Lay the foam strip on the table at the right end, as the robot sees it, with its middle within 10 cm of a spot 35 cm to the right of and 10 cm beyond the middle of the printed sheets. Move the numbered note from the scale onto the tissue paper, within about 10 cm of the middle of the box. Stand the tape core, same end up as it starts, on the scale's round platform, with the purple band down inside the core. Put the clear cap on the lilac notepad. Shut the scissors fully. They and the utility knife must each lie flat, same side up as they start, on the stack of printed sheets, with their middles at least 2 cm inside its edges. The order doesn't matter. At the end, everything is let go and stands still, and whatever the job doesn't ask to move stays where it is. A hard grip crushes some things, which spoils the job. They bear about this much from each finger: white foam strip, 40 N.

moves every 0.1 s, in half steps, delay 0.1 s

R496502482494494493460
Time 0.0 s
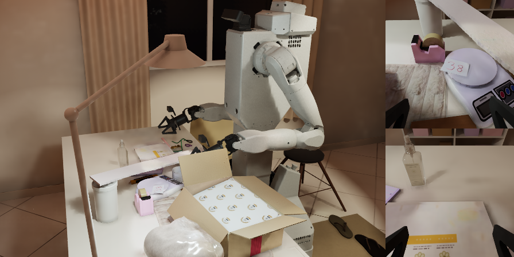C520 R455687752412537470468500595089e606675798 L498686636412537469467501595089e645674694

R494504464490486486460
R487504436481476476469 L501502496
R483504419476468472490 L501502498
R478502411473466469500e402530505
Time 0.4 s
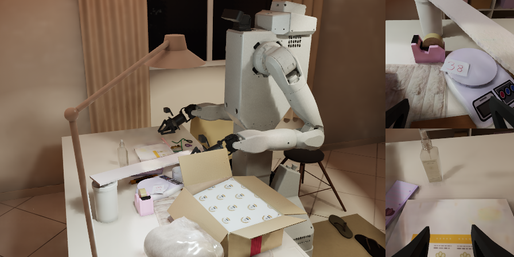C520 R454689739425545452455518587043e597678797 L498686636412537469467501595089e645674694

R476502410474466467500
R477502406474464467500
R477502406474464467500
R477504406472464466500e381514499
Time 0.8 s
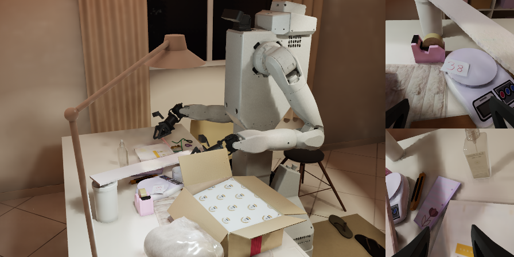C520 R451689723448548429444544571043e580682796 L498686636412537469467501595089e645674694

R474504407472464466500e360502544
R474506416476464468500
R472510419476462466500e329474569
R468510414473460462500e323466546
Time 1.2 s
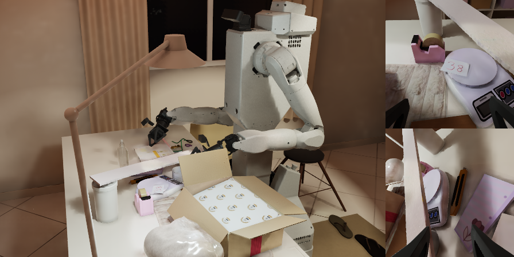C520 R449690703478540411443569545043e557683799 L498686636412537469467501595089e645674694

R464508406470458459500e317458518
R463506397467456456500e310448490
R461506387464452453500e301438463
R458506389463452450500e302430442
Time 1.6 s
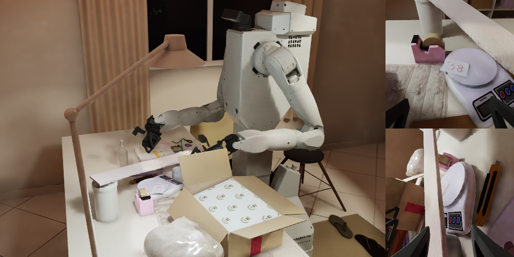C520 R448691686507526404452585519043e532678801 L498686636412537469467501595089e645674694

R454502389463452450500e301420420
R452502405468458454500e318418422
R451500420472464460500e334418424
R450498445479474469500e367430438
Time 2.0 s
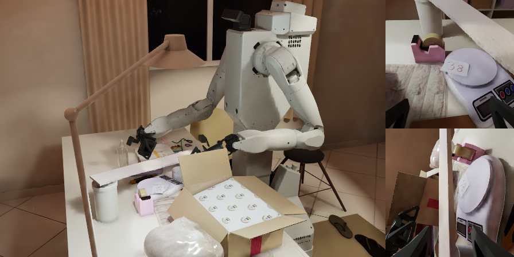C520 R448692673527511404465594500043e515672795 L498686636412537469467501595089e645674694

R450494467485484477500e398444454
R457494484490490486500e430458470
R468492495496496494500e459476483
R480494501
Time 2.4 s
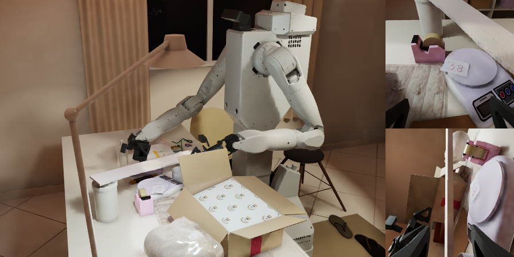C520 R442692668536502407474596492043e504666789 L498686636412537469467501595089e645674694

R496498505
R502508505
R502506505
R502504505
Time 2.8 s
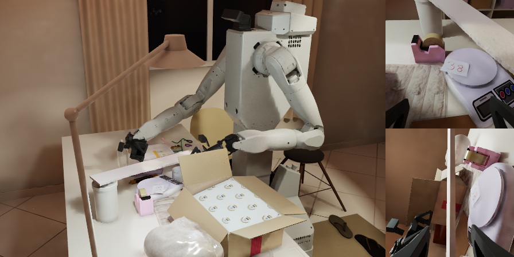C520 R441691668535501406474596492043e502665788 L498686636412537469467501595089e645674694

R500504504
R501504503
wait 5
R513504483500500500495
R527506467500500500495
R543508448500500500490
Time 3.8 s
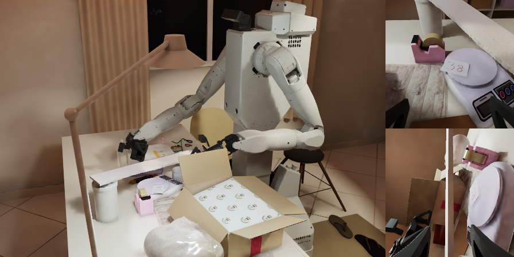C520 R442692668535502406474596493040e503665788 L498686636412537469467501595089e645674694

R557506432498498499491e507506481
R550500440496498499495e496498488
R529500462
R497488484
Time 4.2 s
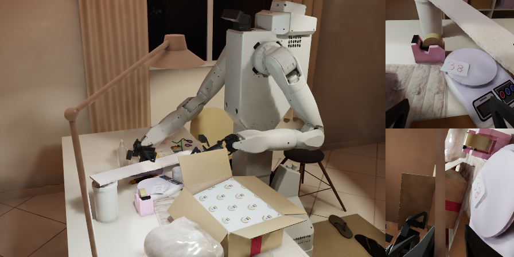C520 R454696656536502407476597492030e505667785 L498686636412537469467501595089e645674694

R491488495
R497492497499500502495
R499494497500500500495
R499494497500500500490
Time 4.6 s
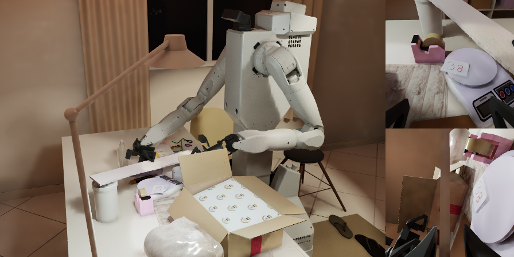C520 R453695656535502406475596492026e505667784 L498686636412537469467501595089e645674694

R499496497500500500490
R498498499500500500490
R500500500500500500492
R500502500502500501494
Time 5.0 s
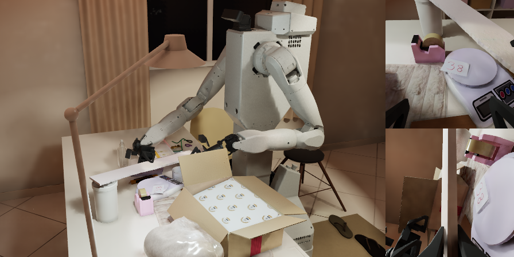C520 R452694656535501406475596491009e505667784 L498686636412537469467501595089e645674694

R502506501
R502506501
R500506500
hold
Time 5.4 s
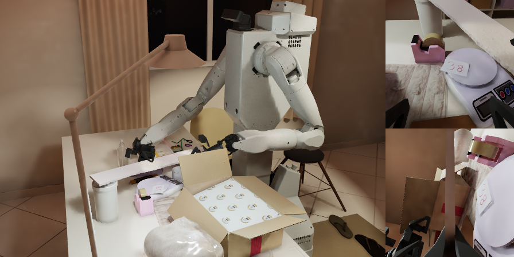C520 R452693656535501406475596491006e505667784 L498686636412537469467501595089e645674694

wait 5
R499476502
R499452502
R497406508
R498370518494500498500e480482554
R482384555498506499500e477474585
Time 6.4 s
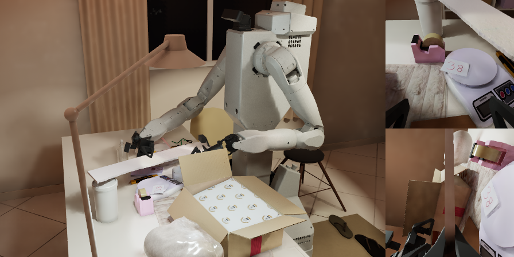C520 R451684656534505406474596496006e504667788 L498686636412537469467501595089e645674694

R460414592505510504500
R438452622507516505500
R445492633510516502500e494462621
R456512631511514500500e495452624
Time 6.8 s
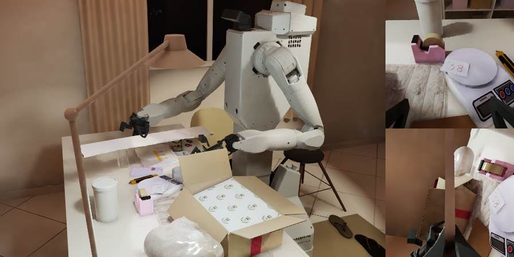C520 R442668673525510404470595502006e502662805 L498686636412537469467501595089e645674694

R450506635512516502500e496446620
R439490644511518504500e501440620
R432488650511520504500e502434616
R429490651511520504500e504430610
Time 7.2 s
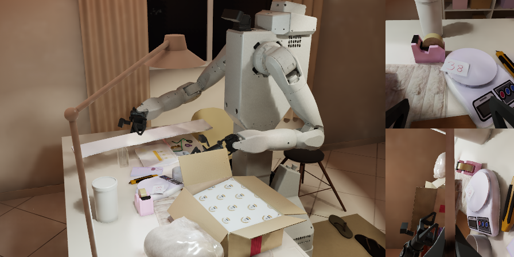C520 R433673696515520403470594515006e501653825 L498686636412537469467501595089e645674694

R435492647511520504500e507430603
R439494642512520502500e509430591
R443494637512518502500
R445496631511516504500
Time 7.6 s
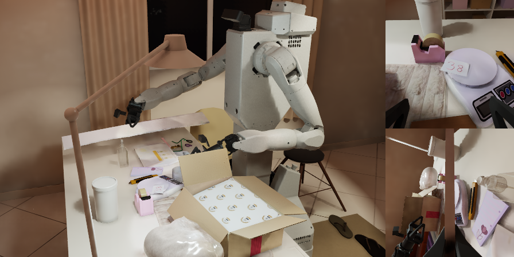C520 R419673724501530405469591528006e502641842 L498686636412537469467501595089e645674694

R447498626509516503500
R446498623510518502500
R446498623510518502500e507440550
R444496624509518503500e505440544
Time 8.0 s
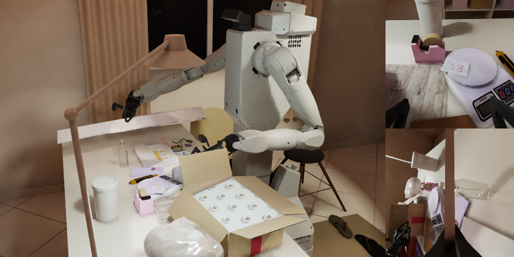C520 R408674749489539409471587541006e505631853 L498686636412537469467501595089e645674694

R440490629511518504500
R435482625509518505500
R439484620509516505500
R444506618509516505500
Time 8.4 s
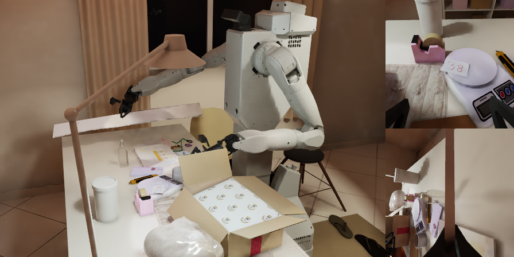C520 R396676775476548415475581553006e506623860 L498686636412537469467501595089e645674694

R445518614507516505500
R451550599505512504500
R458578580501508503500
R471598545
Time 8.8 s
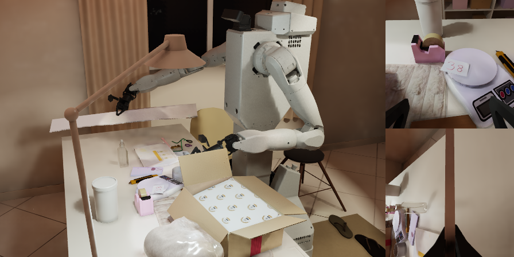C520 R384683800466553422478576562006e505622859 L498686636412537469467501595089e645674694

R480606518
R487578501494500500500
R486548491493500502500
R489522490493500502500
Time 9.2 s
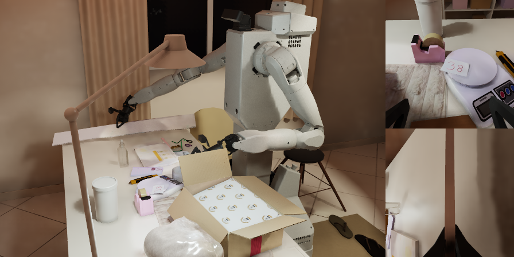C520 R382705807467555423480575563006e500631849 L498686636412537469467501595089e645674694

R488512493
R493502491
R496494488495498502500
R499490485493498502500
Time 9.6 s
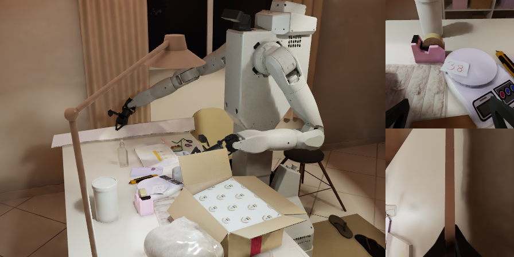C520 R381709808466554423480575562006e498634845 L498686636412537469467501595089e645674694

R497488486493498502500
R498488489e495492502
R498488489e497492503
R496486494
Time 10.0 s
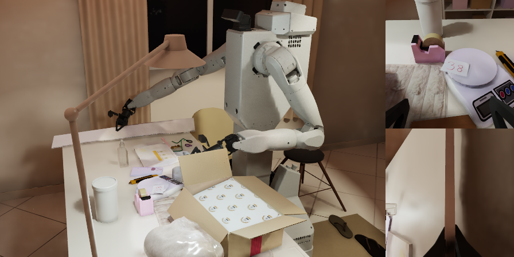C520 R381709807466553422479576561006e497633845 L498686636412537469467501595089e645674694

R496490499
R503502497
R505504498
hold
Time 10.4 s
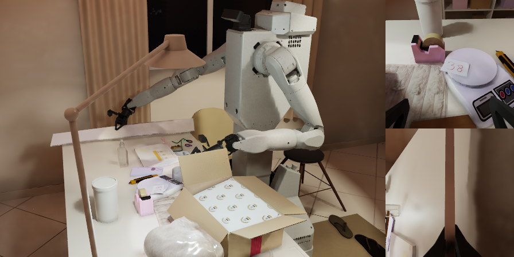C520 R381708806466552422479577560006e497633845 L498686636412537469467501595089e645674694

hold
hold
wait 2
R498500499500500500540
R500500500500500500540
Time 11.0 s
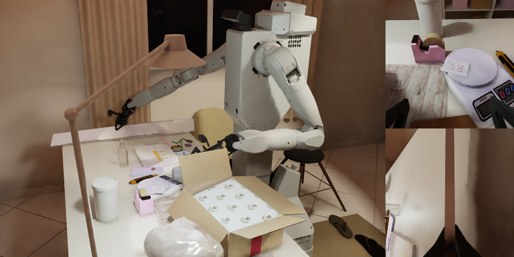C520 R381708806466552422478577560013e497633845 L498686636412537469467501595089e645674694

R500500500500500500540
R500502500500500500540
R500502500500500500539
R500502500500500500523
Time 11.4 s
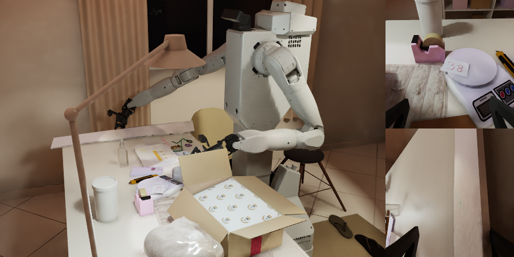C520 R380707806466552422478577560074e497633845 L498686636412537469467501595089e645674694

R500500500500500500508
hold
hold
hold
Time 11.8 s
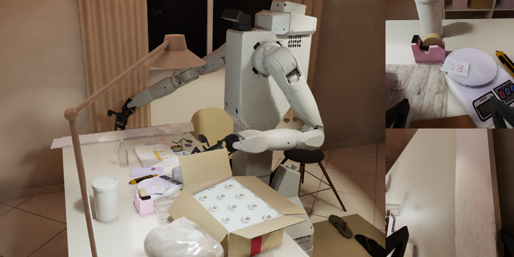C520 R380707806466552422478577560089e497633844 L498686636412537469467501595089e645674694

R499502521
R497502542
R495492560
R494476562
R498432551
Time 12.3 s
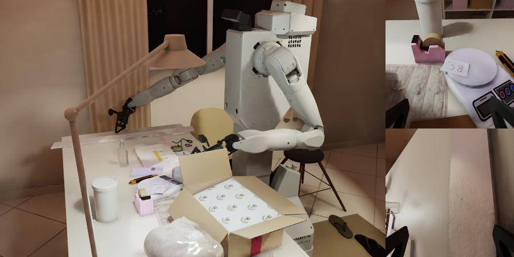C520 R381706814467551421478578559089e497630847 L498686636412537469467501595089e645674694

R506396541
R513380535
R517392536
R516432527
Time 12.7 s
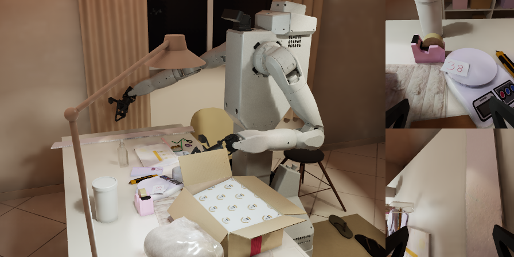C520 R381687819465551421478577559089e500623855 L498686636412537469467501595089e645674694

R513462516
R511490500
R508502495
R504504500
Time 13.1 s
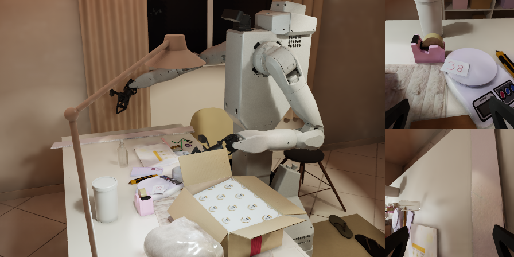C520 R382679822465551422478577560089e504616861 L498686636412537469467501595089e645674694

R503504499
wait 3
L496502499e496502499
L488506493499504502500e485506499
L474512488497506501500e471512498
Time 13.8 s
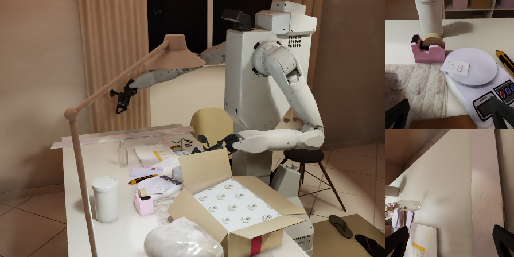C520 R382679822466552422478577560089e504616861 L497687636412537470468501595089e645675694

L460516481495508502500e455520496
L448518479497510503500e440524495
L440524478497512503500e430526493
L434526476497514503500e424526493
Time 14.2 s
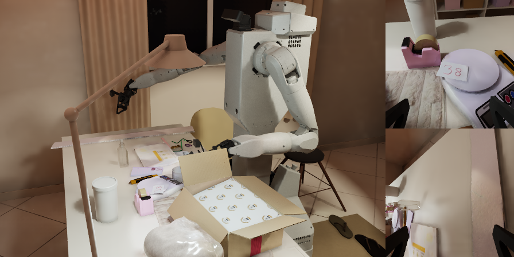C520 R382679822466552422478577560089e504616861 L490691633410536476475503597089e636678693

L432528477497516501500e417524493
L431526479497518501500e414522492
L430524483499518502500e414518492
L432522488500516500500e417514493
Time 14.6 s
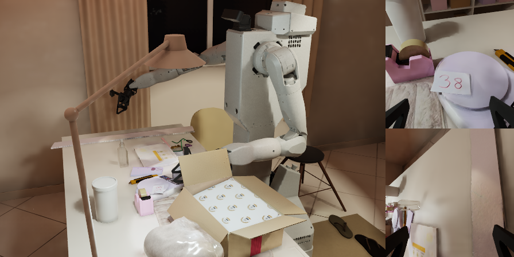C520 R382679822466552422478577560089e504616861 L477698629407535487488505599089e621682692

L439520492500516500500e424510493
L446516495502516501500e432506494
L456514497502512501500e443504494
L467508498502508501500e456502497
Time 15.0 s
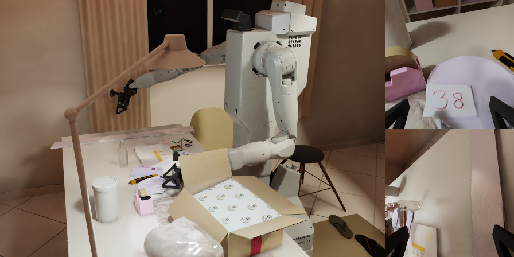C520 R382679822466552422478577560089e504616861 L466703628407536499501504600089e607684690

L478504502e473500499
L489500500e487500500
hold
hold
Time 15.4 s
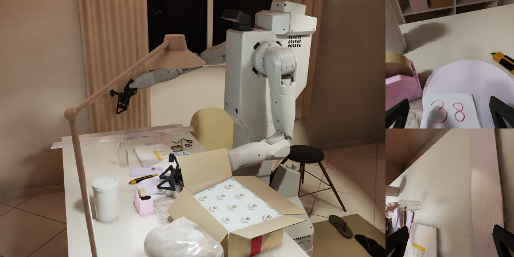C520 R382679822466552422478577560089e504616861 L463704628407536502503503600089e603685689

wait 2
L492514499499502497500
L485526499
L484528498
L488520498e509502463
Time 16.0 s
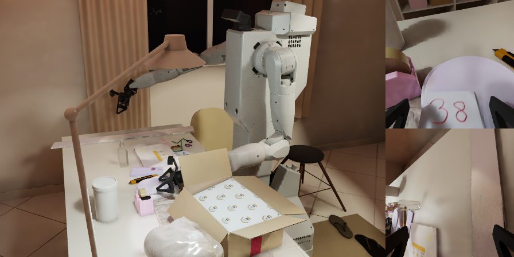C520 R382679822466552422478577560089e504616861 L461708628407537502503503600089e602685688

L492516499e518502458
L502516494
L506510485
L501502496
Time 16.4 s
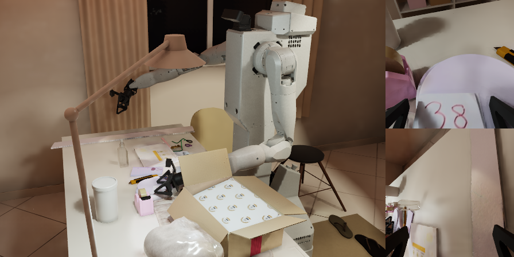C520 R382679822466552422478577560089e504616861 L460710628407537502504504600089e603685684

L501500498501500498495
L501500498501500498495
L501500498500500500492
L501500498498500499492
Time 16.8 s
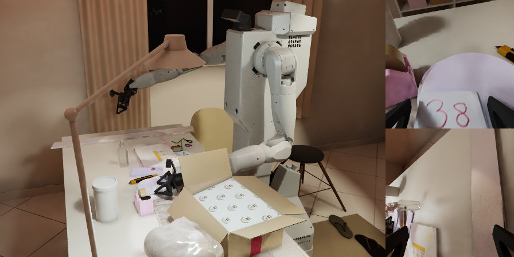C520 R382679822466552422478577560089e504616861 L460710628407537502504503600082e603685684

L501500498500500500492
L501500498500500500492
L499500502500500500492
L499500502500500500492
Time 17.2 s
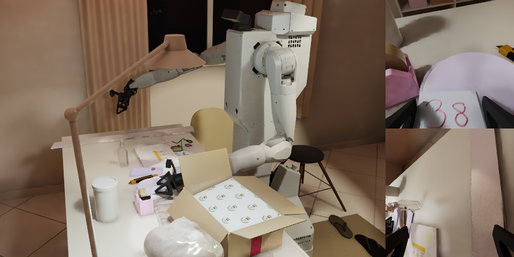C520 R382679822466552422478577560089e504616861 L460710627407537502503504600072e603685683

L500500500500500500495
L500500500500500500495
L500500500500500500506
hold
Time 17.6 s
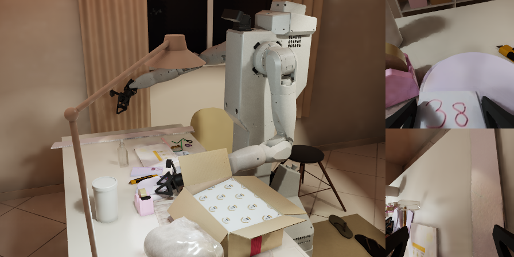C520 R382679822466552422478577560089e504616861 L460710627407537502503504600072e603685683

hold
hold
L500476500498496499500
L502450501496494500500
L503408503482480502500
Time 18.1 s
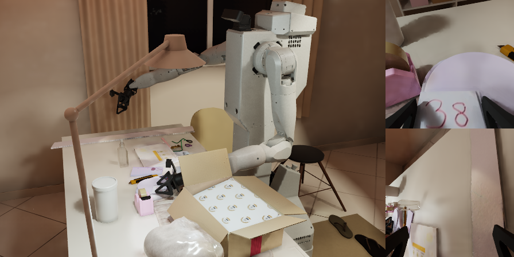C520 R382679822466552422478577560089e504616861 L460709627407538500502505600072e604685684

L505382508473468503500e524498534
L510368525475468504500e524496534
L516368527480474503500
L524368509480470501500
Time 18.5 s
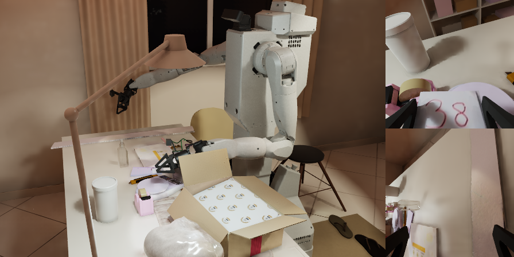C520 R382679822466552422478577560089e504616861 L461685629409534475482522596072e606684690

L524366515484474503500
L533370510490478505500e500500504
L550378486493476506500e503500492
L575408447498478506500
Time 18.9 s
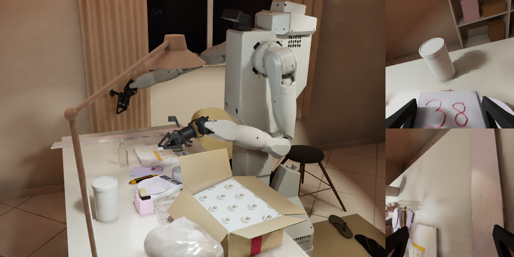C520 R382679822466552422478577560089e504616861 L469657630416529454462530587072e606684695

L591436421504480506500
L597470410511486506500
L594494413515490506500
L595504411517492506500
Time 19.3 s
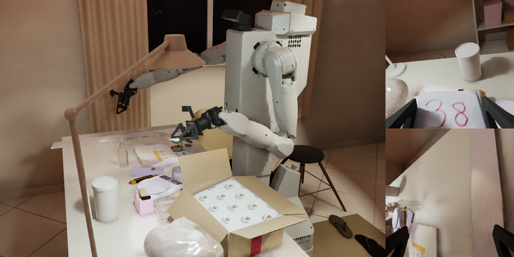C520 R382679822466552422478577560089e504616861 L485646614421527446451525584072e609684693

L593500409517492506500e536498477
L593498411515492506500e534498470
L593498409513492505500
L593510409516490502500
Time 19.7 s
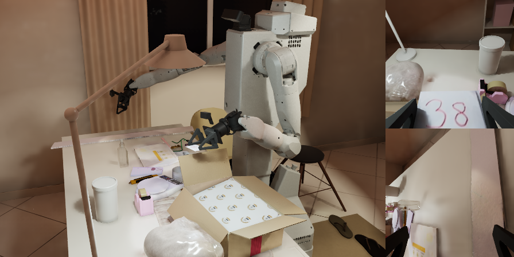C520 R382679822466552422478577560089e504616861 L504647594423530444445512583072e615684689

L591524414519490501500
L586552427520492492500e541494470
L582582441523492485500e552492474
L569612464522492476500
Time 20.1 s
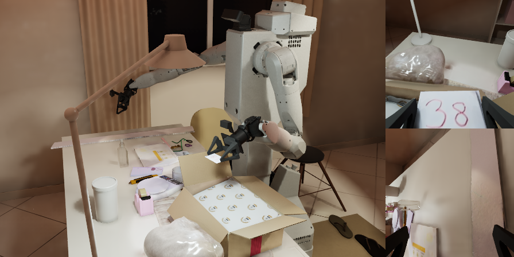C520 R382679822466552422478577560089e504616861 L523653577427539443440503580072e620683685

L552626485521494472500
L537626503519496473506
L537618503516496474506
L527586501511496481500
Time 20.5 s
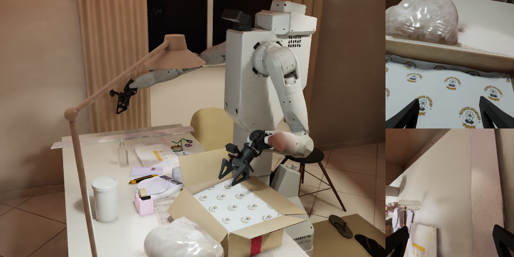C520 R382679822466552422478577560089e504616861 L533676574438558447437503577066e628681684

L500500500500500500506
L500500500500500500500
L497500501500500500506
L503510499
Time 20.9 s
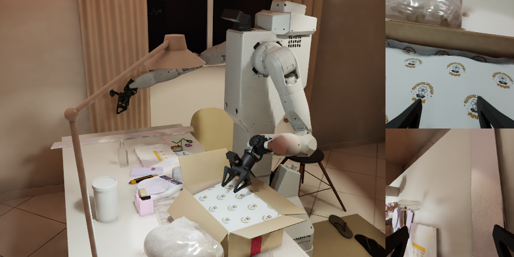C520 R382679822466552422478577560089e504616861 L535682574442562448436504577061e632680684

L503504499501500498506
hold
L500502500500500500506e494502504
Le488504508
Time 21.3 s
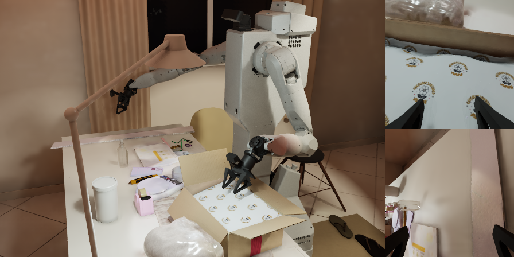C520 R382679822466552422478577560089e504616861 L535683574442563448436505577055e632680683

L499502502500500500506
hold
L501498498500500500506
hold
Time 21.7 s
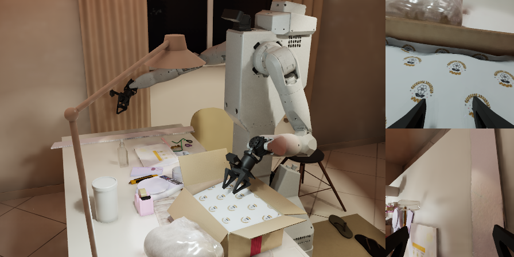C520 R382679822466552422478577560089e504616861 L535684574442563448436504577051e631680684

L499500502500500500506
hold
L500500500500500500506
hold
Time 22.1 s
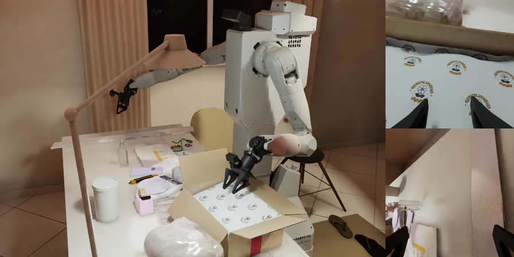C520 R382679822466552422478577560089e504616861 L535684574442563448436504577046e631680684

L500500500500500500506
hold
L500500500500500500506
hold
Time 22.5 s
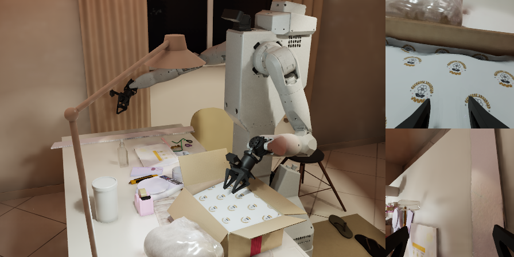C520 R382679822466552422478577560089e504616861 L535684574442563448436504577042e631680684

L500500500500500500506
hold
L500500500500500500506
hold
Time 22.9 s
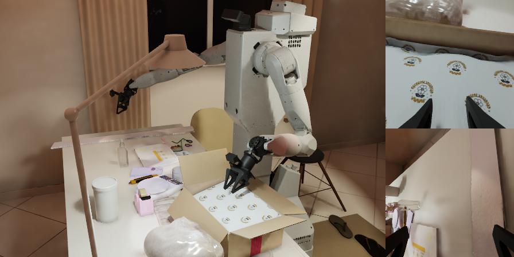C520 R382679822466552422478577560089e504616861 L535684574442563448436504577037e631680684

L500500500500500500506
hold
L500500500500500500506
hold
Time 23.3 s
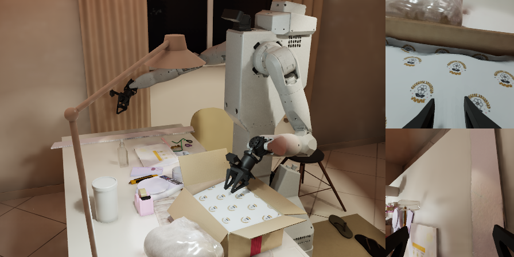C520 R382679822466552422478577560089e504616861 L535684574442563448436504577032e631680684

L500500500500500500506
hold
L500500500500500500506
hold
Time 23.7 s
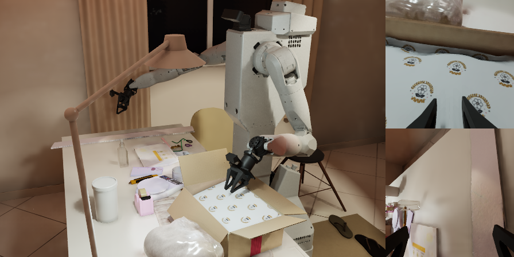C520 R382679822466552422478577560089e504616861 L535684574442563448436504577027e631680684

L500500500500500500506
hold
L500500500500500500506
hold
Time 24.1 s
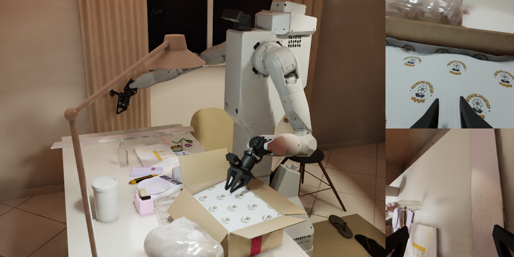C520 R382679822466552422478577560089e504616861 L535684574442563448436504577022e631680684

L500500500500500500506
hold
L500500500500500500506
hold
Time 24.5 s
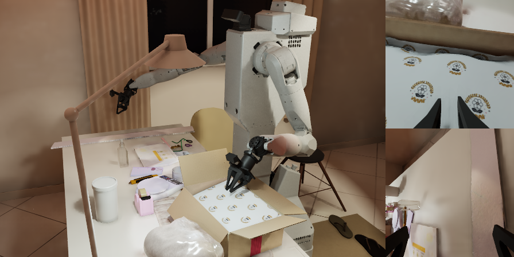C520 R382679822466552422478577560089e504616861 L535684574442563448436504577018e631680684

L500500500500500500506
hold
L500500500500500500506
hold
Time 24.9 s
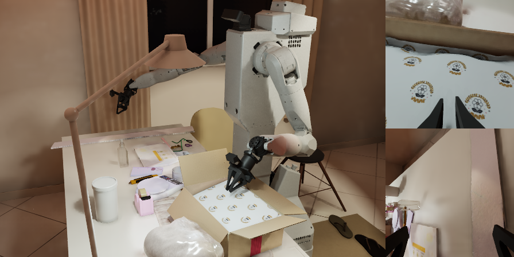C520 R382679822466552422478577560089e504616861 L535684574442563448436504577013e631680684

L500500500500500500506
hold
L500500500500500500506
hold
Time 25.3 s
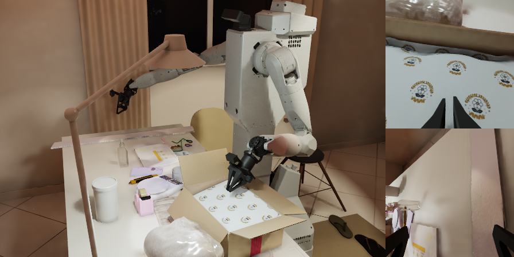C520 R382679822466552422478577560089e504616861 L535684574442563448436504577008e631680684

L500500500500500500506
hold
L500500500500500500506
hold
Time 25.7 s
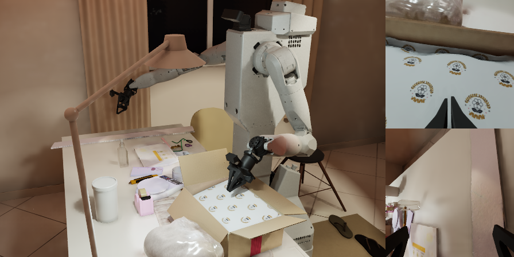C520 R382679822466552422478577560089e504616861 L535684574442563448436504577003e631680684

L500500500500500500506
hold
L500500500500500500506
hold
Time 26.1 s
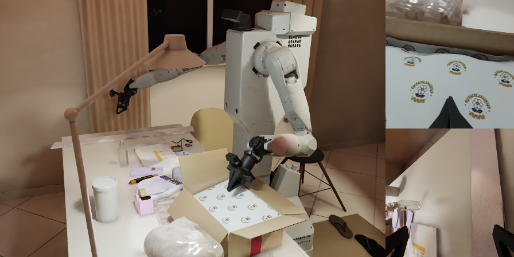C520 R382679822466552422478577560089e504616861 L535684574442563448436504577000e632680684

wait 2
L516490508500500504540
L530482517502502507540
L537480520502502507540
L533488521502502505540
L517494513501500503540
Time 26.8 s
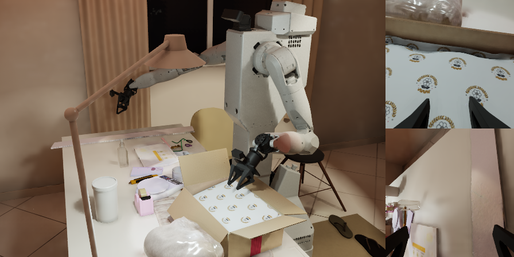C520 R382679822466552422478577560089e504616861 L540680576439561449437501577051e635679687

L506500507502500501530e516494502
L499500502502500501514e512496496
L499500502500502500505
hold
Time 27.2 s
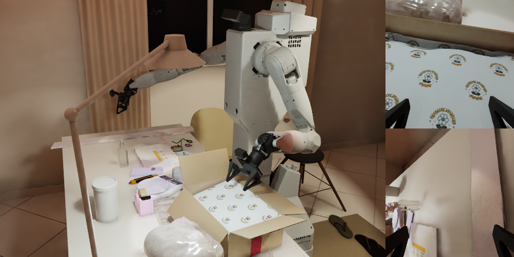C520 R382679822466552422478577560089e504616861 L542680577438561450436500577088e637678688

hold
hold
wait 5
L490508488498496495500
L479516475497494490500
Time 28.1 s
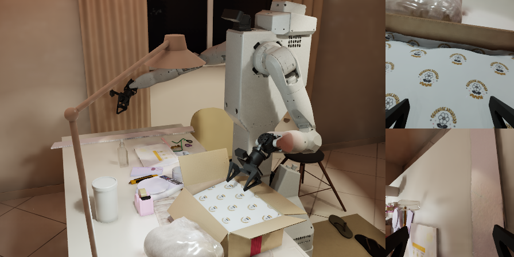C520 R382679822466552422478577560089e504616861 L542680577439561449436501577089e638678687

L470520466496494488500
L467520458494494487500
L475518465495496490500
L484518473497498490500e537482424
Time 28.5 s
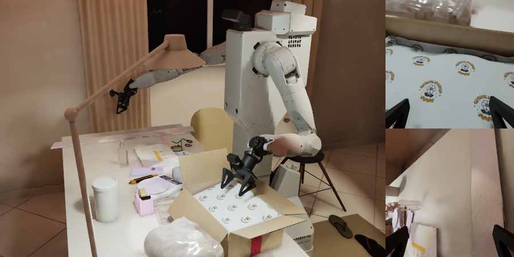C520 R382679822466552422478577560089e504616861 L535684571446563445434509574089e637678678

L495520483498498493500e528486453
L502520490
L501512496
L500508500
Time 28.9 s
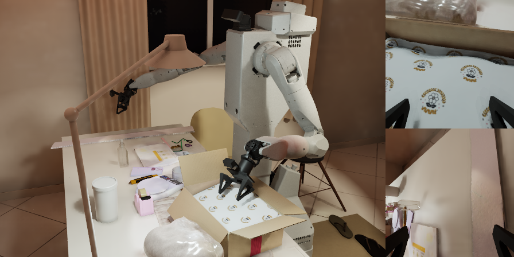C520 R382679822466552422478577560089e504616861 L535687568449564443433512574089e641677670

hold
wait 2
L499514502
L499528502
L500532504502498501500
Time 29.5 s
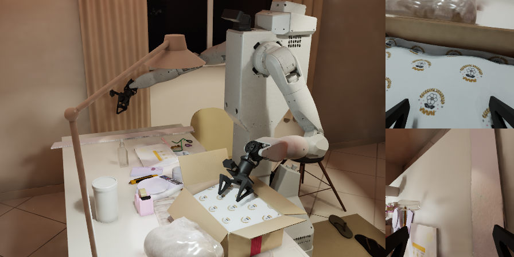C520 R382679822466552422478577560089e504616861 L534689568448564443433511574089e641677670

L505526504
L504518501e518492492
L502516501e523488483
L502510501
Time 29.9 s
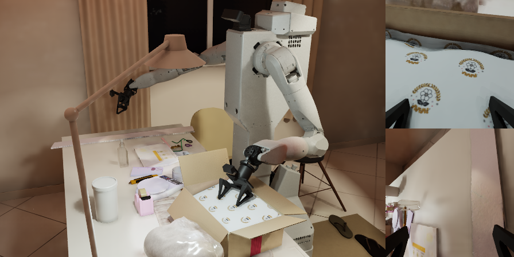C520 R382679822466552422478577560089e504616861 L534694570448565444433510573089e642676671

L504504495
L503502497
hold
L503502497
L503502497
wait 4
L506498496
L509494493
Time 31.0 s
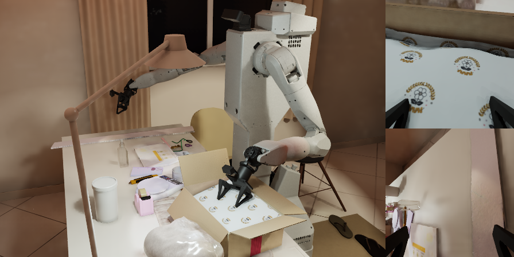C520 R382679822466552422478577560089e504616861 L534694569448564443433510573089e644675669

L507500494
L500506500e520488482
L497506503e516490485
L499504502
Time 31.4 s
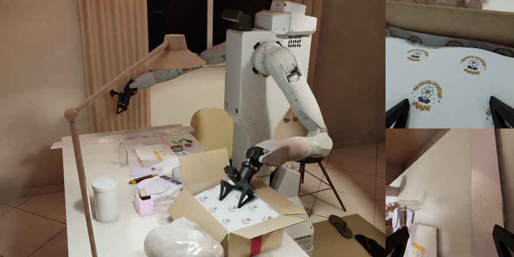C520 R382679822466552422478577560089e504616861 L536694567449564443432511572089e645674668

L499502502500502500495
L499502504500502500495
L499502502500500500492
L499502502500500500492
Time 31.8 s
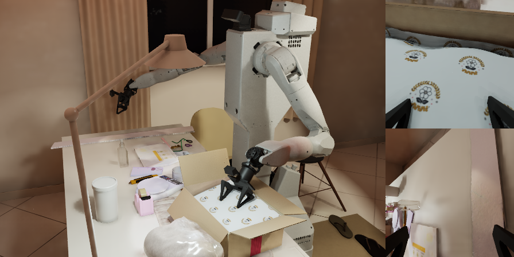C520 R382679822466552422478577560089e504616861 L536694567448564443433510573082e647674667

L499502502500500500492
L499500502500500500492
L500500500500500500492
L500500500500500500492
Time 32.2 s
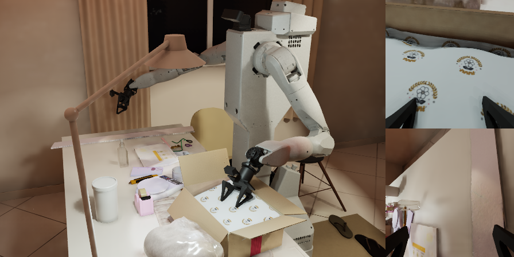C520 R382679822466552422478577560089e504616861 L536694567448564443433511573073e647674667

L500500500500500500495
L500500500500500500495
L499500502500500500506
hold
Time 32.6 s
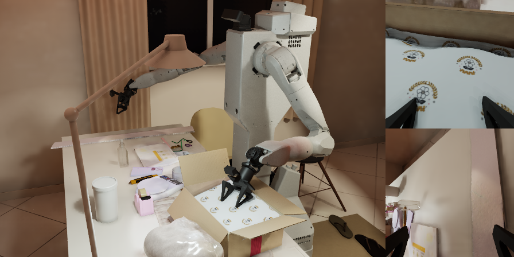C520 R382679822466552422478577560089e504616861 L536694567448564443433511573072e647674667

hold
hold
L500488500
L500476500
L500472500
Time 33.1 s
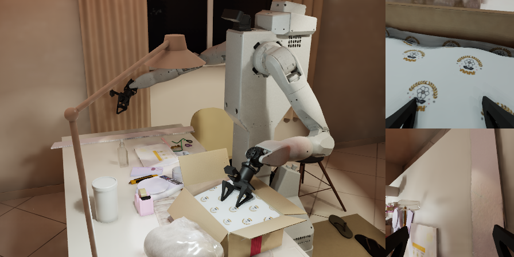C520 R382679822466552422478577560089e504616861 L536694567449564443433511573072e647673667

L498470499e513490475
L496478499e513490475
L497486497
L499494497
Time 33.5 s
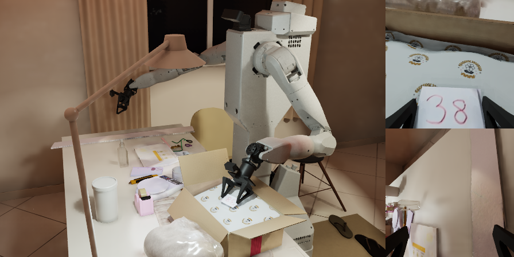C520 R382679822466552422478577560089e504616861 L536690567449564443432511573072e648673664

L498496499
L498496499
L498496499
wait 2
L500508500
L500518500
L500522500
L502524501e520486482
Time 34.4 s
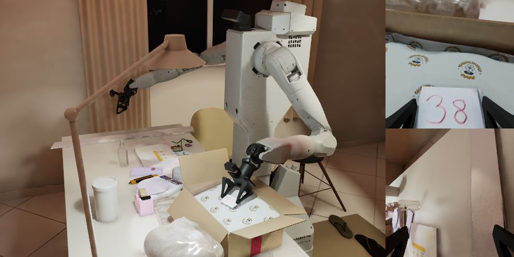C520 R382679822466552422478577560089e504616861 L536692567448564443433511573072e649672664

L500512500e518486481
hold
hold
hold
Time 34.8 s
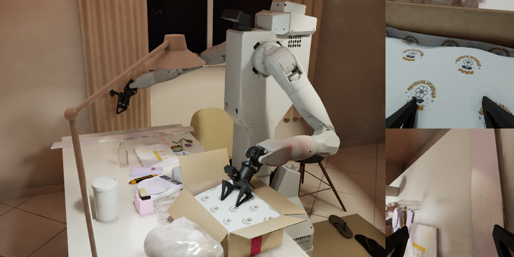C520 R382679822466552422478577560089e504616861 L536694568448564444433511574072e651670662

hold
L501498498500500500517
L501500498500500500518
L501500498500500500512
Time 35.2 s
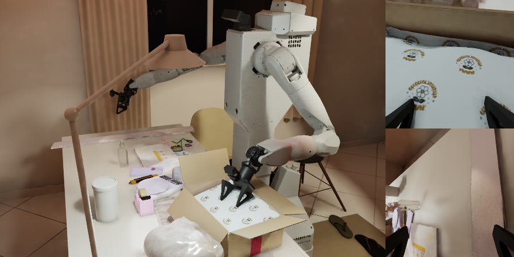C520 R382679822466552422478577560089e504616861 L536694568448564444433511573082e651670662

hold
hold
hold
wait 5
R515502495504490506460 L500476500
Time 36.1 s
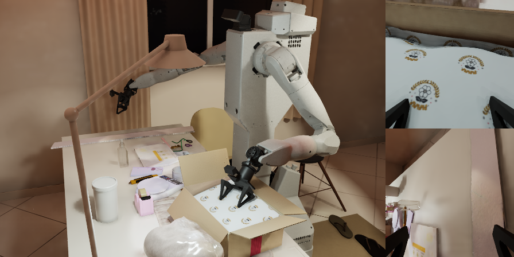C520 R382679822466552422478577560089e504616862 L536694568448564444433511573089e651670662

R529506490507480511460 L500452500
R549510484510464519462 L514424507498504510500
R561508486514456526482 L522404517494508521500e566460494
R566508484517452530500 L545404523493510525500e592442511
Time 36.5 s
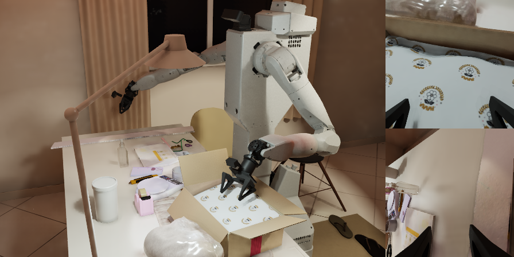C520 R393683818478554419456569557035e505615863 L537679568442559444434506575089e656668662

R567502480514448531500 L558410532493514525500
R567504480514448531500 L549432522495510519500
R569508481514450531500 L535462521498506512500
R570506477514448531500 L508486518502504507500
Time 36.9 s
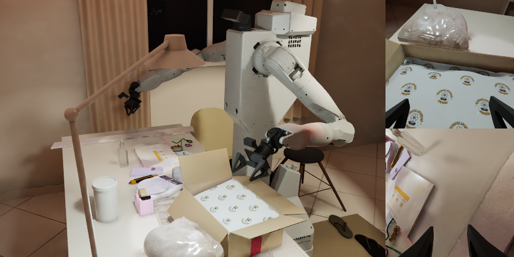C520 R405685814494558419427552543035e508611867 L546666571431548446438502579089e668660665

R570506479514448531500 L504496506
R572510479515448529500
R573510480515448529500
R579512476515448529500 Le494506511
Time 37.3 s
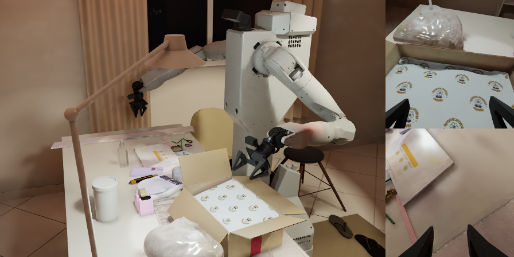C520 R419687809509567426406530516035e511606870 L547665573430548447440499580089e669659667

R584512475515448529500 Le492508510
R598514472515448529500
R610516468513448528500
R626518464511456521500
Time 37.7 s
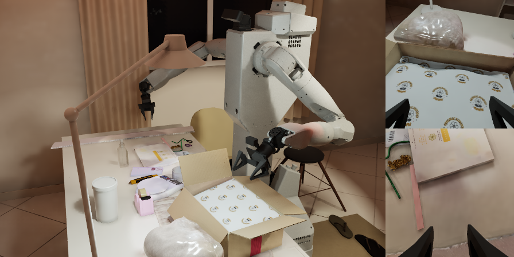C520 R439691802519579441403506477035e516598875 L547665573430547447439499579089e669660668

R631520463508466518500
R636520461505478508500
R637520463503490503500
R632522461
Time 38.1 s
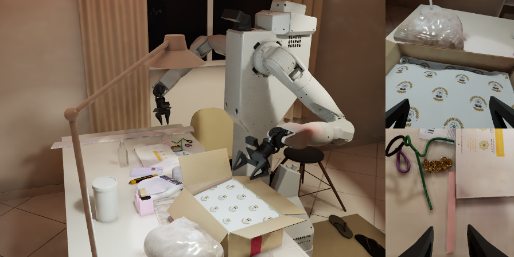C520 R465695792520583447407498462035e522590879 L547665573430547447439499579089e669660668

R631522463501498498500
R607530469
R588534475
R547542488
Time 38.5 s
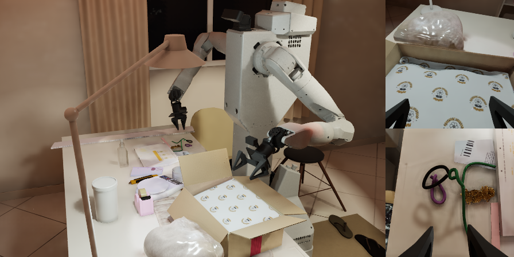C520 R485700786521582447408499462035e525586881 L547665573430547447439499579089e669660668

R517548495
R504546489
R504540484
R507532481 Le495506509
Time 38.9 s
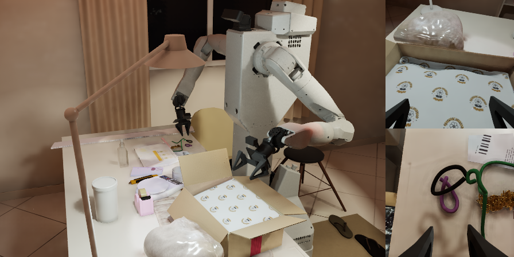C520 R490709783521583448408499462035e524592880 L547665573430547447439499579089e668660668

R509530482 Le495506509
R503520491
R501508498
hold
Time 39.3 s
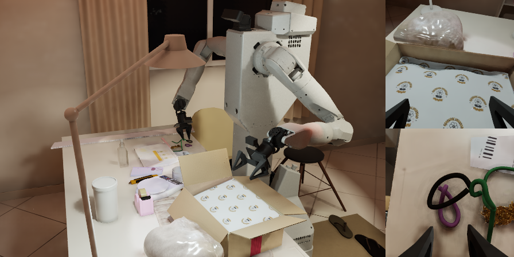C520 R492713780521582447408499461035e523596879 L547665573430547447439499579089e668661669

R496502505
R496502505
R496502505
R497500503
hold
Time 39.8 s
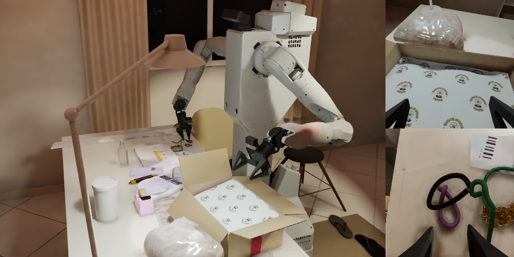C520 R491713781521582447408499461035e523596879 L547665573430547447439499579089e668661669

hold
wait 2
R498510506500494500500
R497520509498488499500
R499530497498490499500
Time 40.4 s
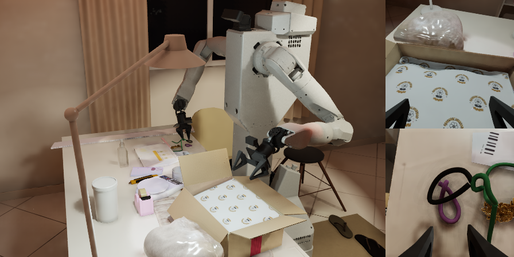C520 R491715783523583449409499458035e523598878 L547665573430547447439499579089e668661669

R508536479
R513528475
R514520480
R507516488
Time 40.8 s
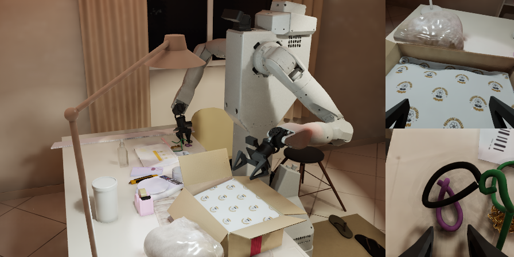C520 R492720779524582448410499456035e522602877 L547665573430547447439499579089e668661669

R505516491
R502514494
R502514494
R502514494500500500495
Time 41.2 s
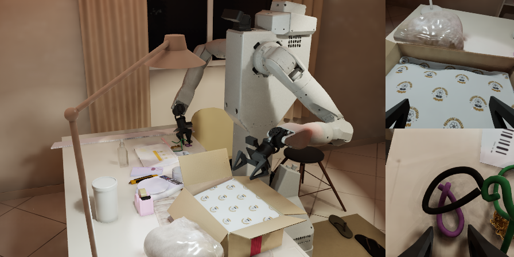C520 R492720779525582449410499455036e521603877 L547665573430547447439499579089e668661669

R502514494500500500495
R502514494501502503492
R498514493501502503492
R496514492501502503492
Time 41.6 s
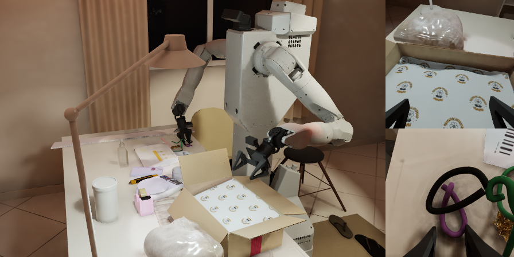C520 R493720780527582449411501454026e521603877 L547665573430547447439499579089e668661669

R496514492500504504492
R495512492498504506492
R491512490498504506493
R491512490498504506495
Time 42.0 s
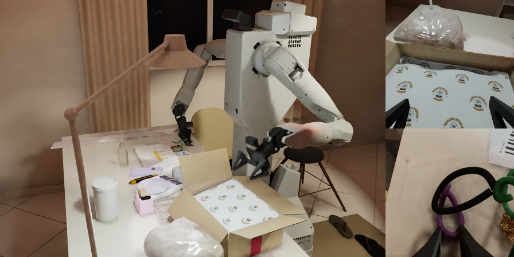C520 R494720780528582450411502454019e521603877 L547665573430547447439499579089e668661669

R489512490500504506495
R489512490500504506500
R489512490498504506506
R489512490498504506500
R489512490500504506500
R489512490500504506500
R489512490498504506500
R489512490498504506500
R489512490500504506500
R489512490500504506500
R489512490498504506500
R489512490498504506500
R489512490500504506500
R489512490500506506500
R489512490500506506500
R492508493498504506524
R493506495498504506524
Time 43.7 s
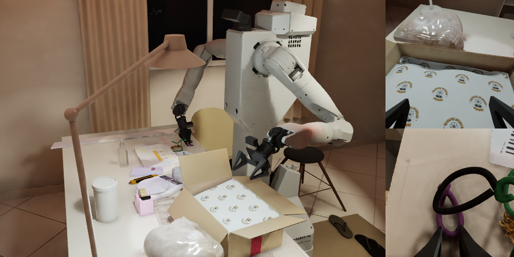C520 R494720780527582450411501454022e521603877 L547665573430547447439499579089e668661669

R504504501499502504514
R516502510
R516502510
R514504507
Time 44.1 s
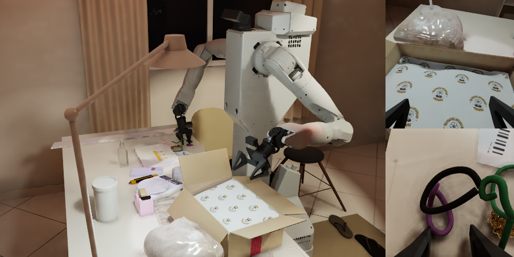C520 R492720780523582447410497456040e522602877 L547665573430547447439499579089e668661669

R512504502
R512504502
R515500499501496496500
R519496494503492497500
R519498490503492499500
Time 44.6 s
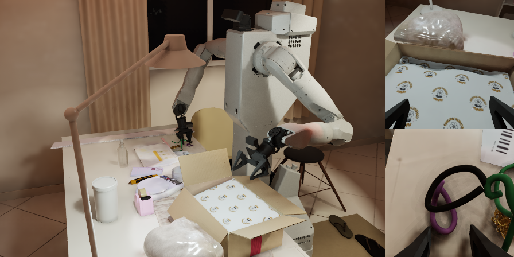C520 R493720780524582449411498455040e522602877 L547665573430547447439499579089e668661669

R515500482
R509504480
R509508480
R509506480
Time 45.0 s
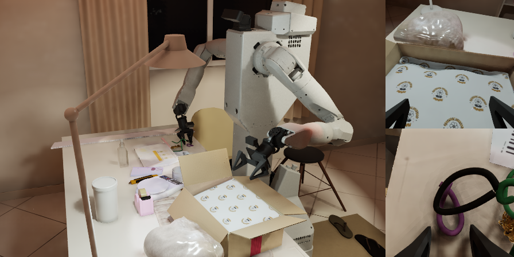C520 R494720780525584451412499453041e522602877 L547665573430547447439499579089e668661669

R509506480
R511506481496500499495
R511506481496500499495
R509506480496500499492
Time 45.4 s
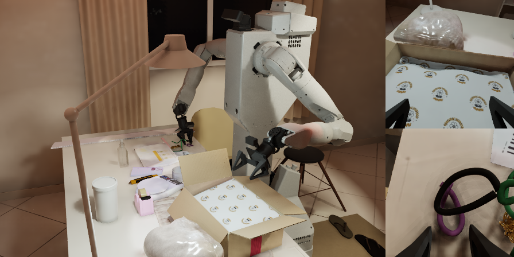C520 R494720781526584452412500452036e522602877 L547665573430547447439499579089e668661669

R508506479494502500492
R506504477494502500492
R503504475495502502492
R503504475495502502492
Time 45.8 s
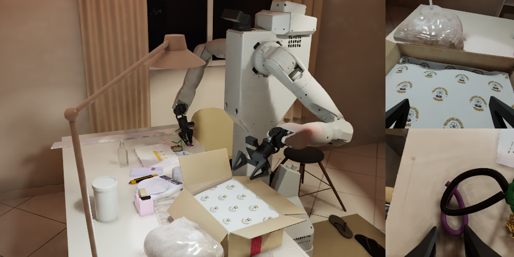C520 R496720781528584453413502451025e522602877 L547665573430547447439499579089e668661669

R501506475493504502492
R498504476494504504493
R499504474494504504495
R497504473492504504500
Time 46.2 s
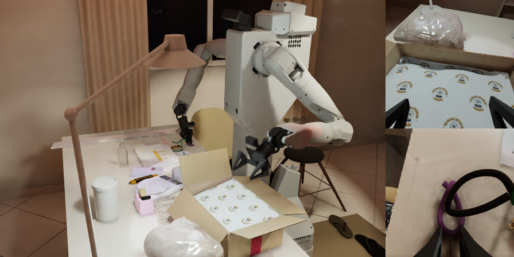C520 R496720781529584453413502451017e522602877 L547665573430547447439499579089e668661669

R494504475492504504500
R495502473492504504500
R495504473494504504500
R495504473494504504500
R495502473492504504500
R495504473492504504500
R495502473492504504500
R494504475494504504500
R495504473494504504500
R495502473492504504500
R495502473492504504500
R495504473494504504500
R494504475494504504500
R495504473492504504500
R495504473492504504500
R495504473492504504500
R497498480494504504525
R499494487494506504525
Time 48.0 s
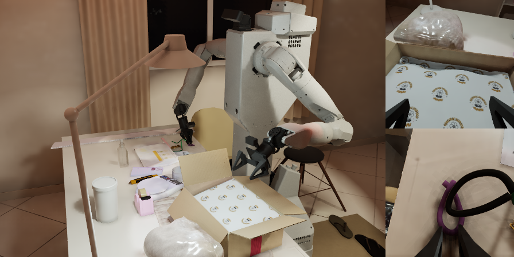C520 R495720781527584452412501452027e522602877 L547665573430547447439499579089e668661669

R506490496496504500514
R514488507
R508488507
R503488503
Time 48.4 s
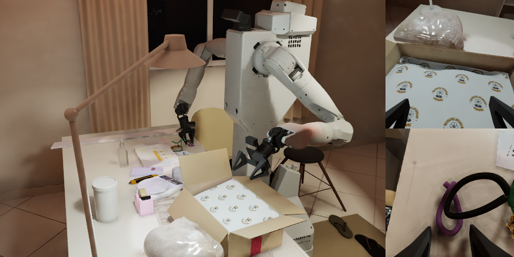C520 R496719782525583451411500454040e522601878 L547665573430547447439499579089e668661669

R505492491
R508498484
R508502479
R508504479
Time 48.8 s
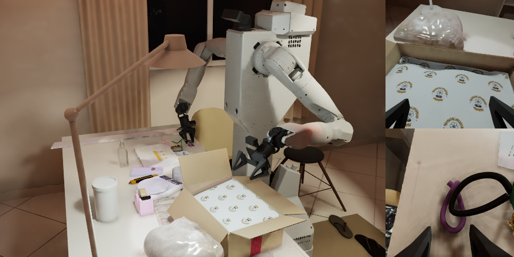C520 R497719781526583451411500454040e523600878 L547665573430547447439499579089e668661669

R507506481
R506508485
R502506490
R501502492
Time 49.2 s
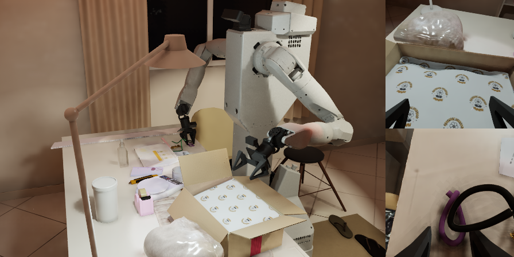C520 R498720779526583450411500454040e522602877 L547665573430547447439499579089e668661669

hold
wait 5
R500500500500502500495
R500500500500502500495
R498500499499502502492
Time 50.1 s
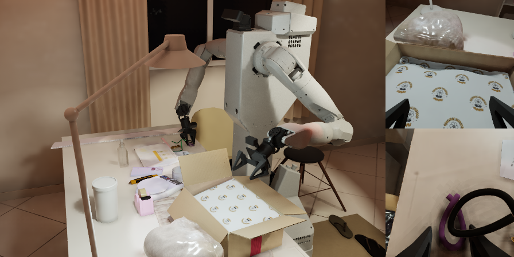C520 R499720778526582450411500454037e522603877 L547665573430547447439499579089e668661669

R496500499499502502492
R496500499499502502492
R495500496499502502492
R495500496499502502492
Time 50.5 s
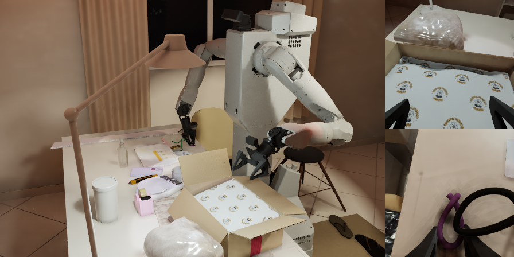C520 R500720779527582450411501454027e522602877 L547665573430547447439499579089e668661669

R493500495499502502492
R493500495499502504495
R493500495499502504495
R493500495499502502506
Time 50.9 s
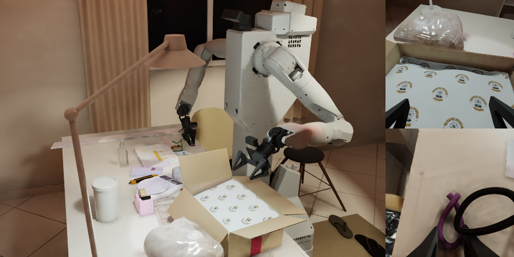C520 R500720779527582450411501454026e522602877 L547665573430547447439499579089e668661669

R493500495
R493500495
R493500495
R495500496
R494500498
R494500498
R495500496
R495500496
R495502496
R495500496
R495500496
R495500496
R497496508
R498490516
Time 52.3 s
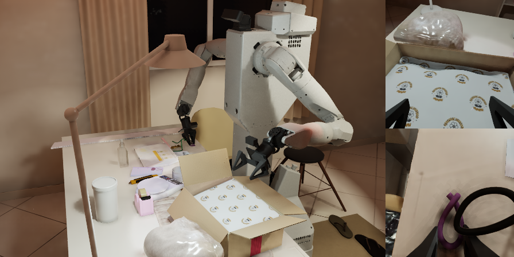C520 R500720779527582450411501454026e523602878 L547665573430547447439499579089e668661669

R496488539
R499488559
R500486568
R498482568
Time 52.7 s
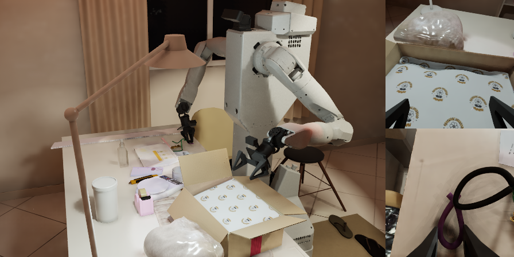C520 R497718784524582449411498455026e524597879 L547665573430547447439499579089e668661669

R504444542
R505410521
R500402472494492493500
R481412435488488493500
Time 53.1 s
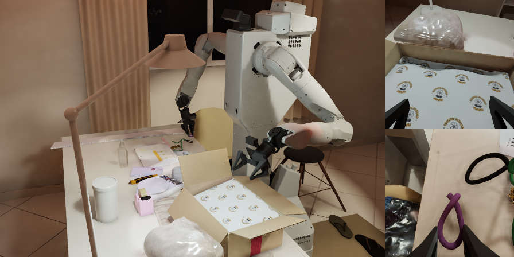C520 R497705790527582450411501454026e525588881 L547665573430547447439499579089e668661669

R474450403482486491500
R490478422486490491500
R493492416486490491500
R493496444490490492500
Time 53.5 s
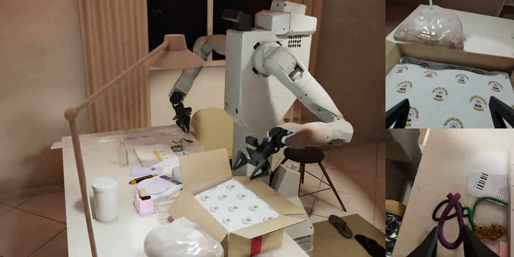C520 R493698774535575444415500448026e522594879 L547665573430547447439499579089e668661669

R481496431490490492500
R485492437490490492500
R482496423488490493500
R489496436489490494500
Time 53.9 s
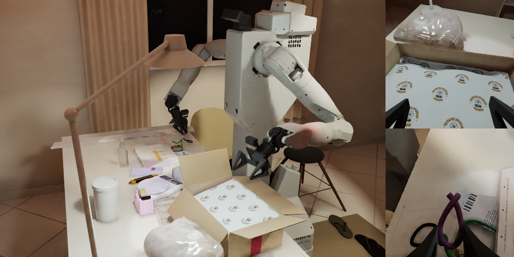C520 R489698763540571442417500444026e517605874 L547665573430547447439499579089e668661669

R484498428491488495500
R487494436493490495500e482566463
R479494424493490495500e478576451
R495500438496490494500
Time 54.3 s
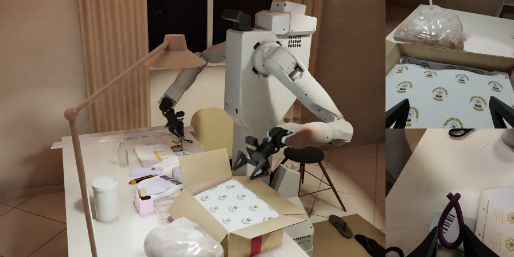C520 R483695747544566439421497439026e512619865 L547665573430547447439499579089e668661669

R499510434500488496500
R492500440498488499500
R479494424497488501500
R480492437497490501500
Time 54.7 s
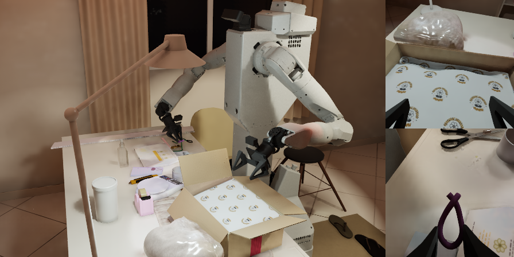C520 R483698736550565442425499434026e507629857 L547665573430547447439499579089e668661669

R476496425501488503500
R486496439501488503500
R479496424502488505500
R487494438503490503500
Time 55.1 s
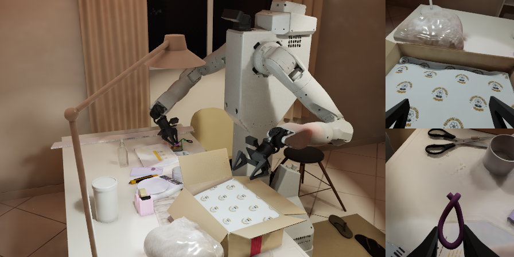C520 R478698721552567446429498429026e500638844 L547665573430547447439499579089e668661669

R480494427503488503500e471540423
R486494439501488503500e477532436
R481500425502488505500
R485496437503490503500
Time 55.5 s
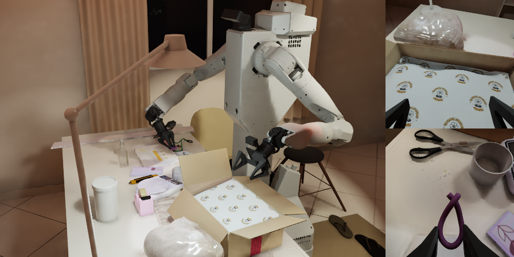C520 R474698708553569451434497425026e495644830 L547665573430547447439499579089e668661669

R481492425503488503500
R485494441503490503500
R478496428504490506500
R485494441503490503500
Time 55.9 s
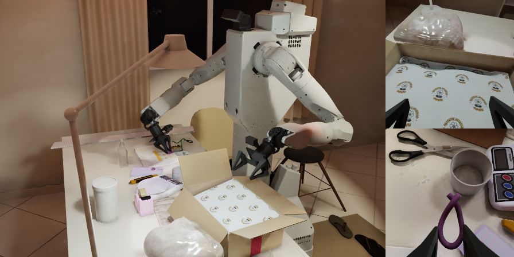C520 R471698696553571455437497422026e490646817 L547665573430547447439499579089e668661669

R476496414504486506500
R471496387505482508500
R459496361507478511500e462494330
R463486341505476510500e464482308
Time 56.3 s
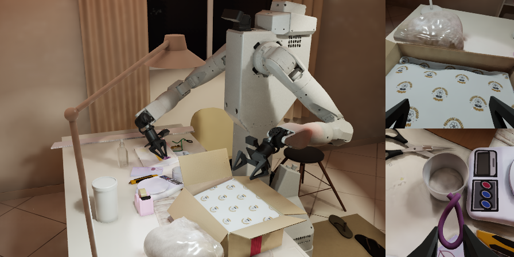C520 R466699682553575461442498418026e484647800 L547665573430547447439499579089e668661669

R460488330507474511500e469468288
R453492321510474512500e476450265
R451496320510474512500e489438253
R451498316510472512500e506424236
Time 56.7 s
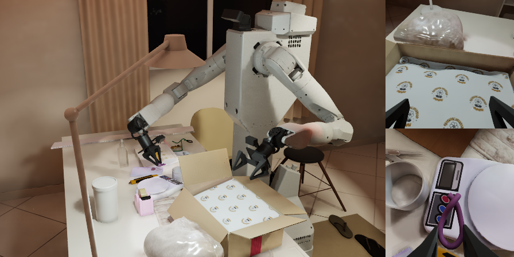C520 R461699662553578467450498413025e481644776 L547665573430547447439499579089e668661669

R461510341510476512500e518428259
R468524362509478510500e529434278
R479538396507482509500e536448317
R487550427506486507500e537462354
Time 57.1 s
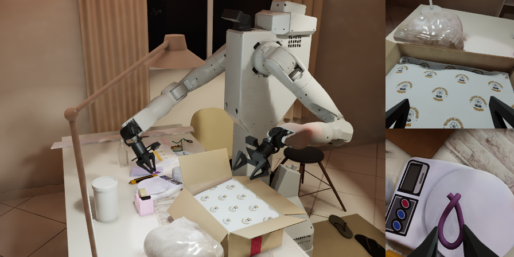C520 R455702644553581473457498410025e482638750 L547665573430547447439499579089e668661669

R494546453505490504500e533474393
R498536476503494503500e525484432
R502514494
R497502509
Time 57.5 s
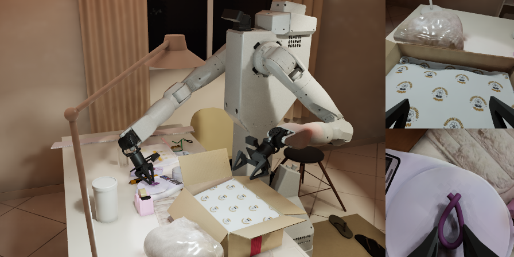C520 R456709636552582477460499408025e486635736 L547665573430547447439499579089e668661669

R493502514
R493502514
R496500511
R497500509
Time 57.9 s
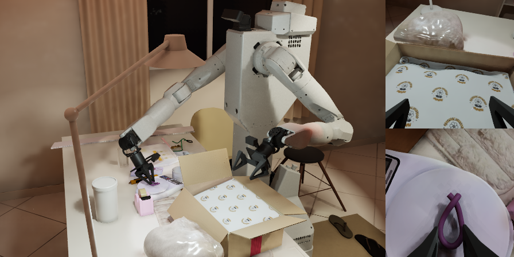C520 R456709637552582477461499408025e486635736 L547665573430547447439499579089e668661669

R497500509
R498500506
hold
hold
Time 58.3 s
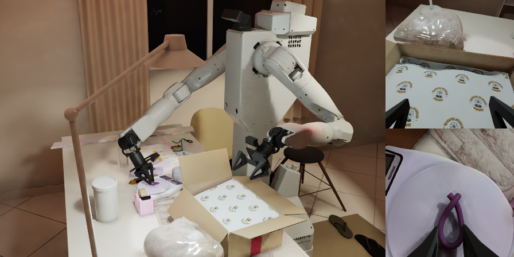C520 R455709638552583477461499408025e486635736 L547665573430547447439499579089e668661669

hold
hold
R501498498500500500516
R501498498500498500516
R500500500500500500510
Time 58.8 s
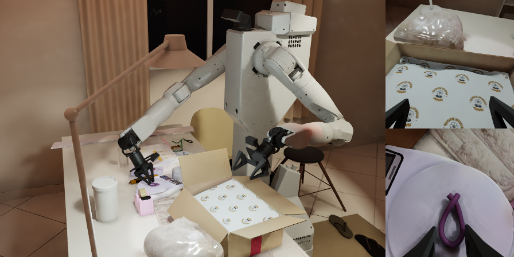C520 R455709638552583477461499408035e486635736 L547665573430547447439499579089e668661669

hold
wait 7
R501480498
R501462498
R508460512503498503494
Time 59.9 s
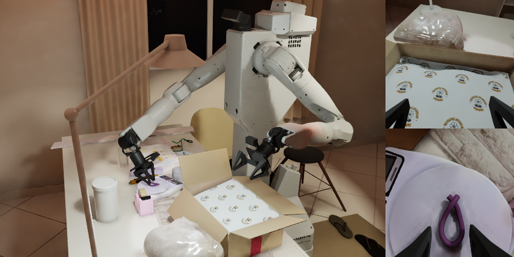C520 R456707638552583478461500408040e485635739 L547665573430547447439499579089e668661669

R512466526503498510494
R535476560508498520500
R556486591512498530500
R575488615515496535500e457502657
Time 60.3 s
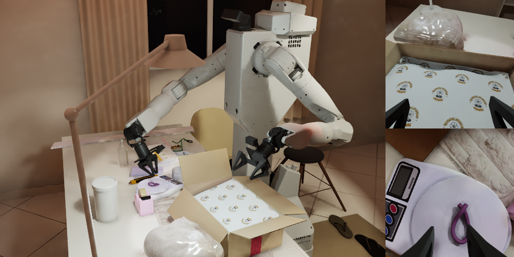C520 R460700642545587480462499408034e480635750 L547665573430547447439499579089e668661669

R593490630516496542500e463496659
R606486639517494547500e467488654
R614480647518494549500e473480643
R611480643517494547500e478476624
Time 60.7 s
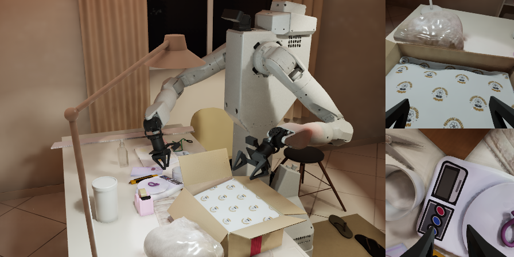C520 R472700658526596490463500407034e475635770 L547665573430547447439499579089e668661669

R604478634516494544500e481472604
R577488603511496534500e488480572
R550498567505496521500e496490545
R516516527502498507500
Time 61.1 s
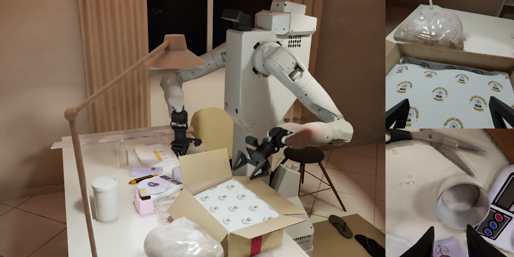C520 R489699679503600499467500406034e472633785 L547665573430547447439499579089e668661669

R494530504
R496534500
R502534501
R506524500e515524499
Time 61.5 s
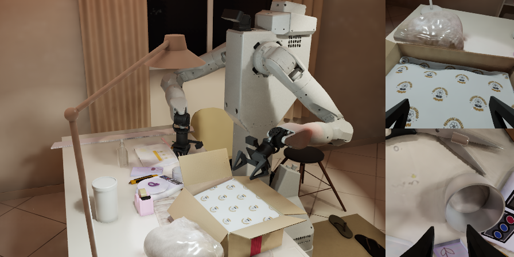C520 R488703680500600499466499406034e473634787 L547665573430547447439499579089e668661669

R503510499e511518500
R506504500
hold
hold
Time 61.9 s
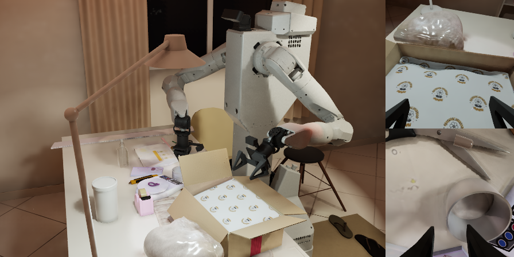C520 R489705681501600499466499406034e475637788 L547665573430547447439499579089e668661669

hold
R500512504
R501524509
R499536508
R504546508
R502538505e524532505
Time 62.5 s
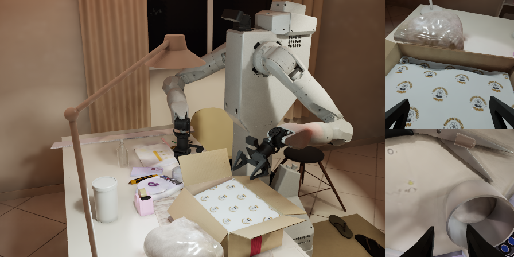C520 R489709681500600499467499406034e476638788 L547665573430547447439499579089e668661669

R500524504e522530504
R506514500
R506506502
R500502500500500500494
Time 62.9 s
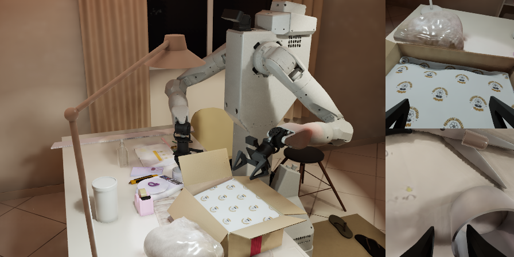C520 R489714682501600499467500406034e479642789 L547665573430547447439499579089e668661669

R498500499499500502494
R498500499499500502488
R500500500500500500488
R500500500500500500488
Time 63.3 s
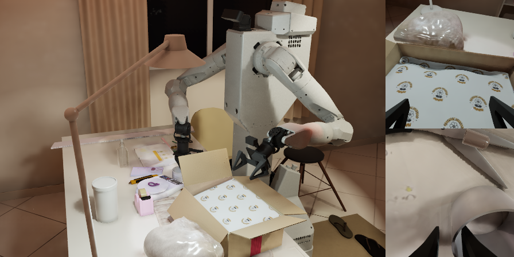C520 R489714682500600499467500406020e479643789 L547665573430547447439499579089e668661669

R500500500500502500490
R500500500500502500492
R502500501500500500495
R500500500500500500495
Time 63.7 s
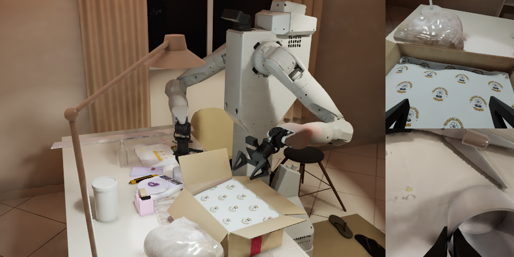C520 R489714682500600499466500406006e479643789 L547665573430547447439499579089e668661669

R500500500500500500495
R500500500500500500495
R500500500500500500504
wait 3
R501476498
R499450497
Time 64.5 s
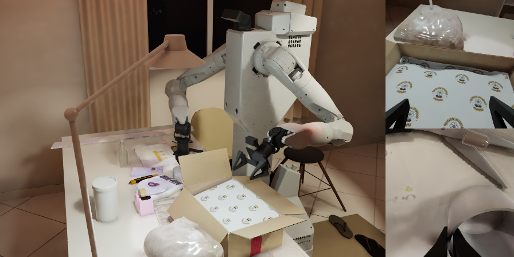C520 R489714682501600500466500406006e478641788 L547665573430547447439499579089e668661669

R479418475
R457396454
R430420423
R420452398
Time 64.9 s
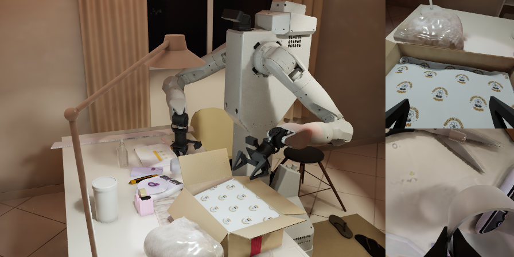C520 R482697675501600499466500406006e475636782 L547665573430547447439499579089e668661669

R417484389
R425498391e495470387
R430500400e501468394
R431494409
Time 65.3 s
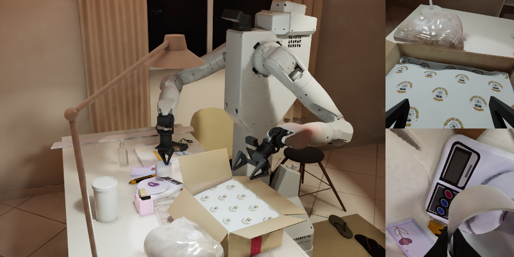C520 R467697655501600500467501406006e474632764 L547665573430547447439499579089e668661669

R452502433
R475516459
R495532485
R501546498
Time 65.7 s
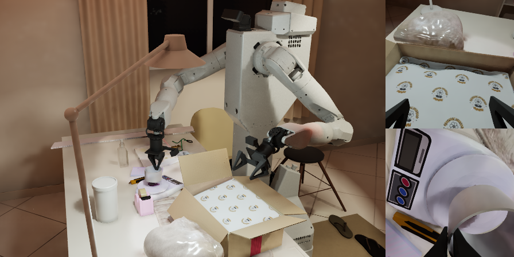C520 R460697645499600498466498406006e475629753 L547665573430547447439499579089e668661669

R502542505
R503532503
R503512499
R501502496
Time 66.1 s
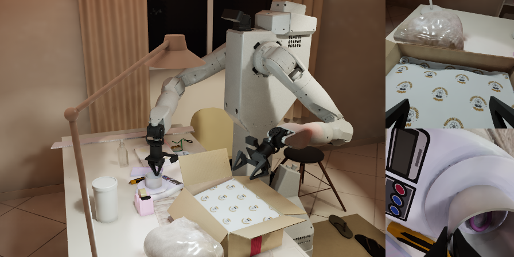C520 R460704646500600500466500406006e477632752 L547665573430547447439499579089e668661669

hold
hold
hold
R498500499500500500525
R498500499500500500525
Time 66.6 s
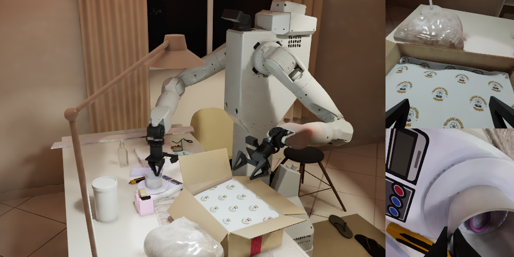C520 R460704646501600499466500406010e477632751 L547665573430547447439499579089e668661669

R500500500500500500516
hold
hold
hold
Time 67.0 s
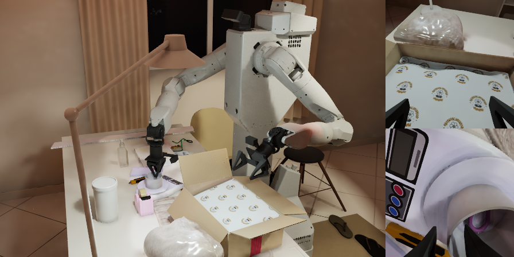C520 R460704646500600499466500406029e477632752 L547665573430547447439499579089e668661669

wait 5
R500478500
R500454500
R504446500
R501446503
R537470522500508500507
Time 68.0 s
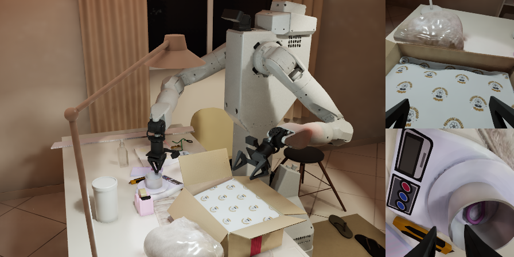C520 R461697645500600499467500406029e476630753 L547665573430547447439499579089e668661669

R573492540500514500507
R605512556500516500500
R621526564501516498500e499524559
R624528567501518496500e505526557
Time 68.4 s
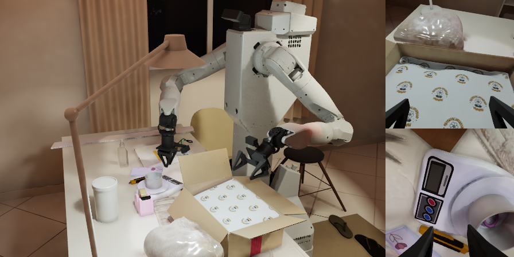C520 R476695652499600498457498410035e474632760 L547665573430547447439499579089e668661669

R618522563501518498500
R608518555501516498500
R600520552501514498500
R573524538501510498500
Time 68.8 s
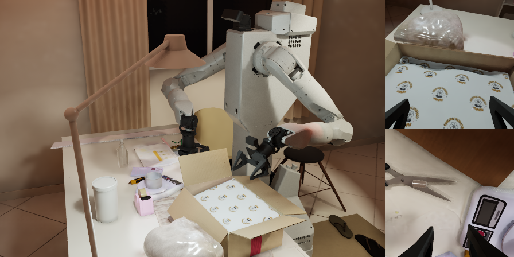C520 R499699664500600499446499416035e476637769 L547665573430547447439499579089e668661669

R548524526500506500500e526538522
R517530511e529540515
R509538505
R504540506
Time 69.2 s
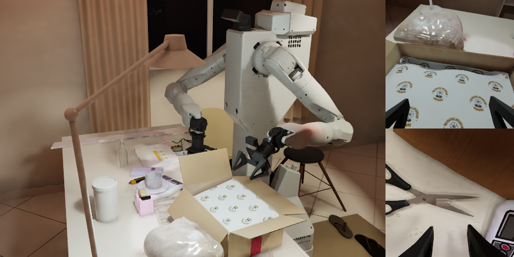C520 R507705668500600499442499418035e481644773 L547665573430547447439499579089e668661669

R501536503
R501520503e517520506
R501508503e513516505
R504504501
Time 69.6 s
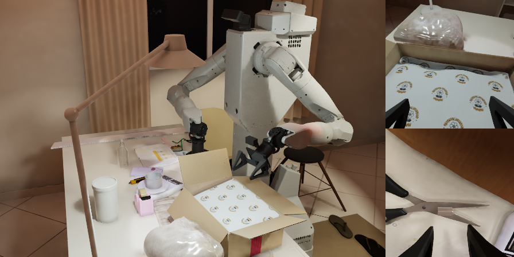C520 R507710668500600499442499418035e483648774 L547665573430547447439499579089e668661669

hold
hold
hold
R498512506500498500500
R498526510500494500500
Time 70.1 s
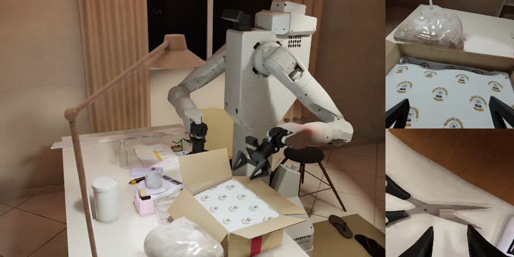C520 R508710668500600499443499418035e484649774 L547665573430547447439499579089e668661669

R501538509
R501546509
R502538505e531532509
R505526504e530530507
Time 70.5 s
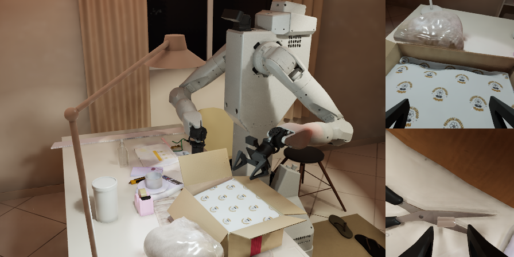C520 R506716669499600499445499417035e486651775 L547665573430547447439499579089e668661669

R510514502
R508506503
R503500499501500498495
R501500498501500498495
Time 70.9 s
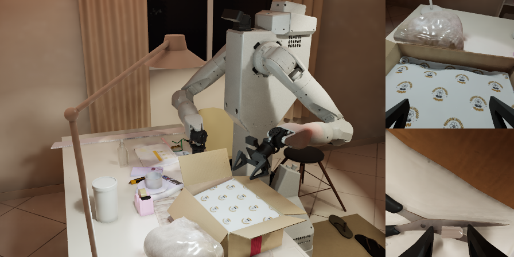C520 R507719670500600500445499417034e489655776 L547665573430547447439499579089e668661669

R501500498500500500494
R503500499500498500494
R503498499498500499494
R501498498498500499494
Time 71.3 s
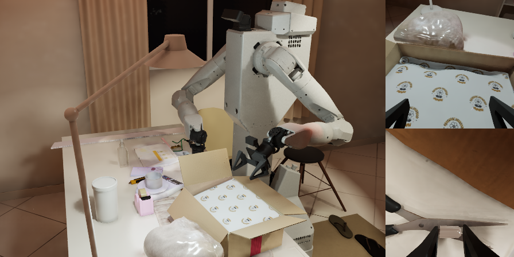C520 R507719670500600500445499417025e489655776 L547665573430547447439499579089e668661669

R500500500500500500494
R500500500500500500494
R500500500500500500494
R502500501500500500495
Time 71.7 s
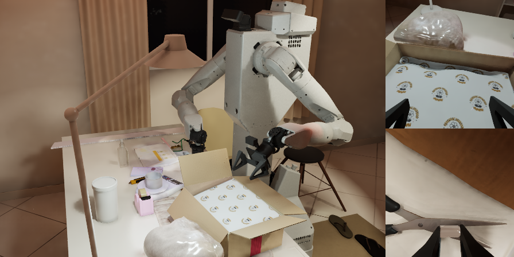C520 R507719670500600499445499417020e489655776 L547665573430547447439499579089e668661669

R500500500500500500495
R499500502500500500507
hold
hold
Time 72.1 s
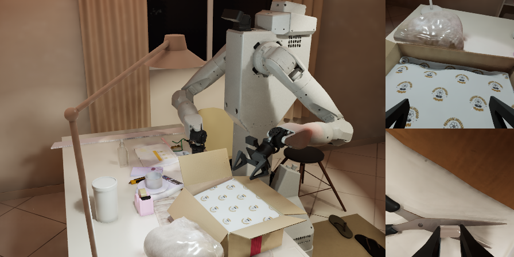C520 R507719670500600499445499417020e489654776 L547665573430547447439499579089e668661669

hold
R503478499
R500456500
R484448503500496500500
R464452504499494502500
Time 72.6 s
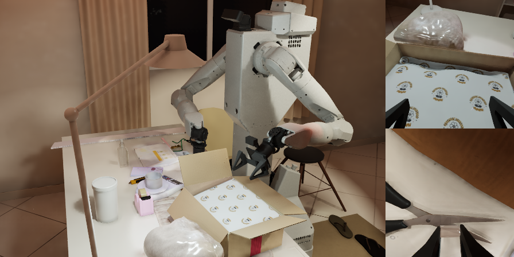C520 R508713670501600499446500416020e487652777 L547665573430547447439499579089e668661669

R422470520499486502500
R391486535499478502500
R366498544501476503500
R359504548503478503500
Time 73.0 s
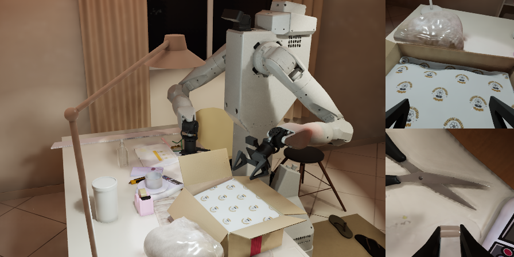C520 R492709674501600499460499408020e482646782 L547665573430547447439499579089e668661669

R362504545501476503500
R365502542499474502500
R364502544501476503500
R362502545501476503500
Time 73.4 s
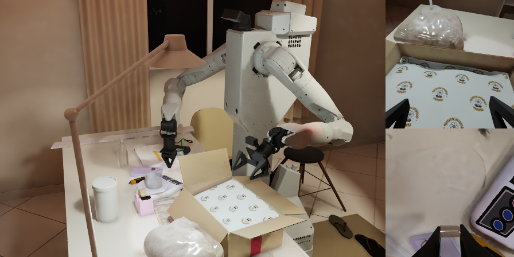C520 R466710682501600499479499402020e476639789 L547665573430547447439499579089e668661669

R379502539502478501500
R393502535502482501500
R428508522499488502500
R457514512499494502500
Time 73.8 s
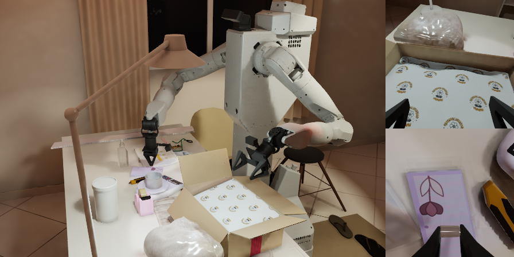C520 R445711689500600499492499400020e473634791 L547665573430547447439499579089e668661669

R481528506
R495540502
R502536501
R504530501
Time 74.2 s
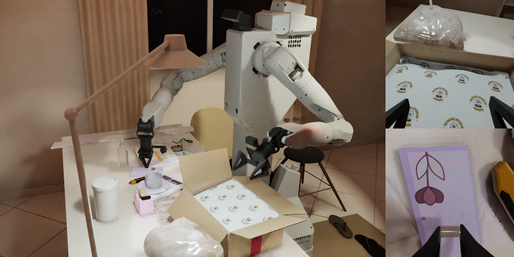C520 R443715689500600499493499400020e473634791 L547665573430547447439499579089e668661669

R500516500
R497506501
hold
hold
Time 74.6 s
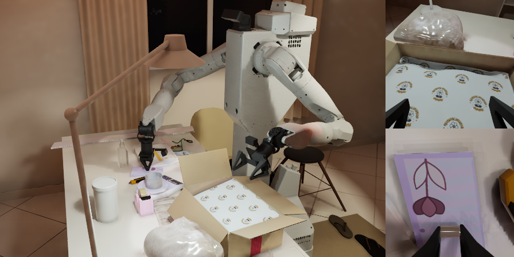C520 R444718689501600499493499400020e474636790 L547665573430547447439499579089e668661669

R497502501500500500522
R497502501500500500522
R499502502502500501513
hold
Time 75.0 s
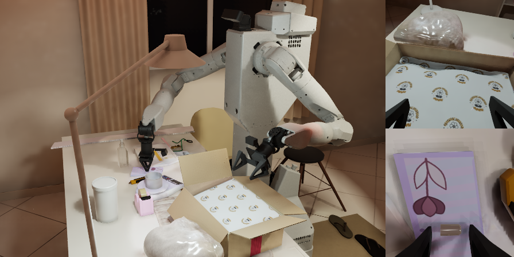C520 R443718689501600499494499400040e474636790 L547665573430547447439499579089e668661669

hold
hold
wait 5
R500480500
R498460499
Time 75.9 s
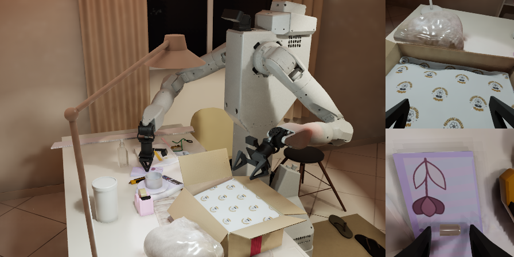C520 R444718690500600501494501400040e474635790 L547665573430547447439499579089e668661669

R499452491498494499500
R493452485497490501500
R493460468497474501500
R497468450498460499500
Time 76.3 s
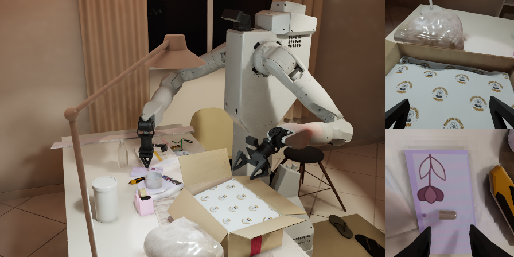C520 R443711688500600500500500400040e472633789 L547665573430547447439499579089e668661669

R501476445498460499500
R500480447497468501500
R497486456499470502500
R494490459499468502500
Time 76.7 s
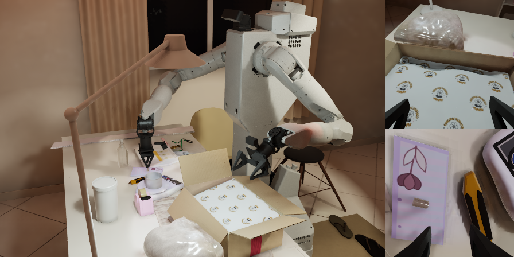C520 R444707678501600499526499403040e471630781 L547665573430547447439499579089e668661669

R493488455499464502500
R496486447500462500500
R500494455500472500500
R499502468497482501500
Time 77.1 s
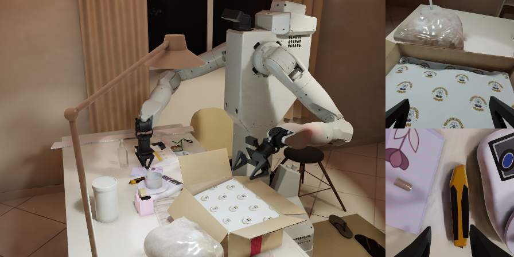C520 R443706671501600500548500413040e470628774 L547665573430547447439499579089e668661669

R500520487500492500500
R495534502
R496536505
R504534501
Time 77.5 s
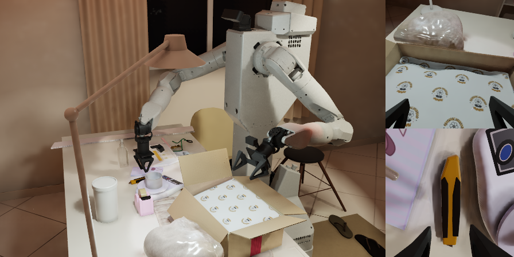C520 R442711668500600500553500415040e471629769 L547665573430547447439499579089e668661669

R507520498
R503506497
hold
hold
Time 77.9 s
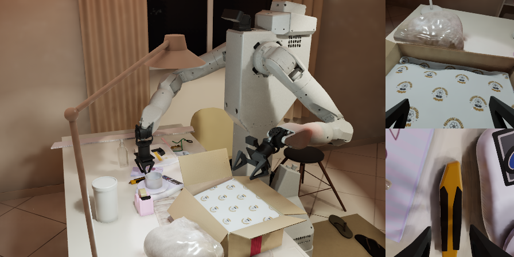C520 R443714668500600500553500415040e472630768 L547665573430547447439499579089e668661669

hold
R496510499
R495522496
R496530499
R504532500
R506526500
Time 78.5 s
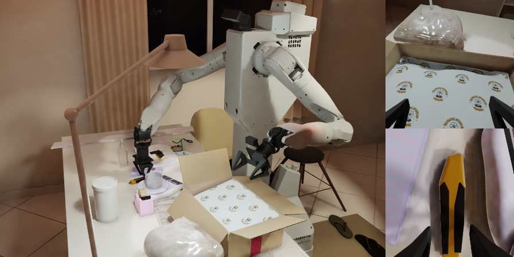C520 R441717667500600500553500415040e472631767 L547665573430547447439499579089e668661669

R504520501
R502510501
hold
R503502499500498500494
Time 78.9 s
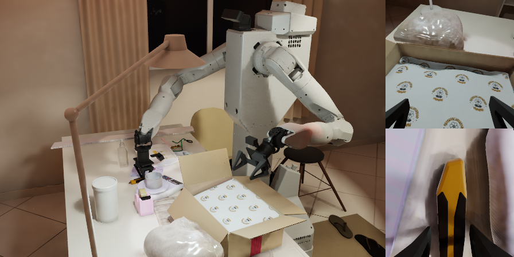C520 R442720667500600500553500415040e473633766 L547665573430547447439499579089e668661669

R502502501500498500494
R502500501500500500488
R500500500500500500488
R500500500498500499488
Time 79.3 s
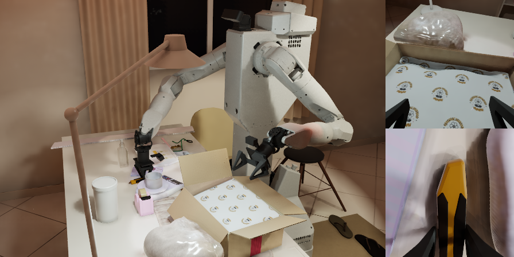C520 R442720667500600500554500416026e473633766 L547665573430547447439499579089e668661669

R503500499498500499488
R500500500500500500494
R499500502500500500494
R500500500500500500494
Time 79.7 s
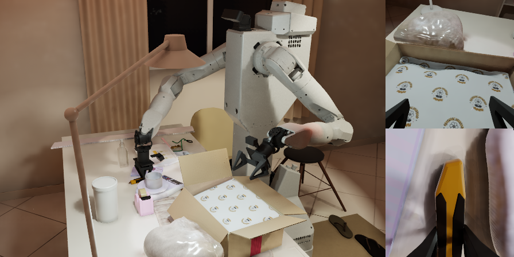C520 R442720667500600500554499416026e473633766 L547665573430547447439499579089e668661669

R500500500500500500504
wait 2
R500480500
R500460500
R503454514
R497450526497502501500
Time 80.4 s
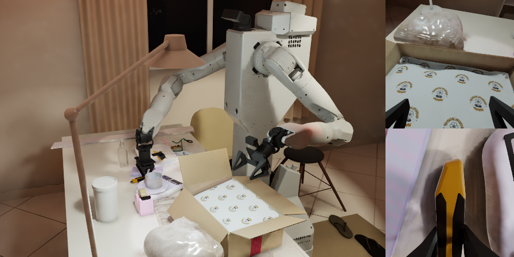C520 R444717668501600501555500416026e472632770 L547665573430547447439499579089e668661669

R502464569499508502500
R512478607501512503500
R519488633500514500500
R523496647500514500500e510496646
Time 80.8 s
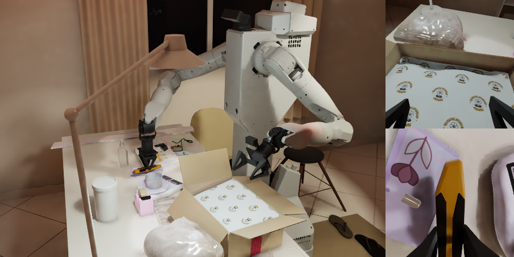C520 R446711680500600499551499414026e470629783 L547665573430547447439499579089e668661669

R529498652501514498500e521498651
R536498656501516498500e531496654
R531498646500514500500e535492643
R528498638500514500500e538488633
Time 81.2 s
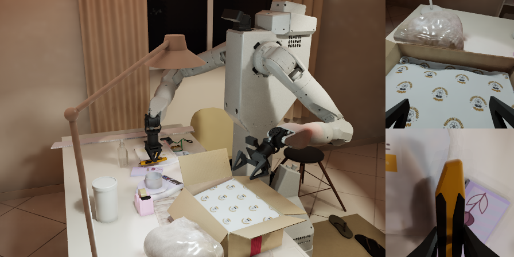C520 R452711705501600499543499410026e474629807 L547665573430547447439499579089e668661669

R519508605502510501500e532494597
R512516571502508501500e524498562
R506528530
R505534498
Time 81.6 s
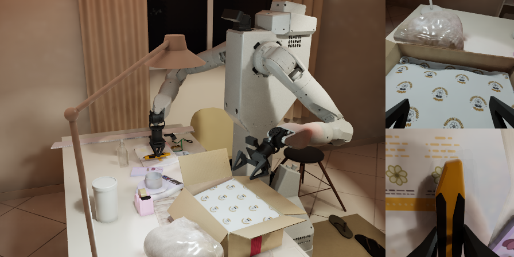C520 R454713721500600501538501407026e478628821 L547665573430547447439499579089e668661669

R501528492
R500522496
R499510497
hold
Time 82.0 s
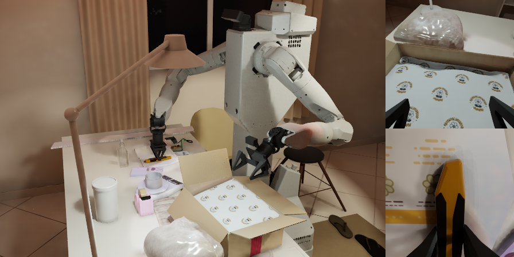C520 R455718720501600500538499408026e479630820 L547665573430547447439499579089e668661669

hold
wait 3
R499500502500500500523
R500500500500500500523
R500500500500500500514
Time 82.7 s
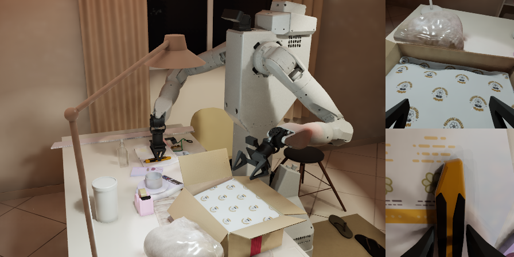C520 R454718720500600500538500408046e479630820 L547665573430547447439499579089e668661669

hold
hold
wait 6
R502478501
R500456500
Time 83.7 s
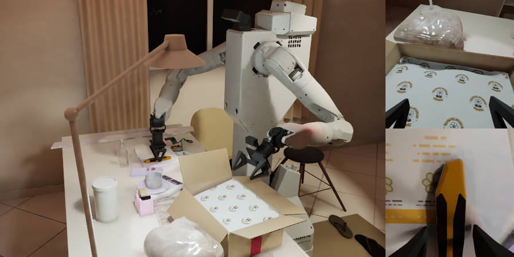C520 R455718720500600500538500408047e479630821 L547665573430547447439499579089e668661669

R505450498
R502452494499498502500
R537464480499494502512
R575476464498490499512
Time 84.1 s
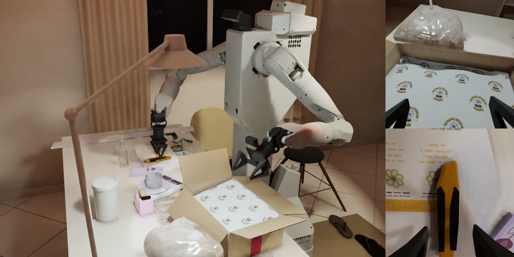C520 R457709719499600501539501408052e478628821 L547665573430547447439499579089e668661669

R608484450498484499507
R626492442499482497500
R634492438499482497500e514550456
R629492439498482499500e518556451
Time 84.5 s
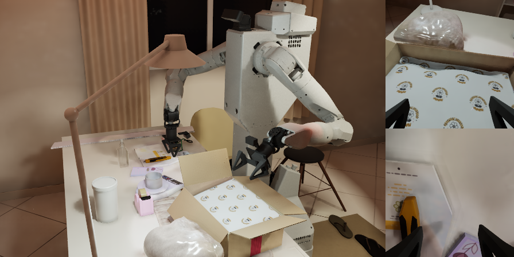C520 R476707711500600501548501412058e478631817 L547665573430547447439499579089e668661669

R632496442499482497500
R631494444499482497500
R627490440498482499500
R625488439498482499500
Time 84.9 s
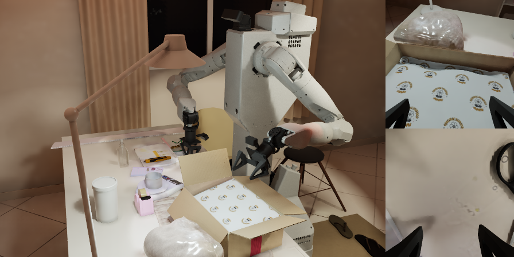C520 R501707700500600501557501418058e481641806 L547665573430547447439499579089e668661669

R614492444498482499500
R606494450498484499500
R573502465498490499500
R548508475498494499500
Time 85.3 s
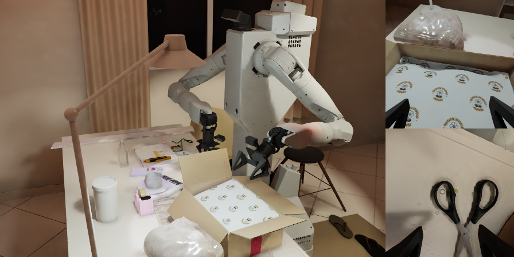C520 R522706690500600500566500425058e483647792 L547665573430547447439499579089e668661669

R516522491
R503534499
R497538501
R497534503e522522510
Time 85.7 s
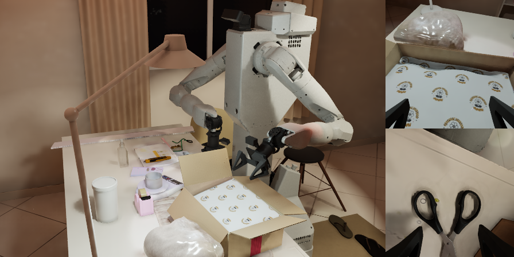C520 R526711688500600499567500426058e486651789 L547665573430547447439499579089e668661669

R499518502e519518507
R503508503
hold
R496500500
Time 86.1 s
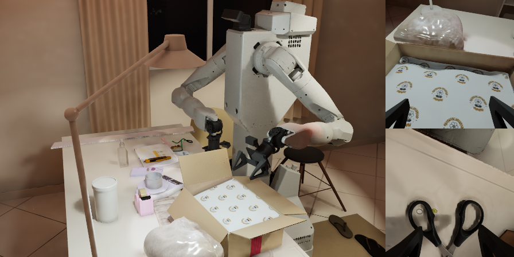C520 R528714689501600500567499426058e488653790 L547665573430547447439499579089e668661669

R496500500
R496500500
R496500500
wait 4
R494510500
R488520498500498500500
R488532498
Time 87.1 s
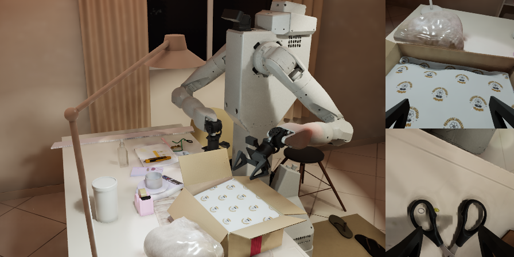C520 R526715689501600500568499426058e489654790 L547665573430547447439499579089e668661669

R494536500e524522509
R501530503e528526510
R515526506
R513516505
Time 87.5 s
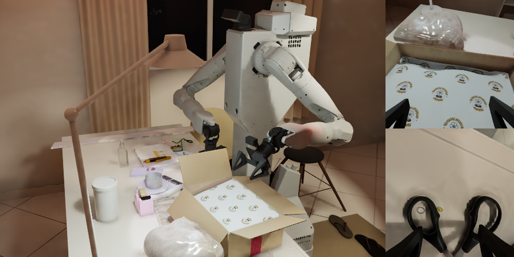C520 R523720688500600499568500426058e491656791 L547665573430547447439499579089e668661669

R504506500
R504502500
hold
R504500500
R504500500
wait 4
R500500500500500500460
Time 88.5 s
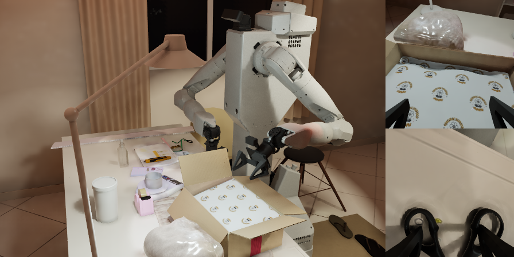C520 R524721689500600500568500426058e492657792 L547665573430547447439499579089e668661669

R500500500500500500460
R503500499500500500460
R500500500500500500476
R500500500500500500479
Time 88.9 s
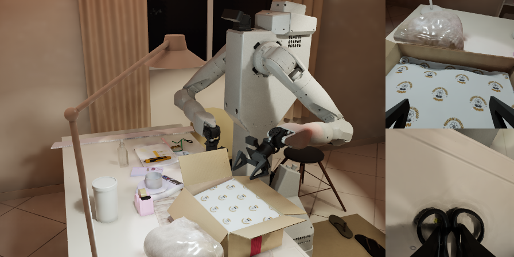C520 R524721688500600500568500426022e492657792 L547665573430547447439499579089e668661669

R499500502500500500479
R500500500500500500479
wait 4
R500474500
R500450500
R488436510
R471436521
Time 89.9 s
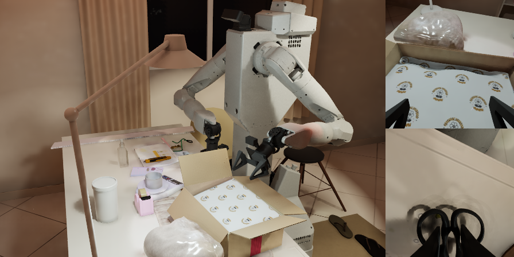C520 R526714689501600500569499427021e491655794 L547665573430547447439499579089e668661669

R433460561499506502490
R408480588502508501490
R391494611502510501490
R384498619501512503490e490432631
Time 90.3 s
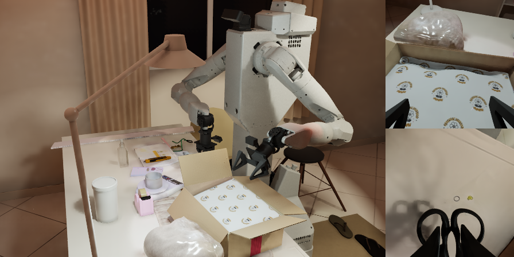C520 R515709699501600499567499425021e487649804 L547665573430547447439499579089e668661669

R382496618501512503490e498430632
R380496624502510501490e508428629
R374494628501510503490e515426627
R369496635501512503490e521422623
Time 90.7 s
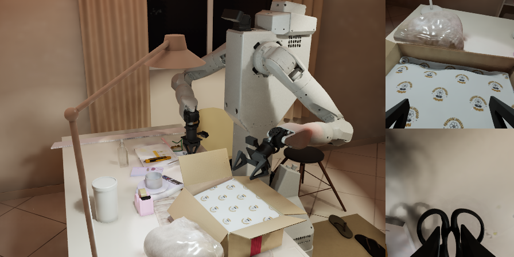C520 R495709719502600499562498422021e487637826 L547665573430547447439499579089e668661669

R368496637501512503490e524422615
R368496639501512503490e525422605
R371500631503512503490e525430588
R384502619503512503490e523440570
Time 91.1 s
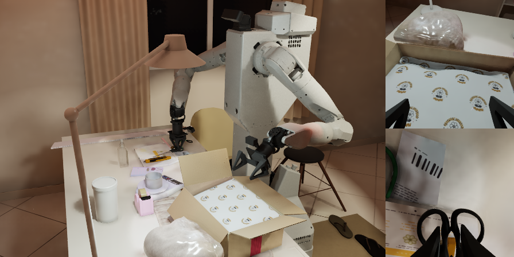C520 R478709737502600498559497419021e490627841 L547665573430547447439499579089e668661669

R421512582505510504490
R458522540
R490532503
R499542497
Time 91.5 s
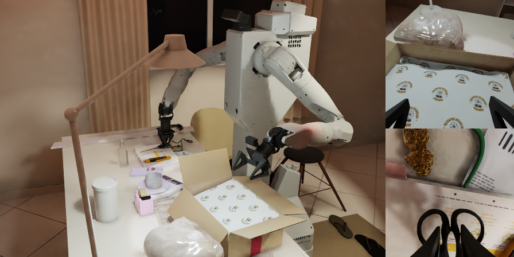C520 R462712752499600500554500416021e493621850 L547665573430547447439499579089e668661669

R504540500
R503530499e489498490
R499512497e488490493
R489498494
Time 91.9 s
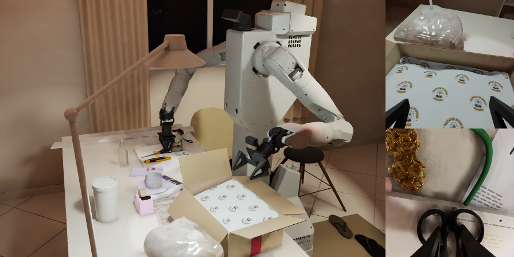C520 R464719752500600500555500416021e493623848 L547665573430547447439499579089e668661669

R492498497
R496498499
R496498499
R496500499
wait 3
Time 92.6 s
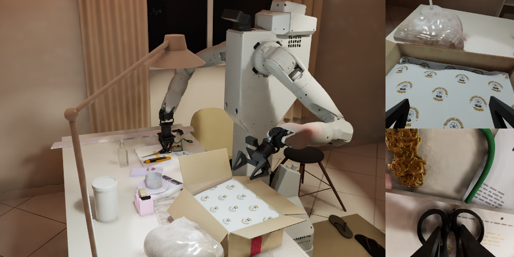C520 R463719752500600500555500416021e492622848 L547665573430547447439499579089e668661669

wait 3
R501500498498500499514
R500498500498500499507
R500500500500500500505
hold
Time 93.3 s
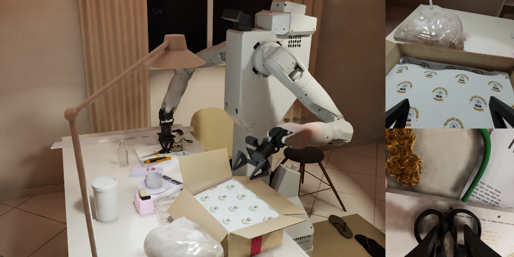C520 R463719751501600499555499416028e492622848 L547665573430547447439499579089e668661669

hold
hold
R502480501
R500462500
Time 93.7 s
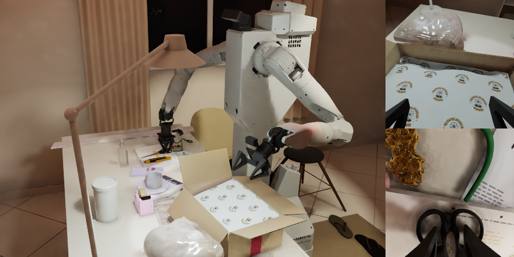C520 R463719752500600500554500416027e492621848 L547665573430547447439499579089e668661669

R502436507
R501418515
R498400535501506498500
R497390550502514494500
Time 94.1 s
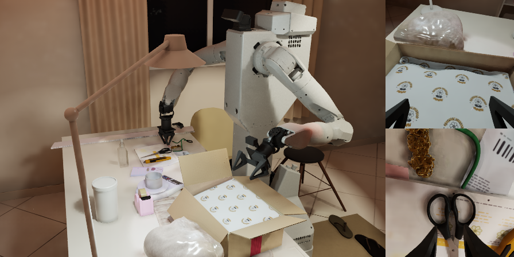C520 R464704754502600500553499415027e493614853 L547665573430547447439499579089e668661669

R490392569504528489500
R484398579506538485500
R482416577507540488500
R481428570506536489500
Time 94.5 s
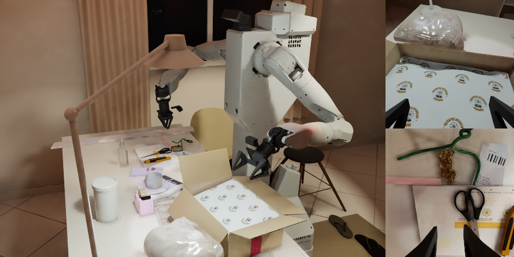C520 R462684769512599503531499405027e498604862 L547665573430547447439499579089e668661669

R489450547503526491500
R493466530502518494500
R497486514501508496500
R500496504
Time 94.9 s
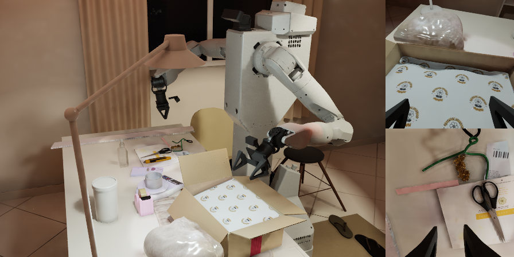C520 R461677775517599503519500402027e502598866 L547665573430547447439499579089e668661669

hold
hold
hold
hold
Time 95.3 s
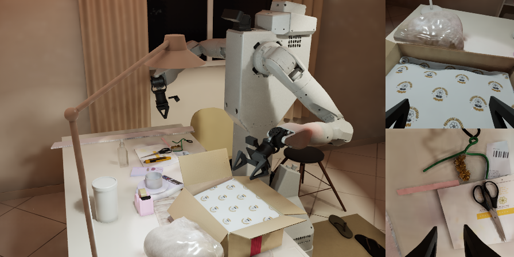C520 R461677775517598503518500402027e502598866 L547665573430547447439499579089e668661669

hold
hold
hold
hold
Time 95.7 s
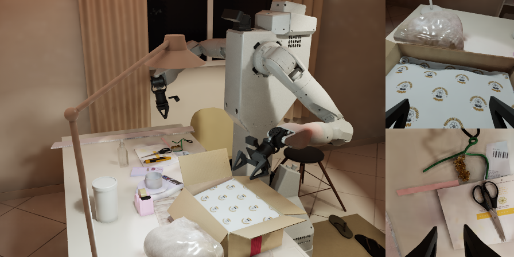C520 R461677775517598503518500402027e502598866 L547665573430547447439499579089e668661669

hold
hold
hold
hold
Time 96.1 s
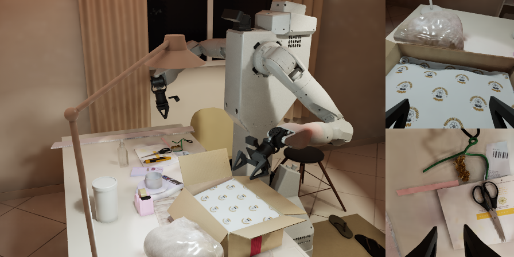C520 R461677775517598503518499402027e502598866 L547665573430547447439499579089e668661669

done
